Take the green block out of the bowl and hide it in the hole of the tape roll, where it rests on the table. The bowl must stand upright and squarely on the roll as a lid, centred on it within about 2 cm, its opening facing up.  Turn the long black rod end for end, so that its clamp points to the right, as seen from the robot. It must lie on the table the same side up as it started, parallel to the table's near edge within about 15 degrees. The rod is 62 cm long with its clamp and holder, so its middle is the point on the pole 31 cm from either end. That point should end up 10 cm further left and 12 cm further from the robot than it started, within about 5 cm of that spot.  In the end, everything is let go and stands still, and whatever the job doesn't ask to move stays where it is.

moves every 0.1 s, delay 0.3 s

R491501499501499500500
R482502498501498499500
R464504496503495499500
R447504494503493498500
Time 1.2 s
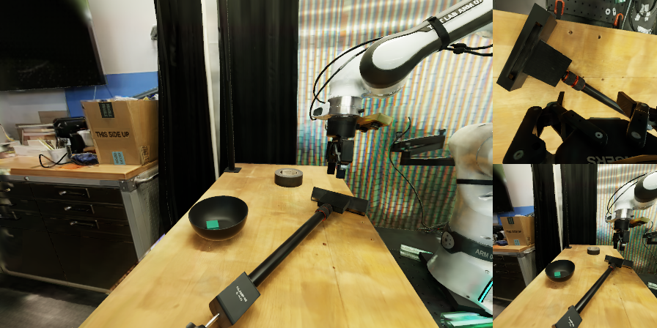C518 R565558383488597479488478403081e674458345

R430506492504492497492
R418508492505491496492
R411511493505490495490
R407512493505490495500
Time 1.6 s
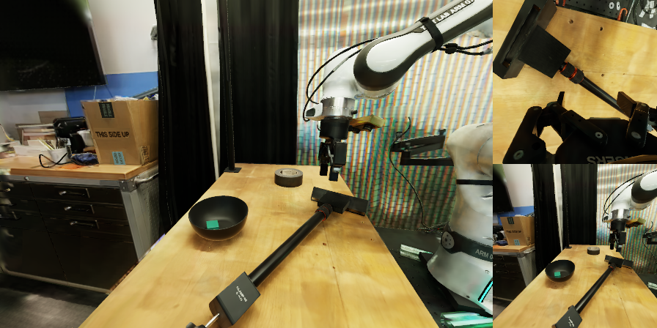C518 R555559381489598482494481402080e665454349

R406513494505490495493
R405513495506490496500
R405512495506489497492
R405512494505489497500
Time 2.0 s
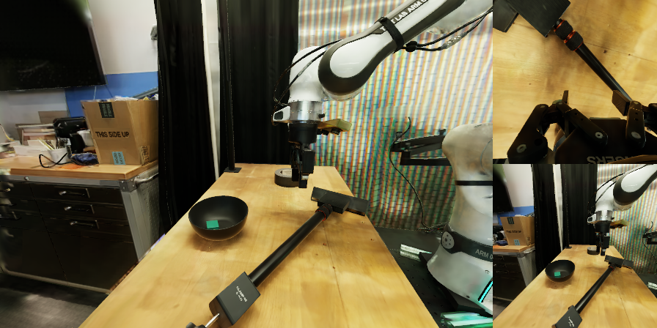C518 R534560378493599487503487401070e644450353

R406511493505488497493
R408511493505488497500
R417510493504489497494
R425508495504490497500
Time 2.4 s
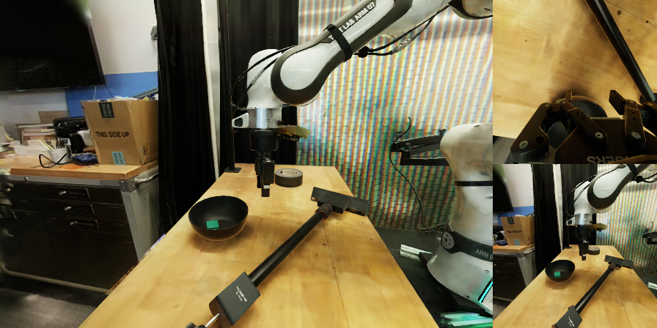C518 R509563375496600494513494401061e619452353

R442506497503492497500
R455503500503493497500
R472501502502495497500
R484498503501496498500
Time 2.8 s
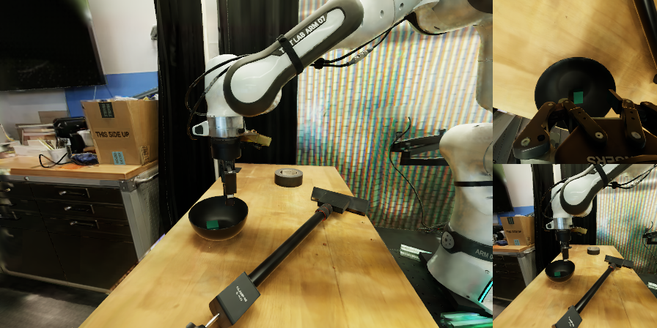C518 R486567372498600498522498402055e599460351

R492497503501497498500
R497496503
R499496503
R500497503
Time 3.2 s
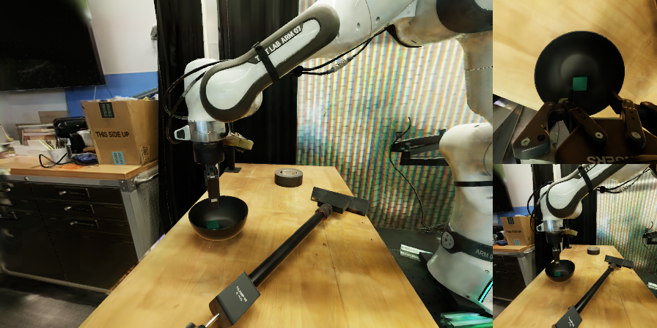C518 R477568372499600499525500403055e590465351

R499498503
R499499503
R500500503
R500501503
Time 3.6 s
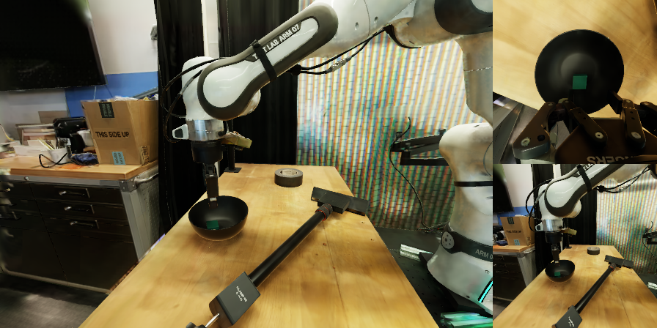C518 R477567372500600499526499404055e590465351

R500500502
hold
hold
hold
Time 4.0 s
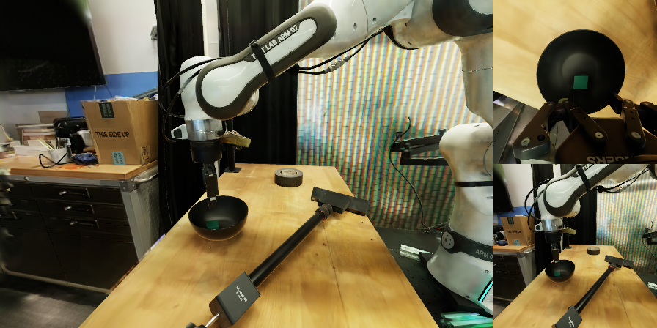C518 R477567372500600500527500404055e589466351

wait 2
R500509501
R499518502
R497532503500501500495
R495544505500501501495
R493548504500501502495
R494548502
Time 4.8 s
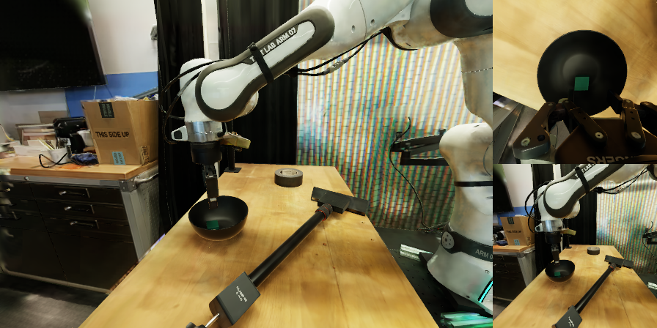C518 R477569373501600500527500404055e588467351

R496539499
R497531497498500503500
R497518495498500503500
R498509495497501503500
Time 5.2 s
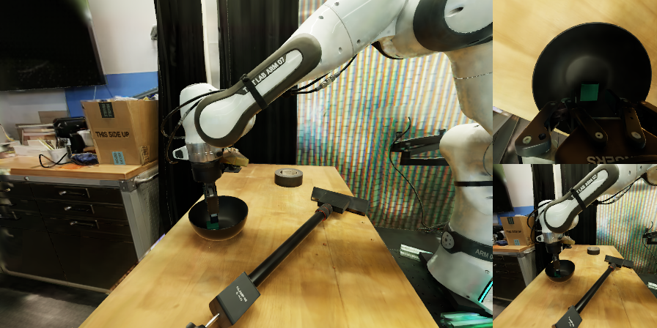C518 R476582375503600502527501404049e583471351

R498503494497501504500
R498500494497501504500
R498500494497501504500
R499500494497501503500
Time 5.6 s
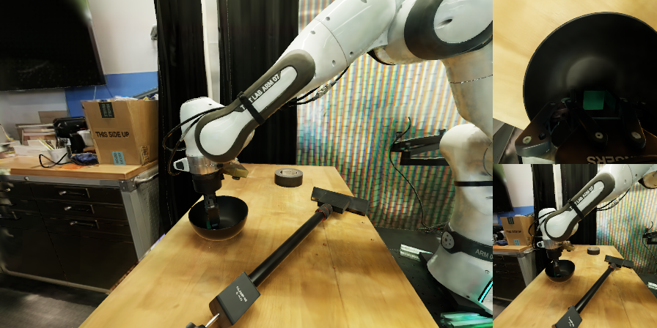C518 R476588375503600502528501404049e580473352

R501500495497501502500
R502500496
R502498497
R502498498
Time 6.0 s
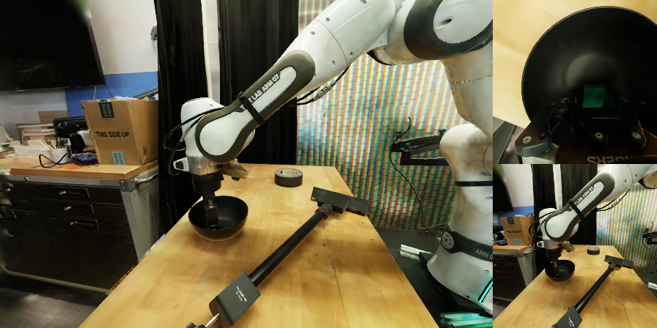C518 R475589375501600501527501404049e581473352

R502497499
R501498500
hold
hold
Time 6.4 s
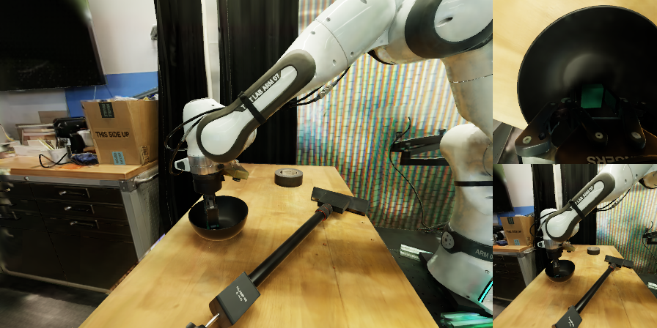C518 R475589374501600500527499404049e581473352

hold
hold
R500501500501500500460
R500501500501500500460
R499501500501500500460
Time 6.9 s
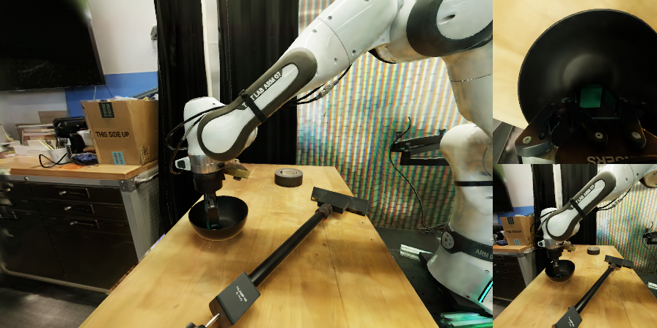C518 R476588374500600499527499404049e582472352

R499501500501500500462
R499501500501500500467
R499501500501500500467
R499501500501500500467
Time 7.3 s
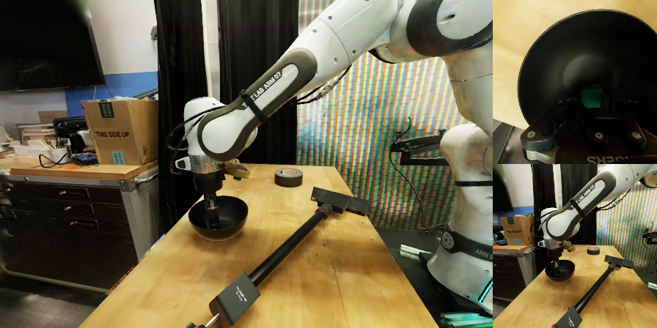C518 R476588374500600499527499404034e582472352

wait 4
R500491501
R500481501
R500461501
R501442502
R509429510
R517423518500500498490
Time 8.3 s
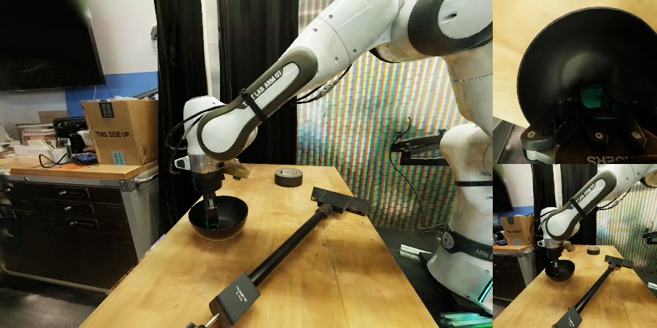C518 R475587373499600500527500404033e582471352

R535443538500498498490
R549464555500496498490
R561486568500494497490
R569499573500493497490
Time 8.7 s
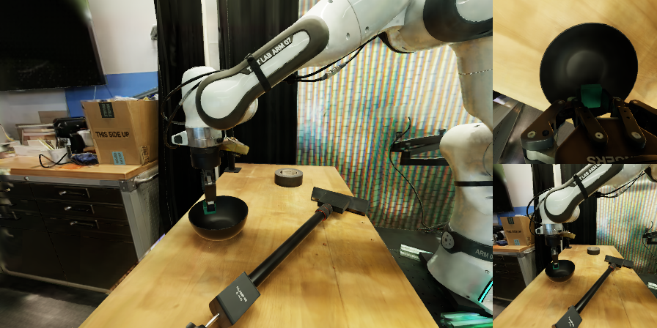C518 R475569375498600500528500404033e588467352

R570503572499492498490
R568502569499491499490
R566500568500491500490
R564499567500491501490
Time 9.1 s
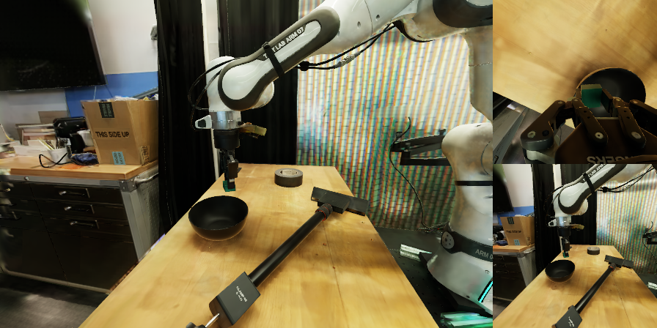C518 R490564395500600500532500405033e597461356

R563498566500491501490
R562499566500491501490
R561499567500491501490
R561499568500491501490
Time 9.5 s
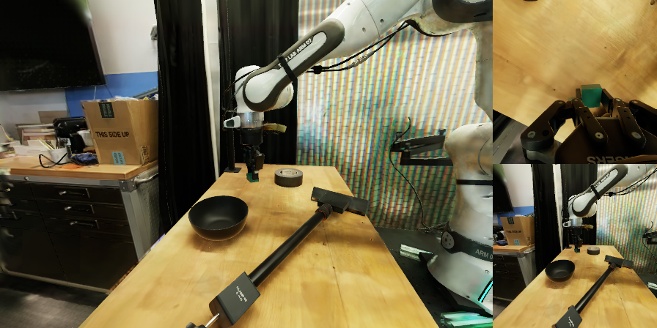C518 R509566418501600500539500408033e604458361

R560499568500491501490
R559499568500491501490
R552499562500491501490
R545500556500492501490
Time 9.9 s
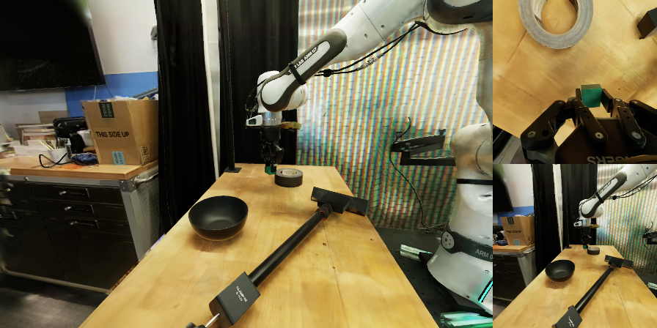C518 R527568439501600500546499411033e609457365

R532501543500494501490
R521501534499495501490
R508500522499497501490
R499498514
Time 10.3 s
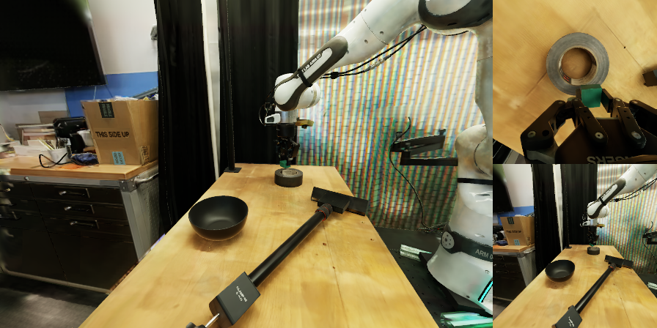C518 R545568457501600500552500415033e612457369

R495498508
R494497506
R494497506
R494497505
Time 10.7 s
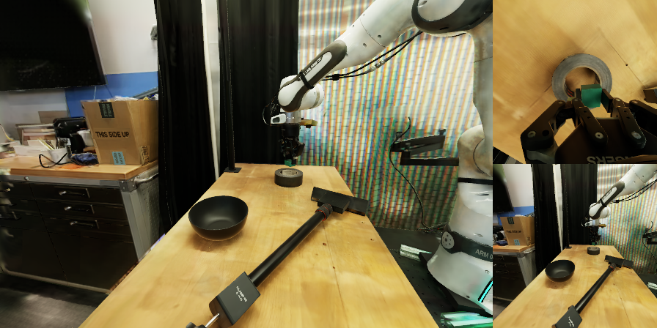C518 R550569462501600501555500416033e612457371

R496497505
R499498503
hold
hold
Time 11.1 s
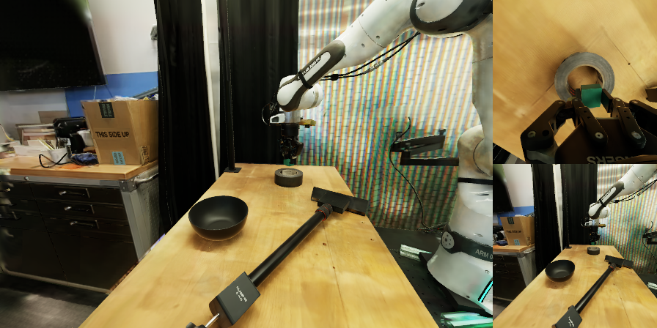C518 R549568463500600501555501417033e611458372

R501500498
R500500498
hold
hold
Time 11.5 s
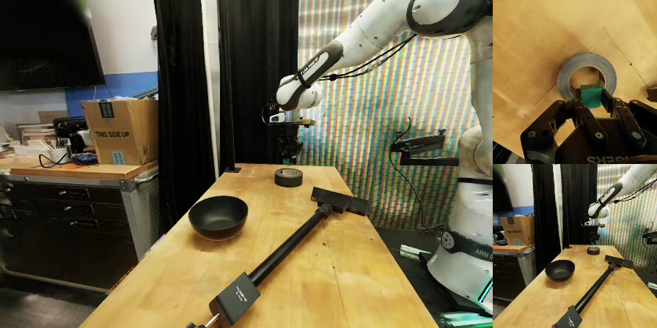C518 R549568464500600500555500417033e611458372

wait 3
R501508500
R502517500
R502527501
R502534501
R501536502
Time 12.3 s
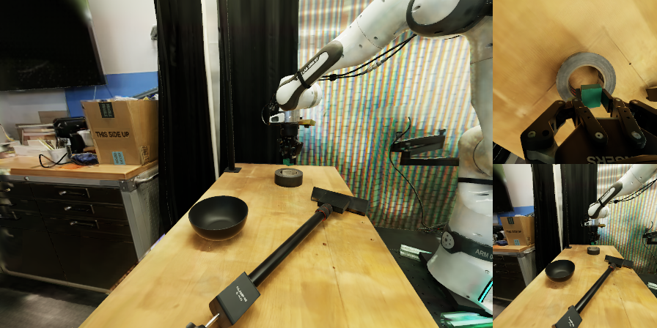C518 R549569464500600499555499416033e610458373

R500534502
R500532501
R500530501
R500527501
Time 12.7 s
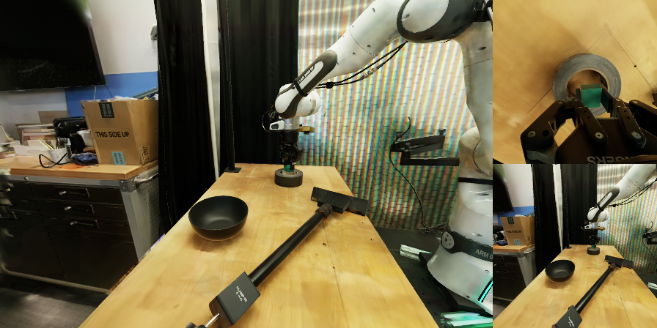C518 R549577464501600498555498416033e607460375

R500525501
R500517501
R500509501
R500504501
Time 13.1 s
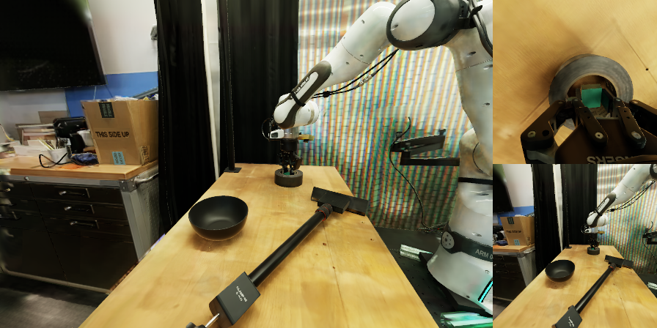C518 R549586464501600498555497416033e604463377

R500501501502499502490
R500500501502499502490
hold
hold
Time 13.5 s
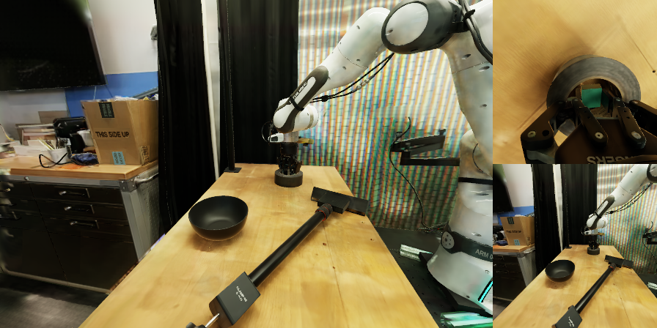C518 R549589464502600498555497416033e602464378

R501500498501500501514
R501499497501500500508
R501498497501500500508
R501498497
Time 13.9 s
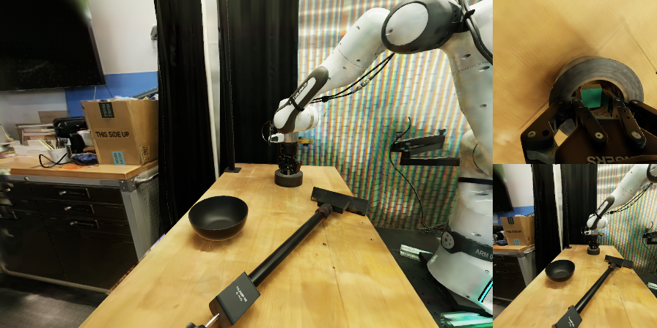C518 R549589465500600499555499417033e602464378

R501498498
R500498499
hold
hold
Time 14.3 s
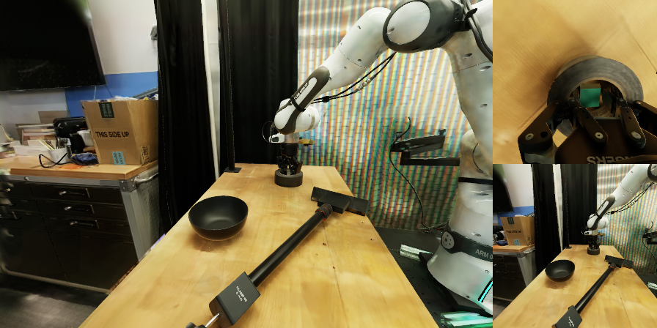C518 R549590464500600500555500417041e603464378

hold
hold
hold
R502492501
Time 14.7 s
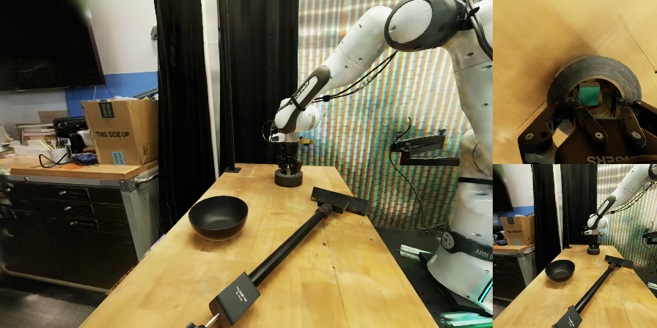C518 R549589464499600500555500417041e603463377

R502484502
R502470502
R502459500
R501447497
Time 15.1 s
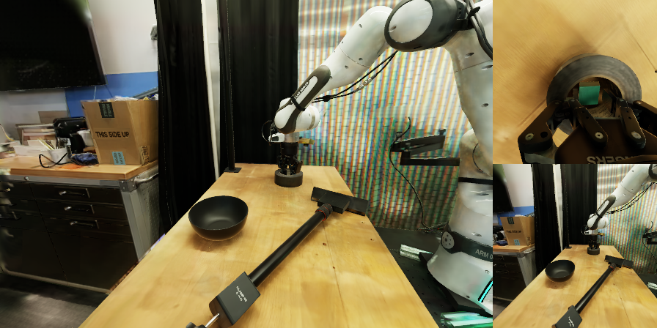C518 R549589464500600500556500417041e604463377

R500439494
R491446476499499500500
R483456458500498500500
R474475439501496500500
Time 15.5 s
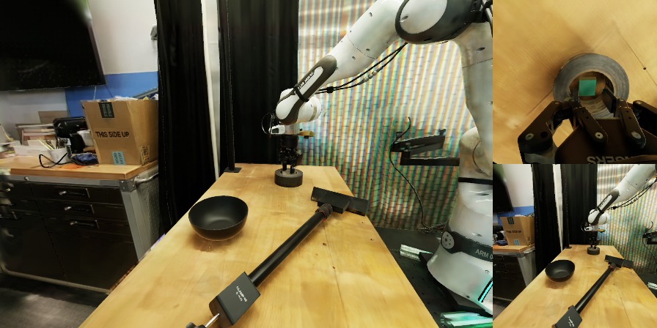C518 R548578464499600501556502417041e608460374

R470490426502495500500
R469500419502494501500
R469503421503494502500
R470503424504495503500
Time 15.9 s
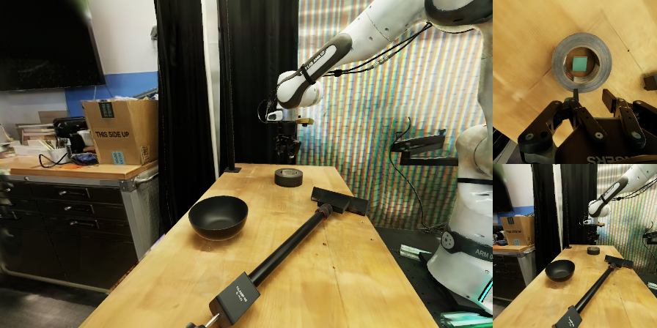C518 R540565450498600502560503420041e615455366

R470502426504495503500
R470501427504495503500
R469500428504495503500
R468500429504495503500
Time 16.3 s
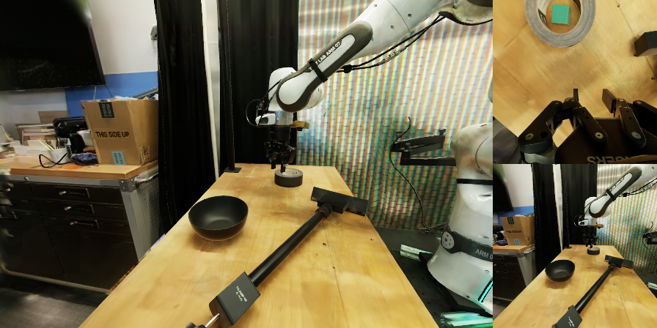C518 R530566428496600505565506424041e620452360

R467501430504495503500
R467502430503495503500
R466502431503495503500
R466502432503495503500
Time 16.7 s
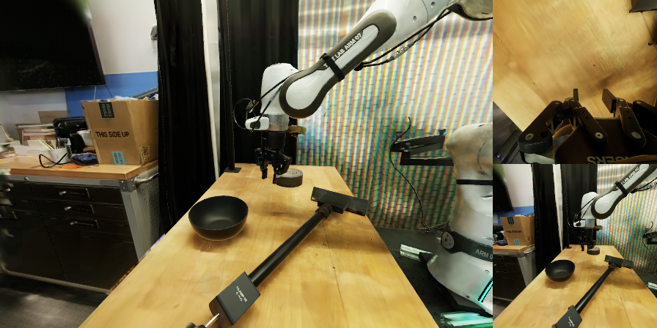C518 R519567404492599508570511429041e622451356

R464503433504495503500
R466504441504496503500
R468506449503497502500
R472506465502498501500
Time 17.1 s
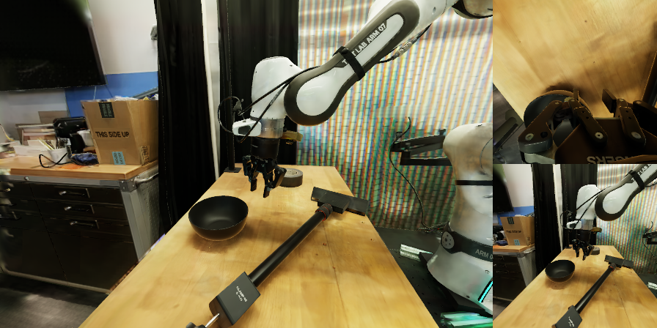C518 R508567378487599510575516436041e621451352

R475505477502499501500
R480504491
R485503499
R488503503
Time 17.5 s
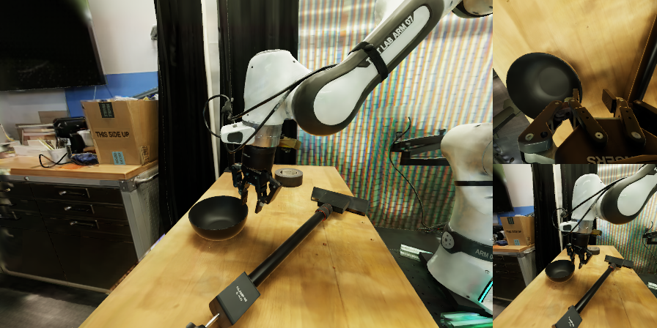C518 R502567362484598511577519440041e619452349

R490502504
R490502504
R490503504
R491503504
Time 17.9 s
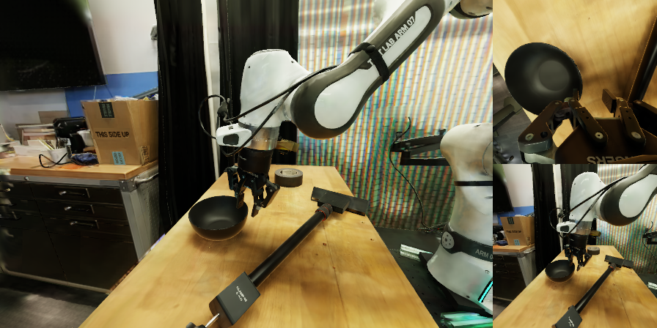C518 R501568361484598512577520440041e617452349

R494503503
R497502503
R500500503
R502499502
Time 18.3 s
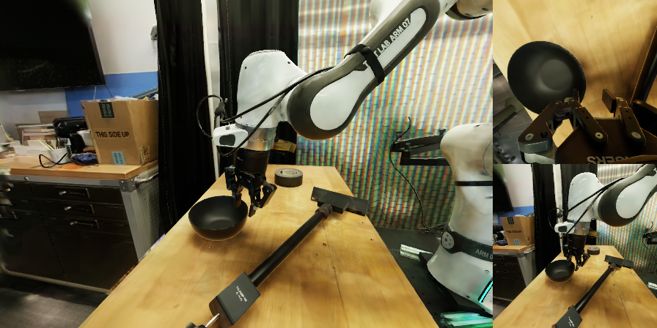C518 R498568361484598512577520439041e615453349

R503498502
R503498501
R503498500
R503498500
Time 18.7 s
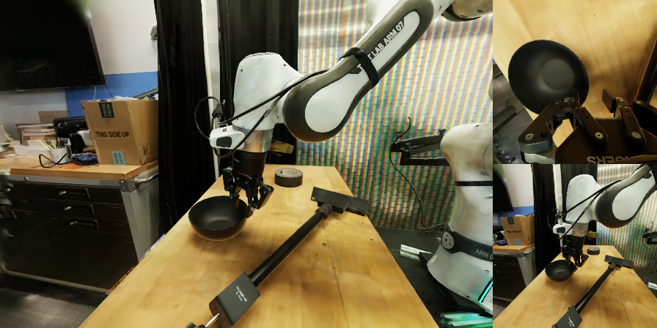C518 R497569362484598513577520439041e614453349

R503498500
R503498500
R503498500
R502498500
R502499500
hold
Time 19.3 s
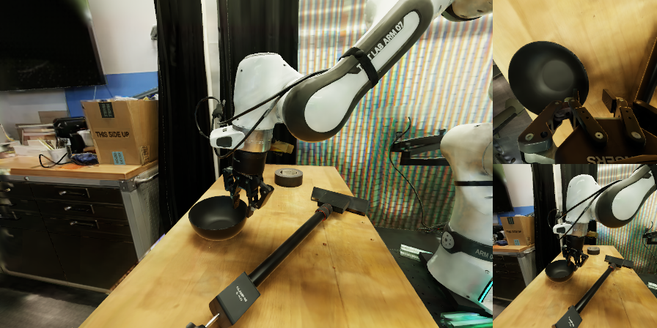C518 R498569362484598513577520439041e614453349

hold
hold
hold
hold
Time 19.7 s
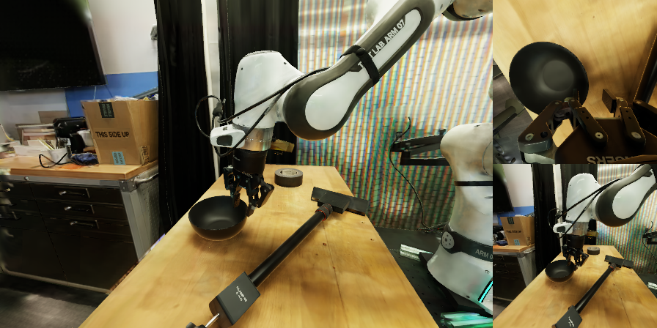C518 R498568362484598513577520439041e615453349

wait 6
R498508501
R497517502
R495528503
R491537504
R489538504500500501492
R488536504500500501492
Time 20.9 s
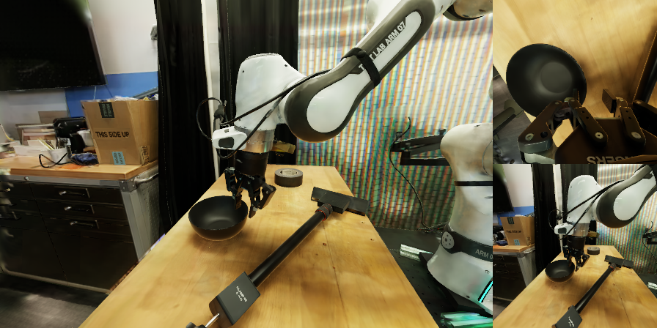C518 R499570362485598513577520439041e614453349

R489525503500500501493
R490515502
R491507502
R491504502
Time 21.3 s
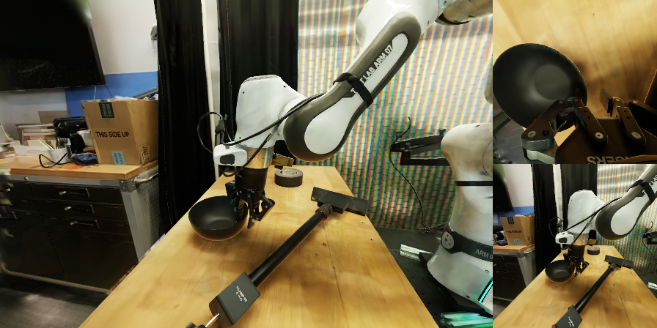C518 R499579363485598513577519439032e609454350

R491503502
R492503502
R494504501
R495503500
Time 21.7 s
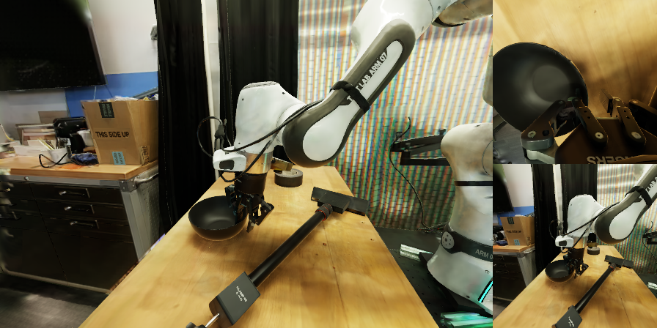C518 R498581363485598513577520440032e607455350

R497502499
R498500499
hold
hold
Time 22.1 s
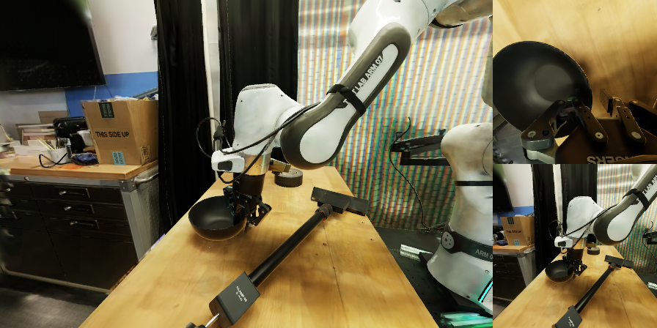C518 R497582364484598513577520439032e606456350

hold
R502499499
R502500499
R502500499
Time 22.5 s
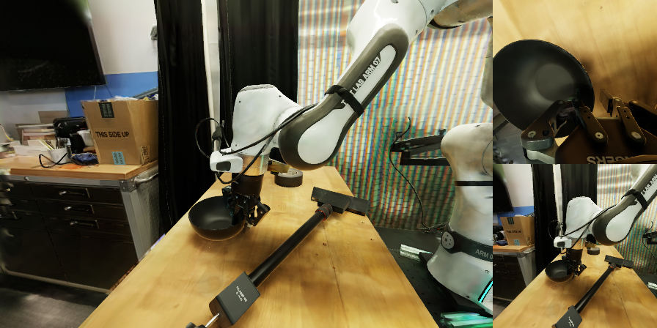C518 R496582364484598513577520439032e606456350

R502500499
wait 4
R502500500500500500468
R502500500500500500468
R502500500500500500471
R502499500500500500479
R501499500500500500487
R501499500500500500494
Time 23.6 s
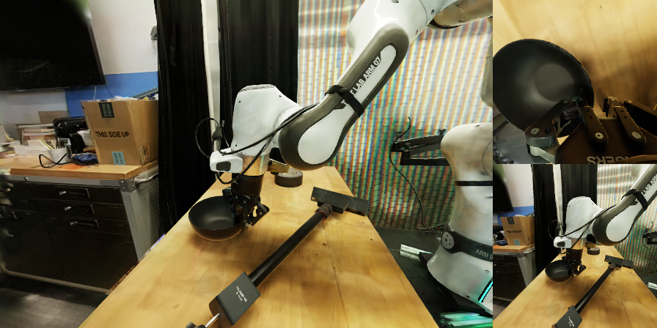C518 R496582364484598513577520439013e606456350

R501499500500500500494
R501499500500500500494
hold
hold
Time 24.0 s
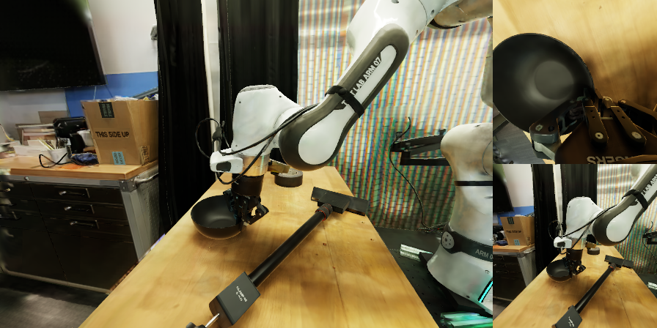C518 R496582364484598513577520439007e606456350

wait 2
R500489500
R500479500
R501460500
R501445501
R511441515
R520444528
R534464546
R545482558
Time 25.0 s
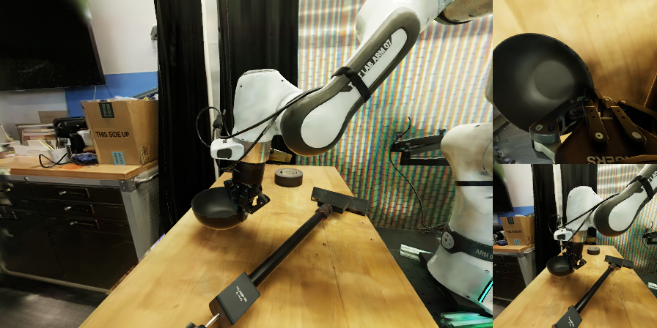C518 R497573365484598514576521439007e612454350

R553496564497498499494
R555501565497498499494
R553500563497498500494
R550498561497497502494
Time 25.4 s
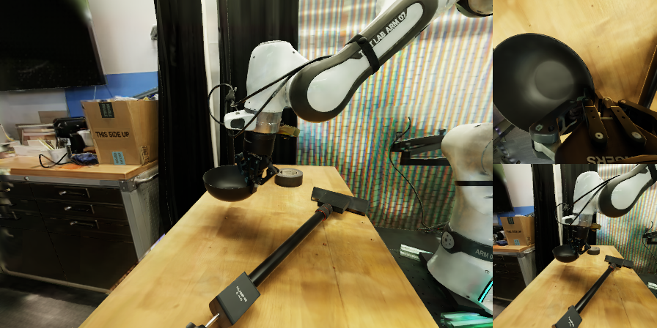C518 R506561379485598515576522438007e624451351

R548497561498497503494
R547497561498497503494
R547497563499497503494
R546496564500497504494
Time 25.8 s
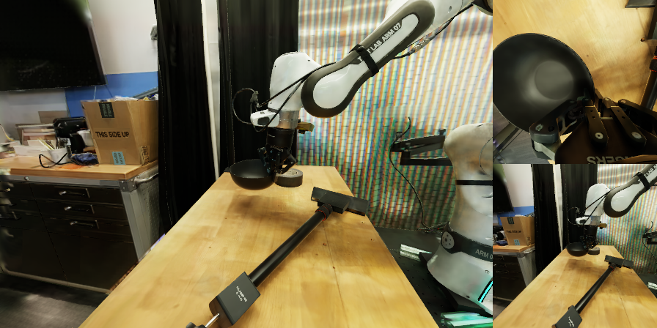C518 R524562400488598514576518437007e633450353

R545496566500497504494
R545496567501497503494
R545496568501497503494
R544496570501497503494
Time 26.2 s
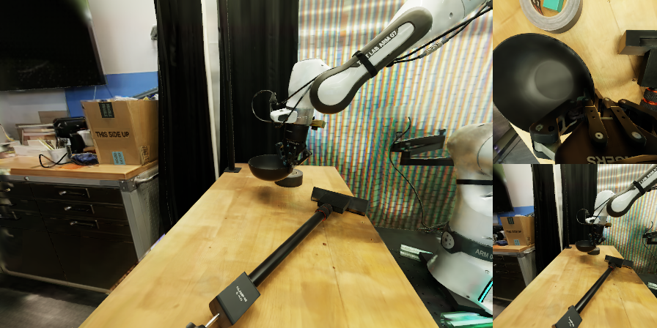C518 R540563419487598512576518437007e640450355

R539499566501497503494
R534501563501497502494
R518508547501498502494
R505515533502498502494
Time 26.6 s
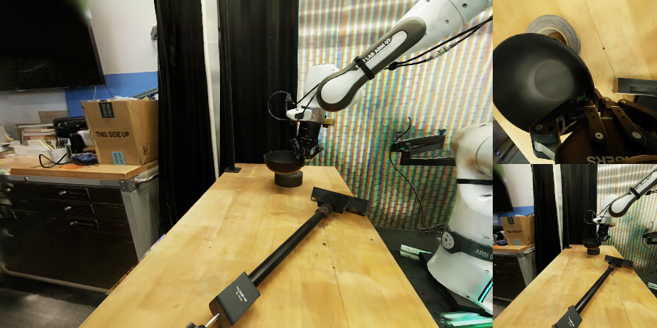C518 R559563440486598511576518437007e644450357

R495513522502498501494
R491508516
R491503513
R491498512501498502494
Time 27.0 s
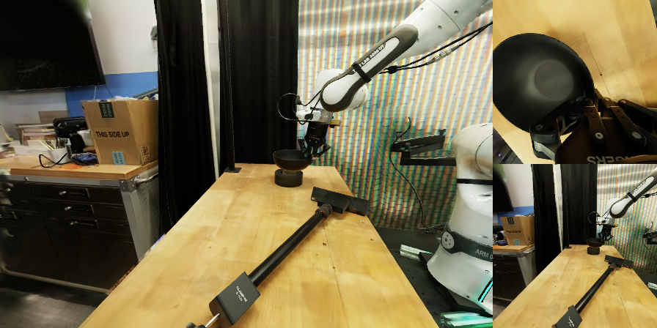C518 R566566448485598511576518438007e643450359

R490495512501498503494
R492496511
R495498508
R499500505
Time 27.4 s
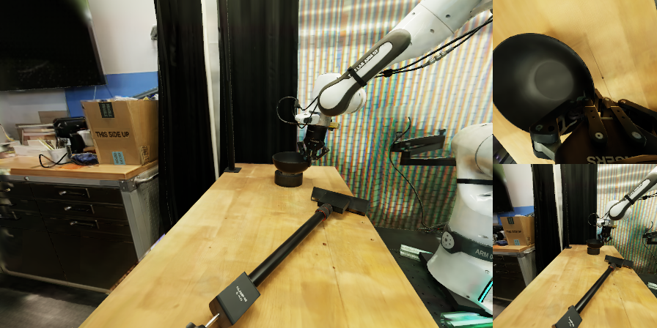C518 R566568449486598511576518438007e640450360

R501501502
hold
hold
hold
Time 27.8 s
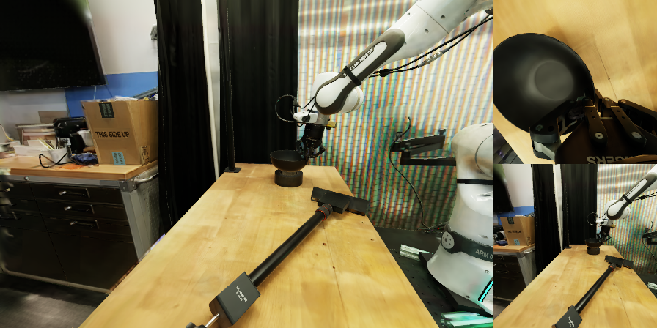C518 R564567452484598512577520439007e638450360

hold
hold
hold
hold
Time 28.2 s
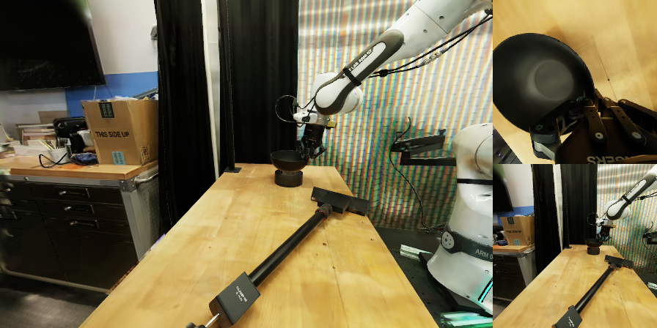C518 R564567452484598512577520439007e638450360

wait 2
R499502497
R498504495
R498506495
R498508495
R499508497
R500508498
R500506499500501499528
R500505499500500499528
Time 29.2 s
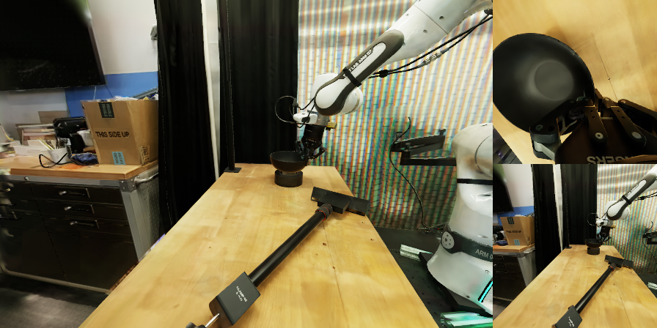C518 R564568451484598512577520439007e638450360

R499505499501500499527
R500505499500500499519
R500505499500500499511
R501505499
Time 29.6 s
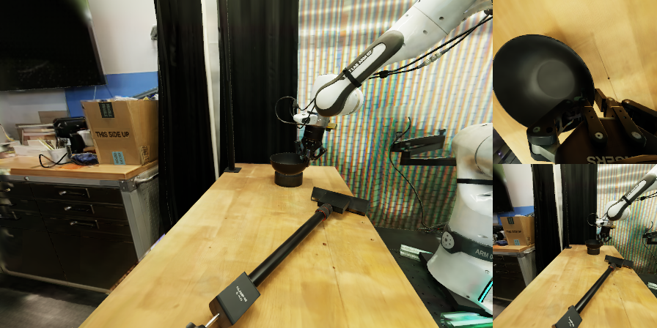C518 R563569451484598512577520439019e638450360

R501504499
R500503500
hold
hold
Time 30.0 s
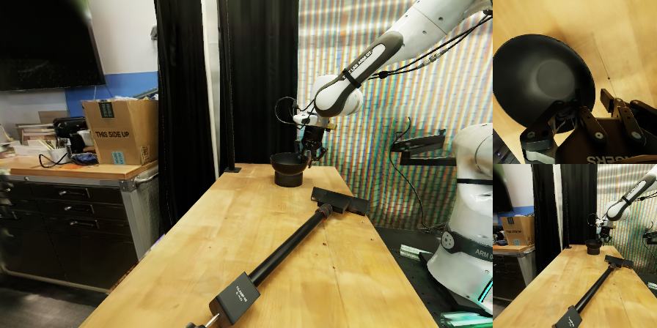C518 R563569451484598512577520439035e637450361

hold
hold
hold
R502489499
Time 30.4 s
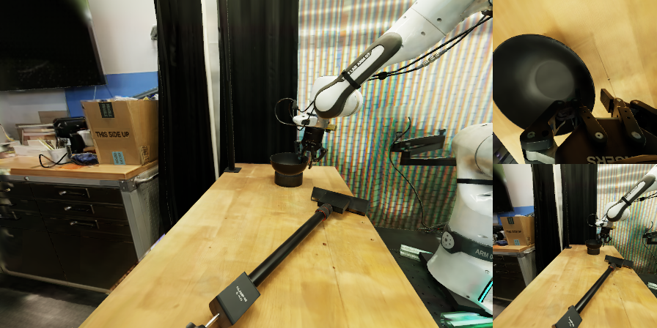C518 R563570451484598512577520440035e637450361

R504479498
R507462494
R510447489
R508454465498502498506
R506466442497503496506
R504488422496504494511
R503505411496504493506
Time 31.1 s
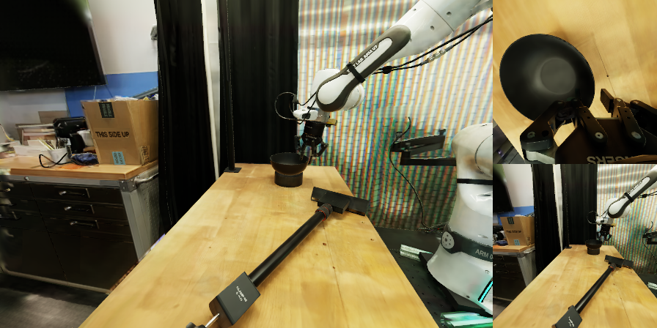C518 R563562450484598512577520440035e642450358

R503516408496505493511
R504520409496505492506
R504519411496505492513
R502518411496505493508
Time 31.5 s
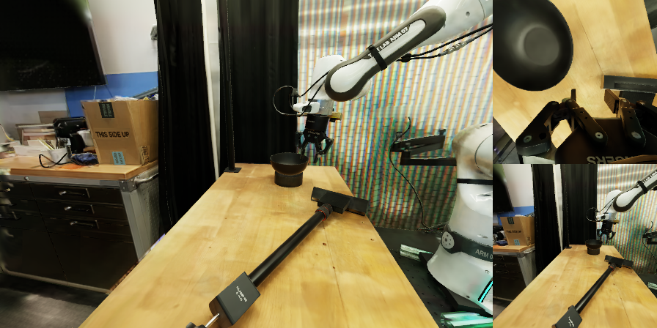C518 R560559425489599507576513436047e653451352

R501515418496504494511
R501513425496504495500
R503509443496504496505
R504506457497504496500
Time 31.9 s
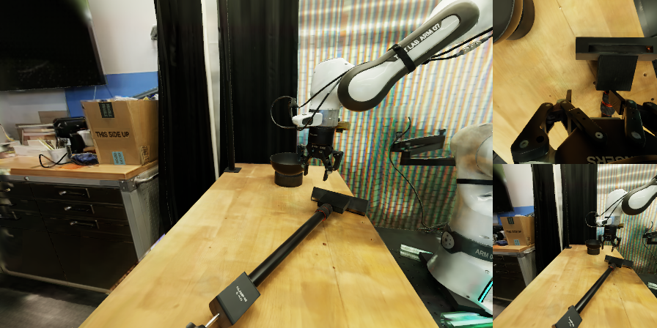C518 R558566401495600504575506434060e657451348

R506501475498504497500
R507498487498503498500
R507496493498502499500
R507496495
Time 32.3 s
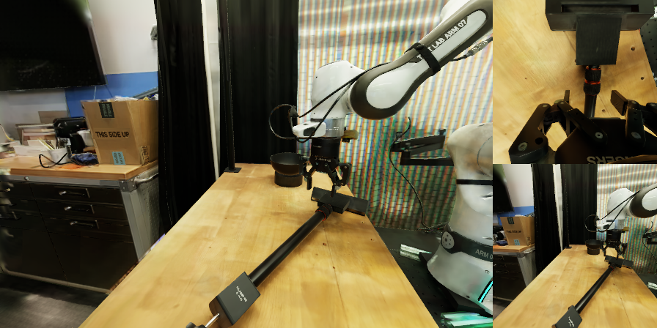C518 R556570384499600501574502432066e658452347

R507496496
R507496496
R506496497
R504497498
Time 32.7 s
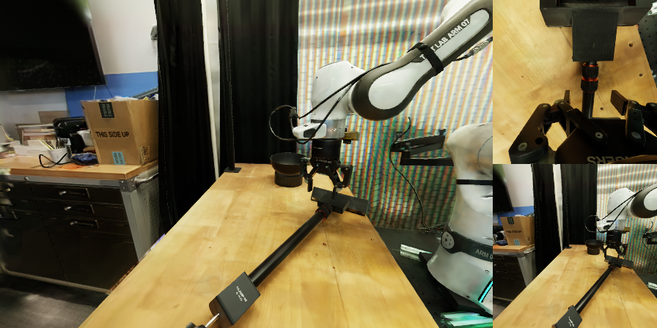C518 R556570383499600501573501432066e658452347

R503499500
R501500501
hold
hold
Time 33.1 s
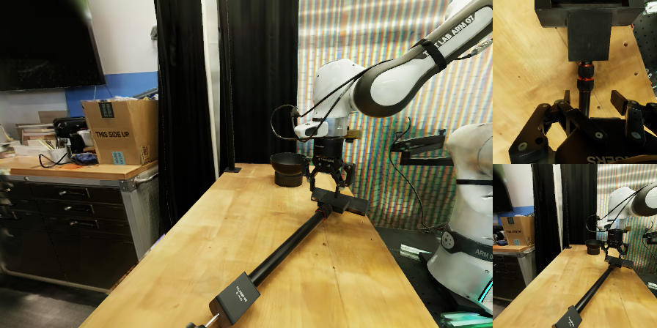C518 R558569382499600499573500431066e659452347

hold
hold
hold
hold
hold
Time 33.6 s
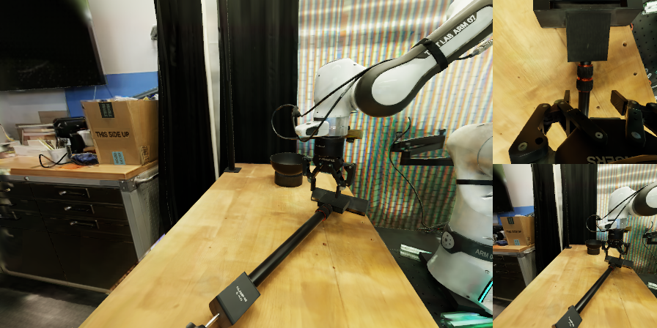C518 R558569382499600499572500431066e660452347

hold
R498509499
R497517498
R496529497
R494539497
R494542497501501500494
R494541498501501500494
R494534498500500501492
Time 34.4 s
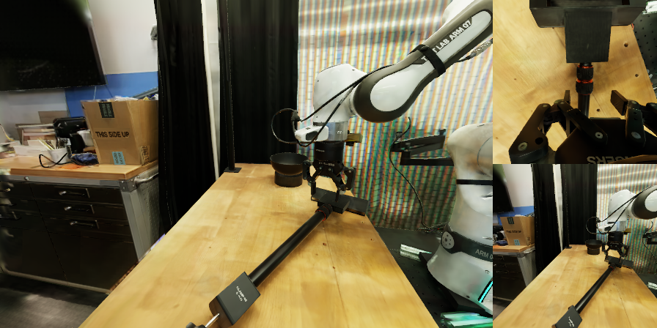C518 R558573381500600499572499431066e657452347

R494529498
R494518498
R494510498
R494504498
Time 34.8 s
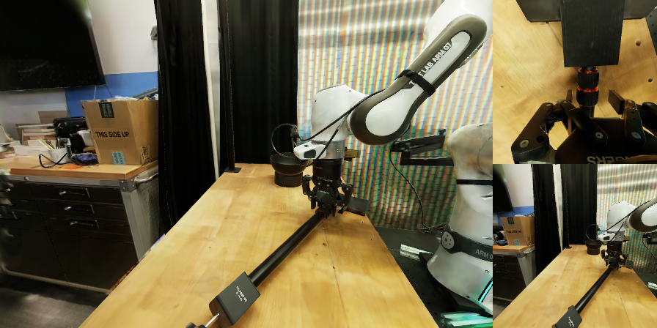C518 R558585381501600500572499430058e648450349

R494501498
R494500498
R494500498
R496501498
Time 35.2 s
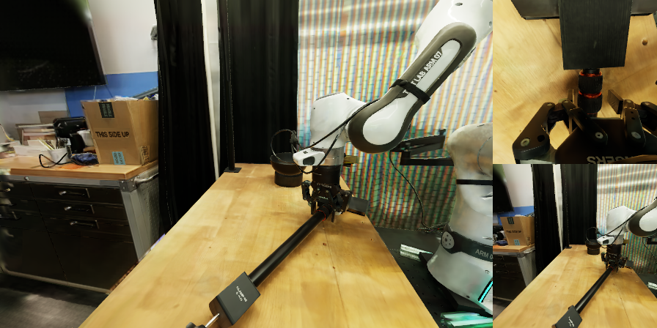C518 R558588381502600500571498430056e644450350

R498501499
hold
hold
hold
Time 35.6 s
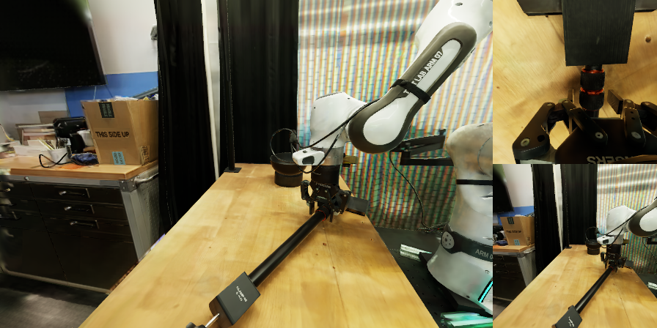C518 R557588381500600500572500430056e644450350

hold
hold
hold
R500500500500500499460
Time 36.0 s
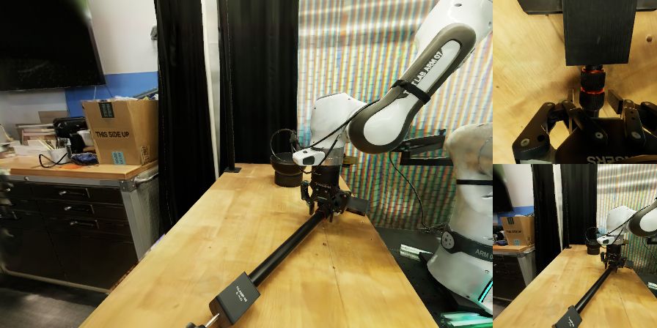C518 R557588381500600500572500431056e644450351

R500500500500500499460
R500500500500500500460
R500500500500500500460
R500500500500500500462
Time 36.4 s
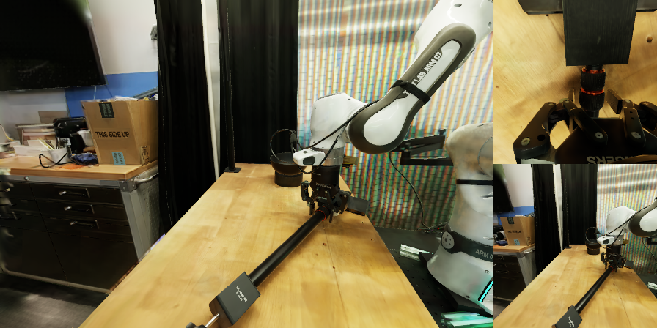C518 R557588381500600499572500431050e644450351

R500500500500500500462
R500500500500500500462
hold
hold
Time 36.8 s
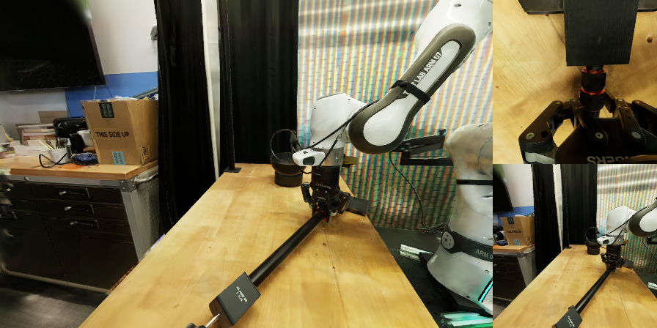C518 R557588381500600500572500431038e644450351

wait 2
R500490500500501500490
R500480500
R498467496500509500490
R496454492501517500490
R489456480501529501490
R485464471502537501490
R484475465502541500490
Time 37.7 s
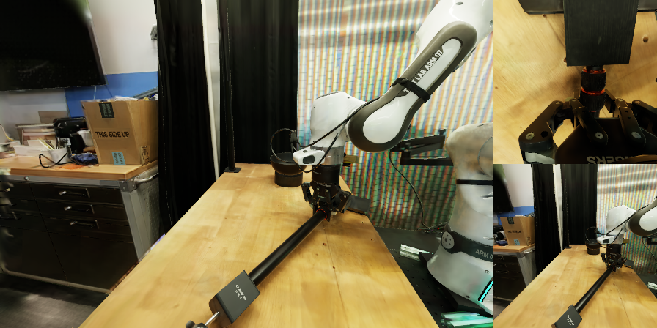C518 R557586380501600499570498429038e645450350

R484483463502543499490
R482486463501544499490
R479487463501544499490
R476488464501545500490
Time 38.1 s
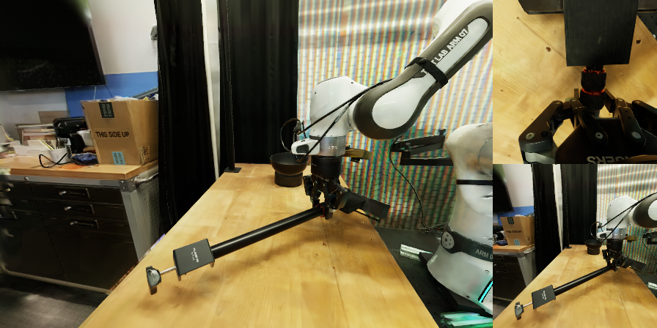C518 R553579371500600499543499410038e650450347

R473489463501545499490
R469490463501545500490
R466491463502544500490
R462493464502544500490
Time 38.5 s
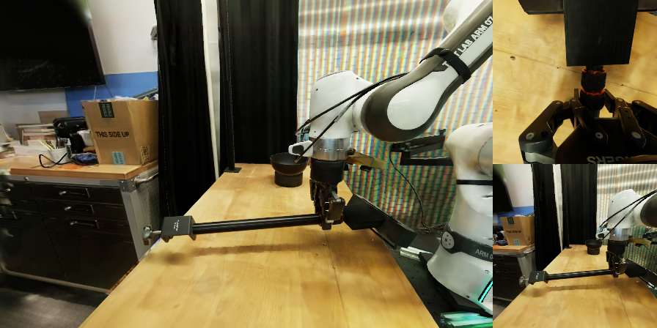C518 R548578357500600499495499400038e647450344

R460494464501545500490
R456494464501545500490
R454495465500545500490
R450495465501545500490
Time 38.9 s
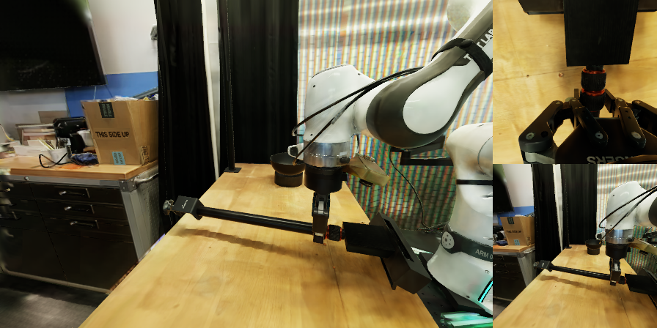C518 R541578346500600500459500409038e642450342

R448496465501545500490
R444497466502545500490
R441497467502544500490
R439498467502544500490
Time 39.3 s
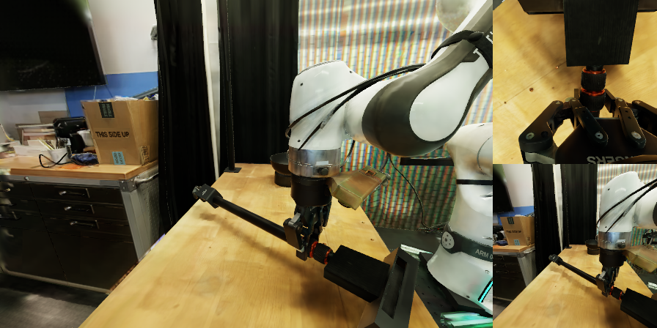C518 R530578333501600498424499435038e632450342

R438498467502544500490
R438498466502544500490
R440499464502543499490
R446504469503533499490
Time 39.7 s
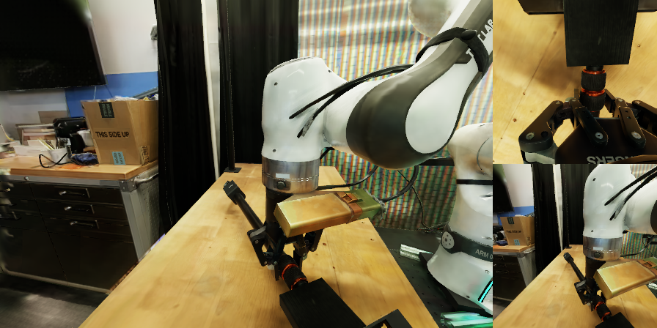C518 R516578321500600498403500474038e617452343

R451509475503523499490
R462514486503513499490
R471516495504508499490
R481514502504505499490
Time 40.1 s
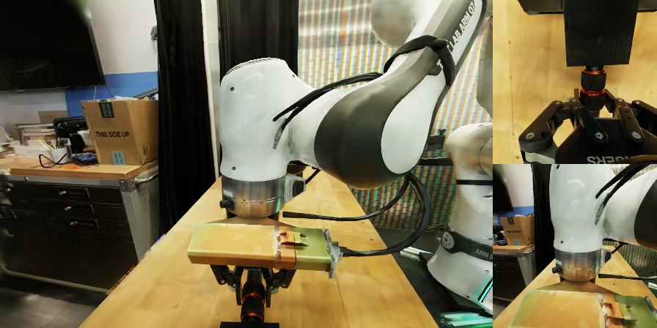C518 R502581310499600497401500511038e602458345

R487511504504504500490
R490503504504503501490
R492500504504502501490
R494500504504502501490
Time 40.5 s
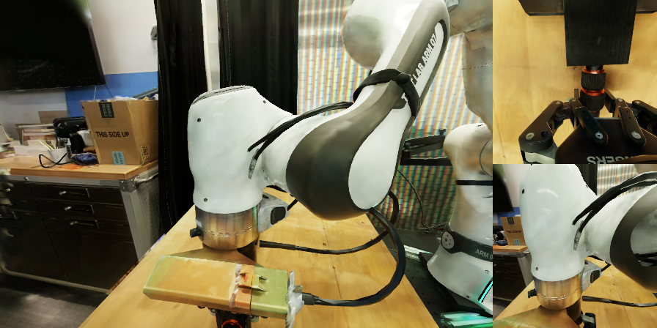C518 R495588306501600497402502518039e593463345

R494500505504502501490
R494500505504502501490
R494500505504502501490
R495500504503502501490
R496500504
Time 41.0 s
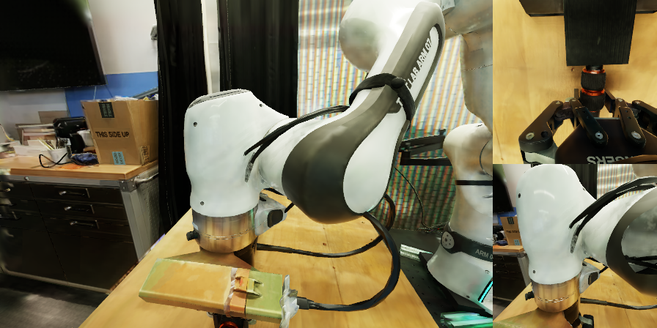C518 R494588306501600497402501519039e592464345

R498500503
R500500503
R501500502
R502500501
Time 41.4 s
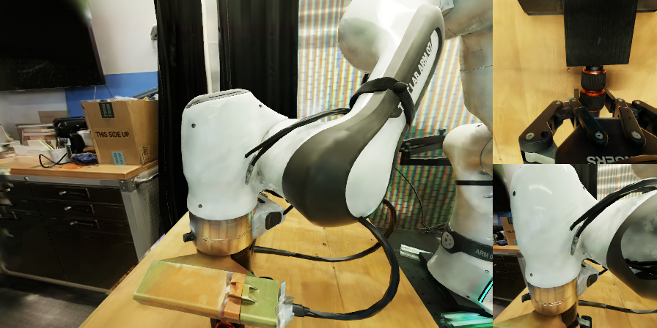C518 R493588307499600500402499520039e591464345

R502500501
R502500501
R502500501
R502500501
R502500501
R502500501
R502500501
R502500501500500499526
R502500500500500499526
R502500500500500499526
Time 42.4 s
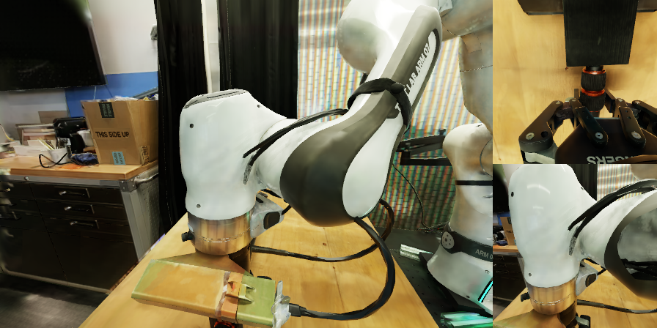C518 R492588307499600500402499521039e591464345

R500499498499500500520
R498498497499499501512
R498498496
R498498496
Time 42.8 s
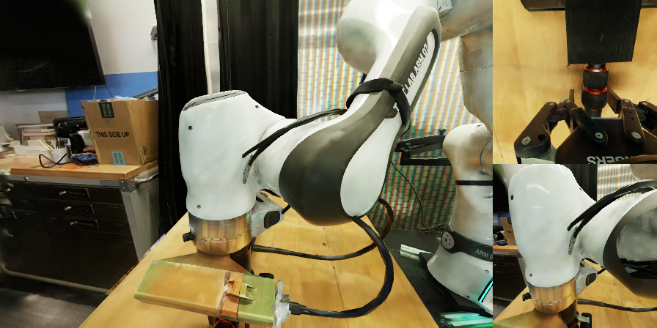C518 R493589308501600501402501521056e591464345

R499499497
R499499497
R499499497
R499499498
hold
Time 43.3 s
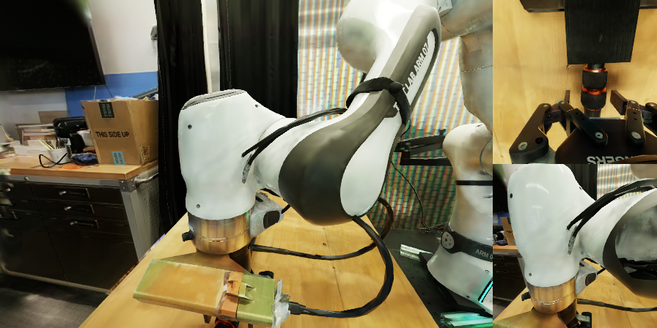C518 R493588308501600501402501521065e591464345

hold
R501492503
R502485507
R503471516
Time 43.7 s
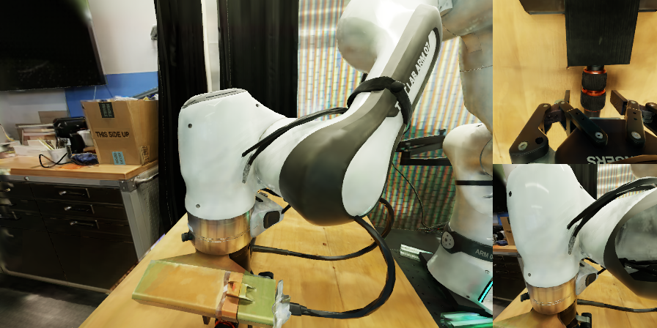C518 R493588307500600500402500520065e591464345

R505459526
R507454537
R509454543
R510464538
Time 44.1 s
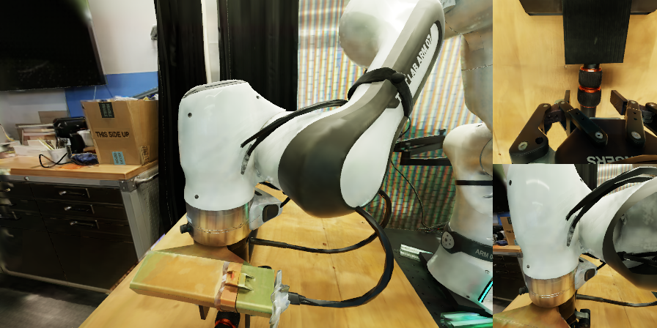C518 R492584308499600500402499519065e593463345

R511475531
R512487519500501497500
R512496510500501497500
R512500505500501497500
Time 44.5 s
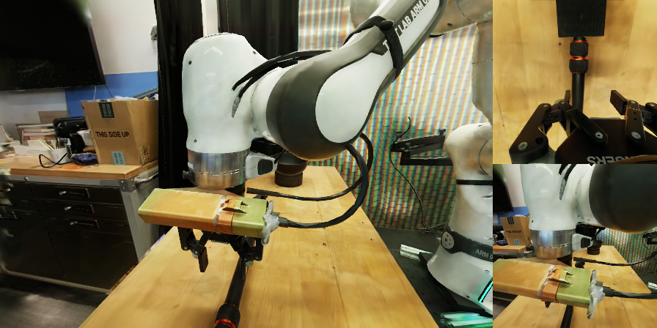C518 R490572319498600500402498520065e599459347

R511501504
R511500504
R510500504
R508499504
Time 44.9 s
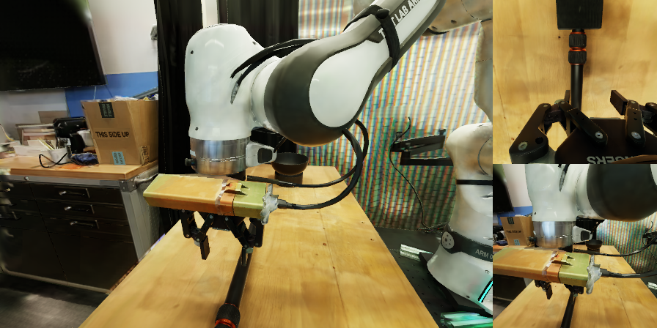C518 R491569321498600500402498520065e601458347

R506499504
R503499503
R502499502
hold
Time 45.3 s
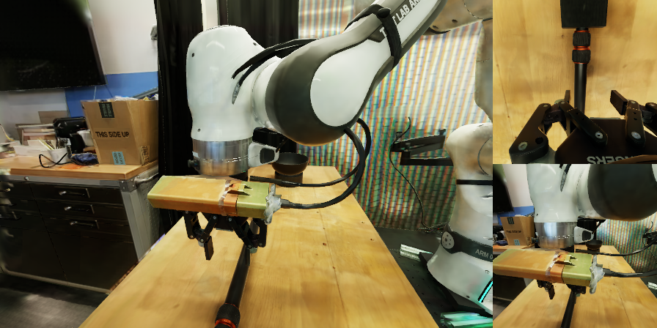C518 R493570322500600500402500520065e602458347

hold
hold
hold
hold
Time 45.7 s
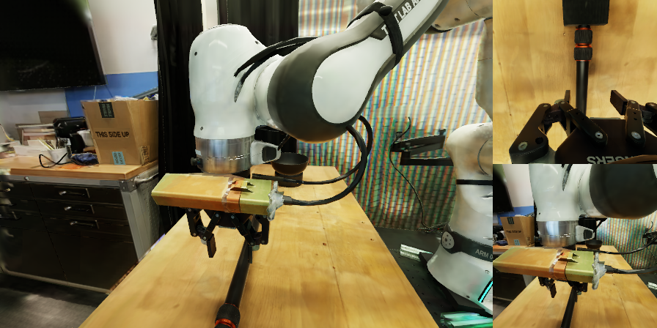C518 R494569323500600500402500520064e603457347

hold
hold
hold
hold
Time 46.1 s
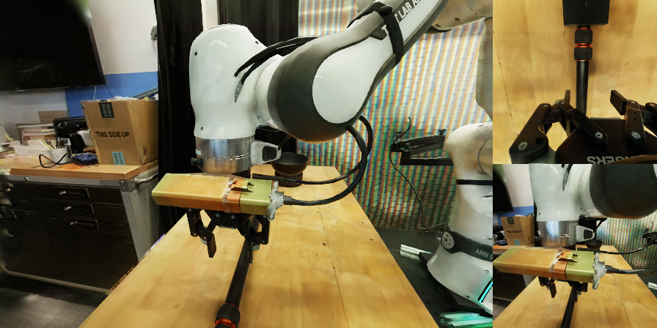C518 R494569323500600500402500520064e603457347

hold
hold
hold
hold
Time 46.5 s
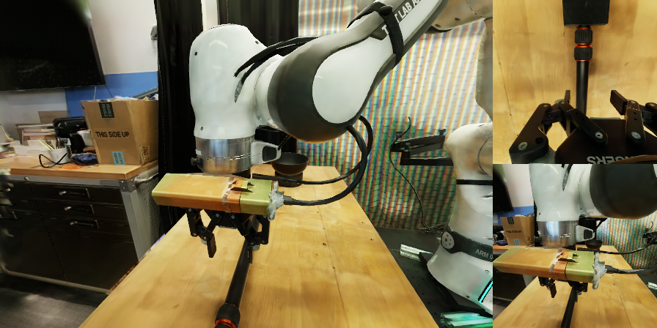C518 R494569323500600500402500520064e603457347

hold
hold
hold
hold
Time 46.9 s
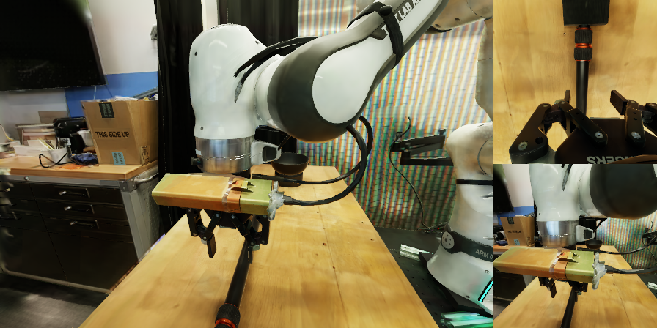C518 R494569323500600500402500520064e603457347

done
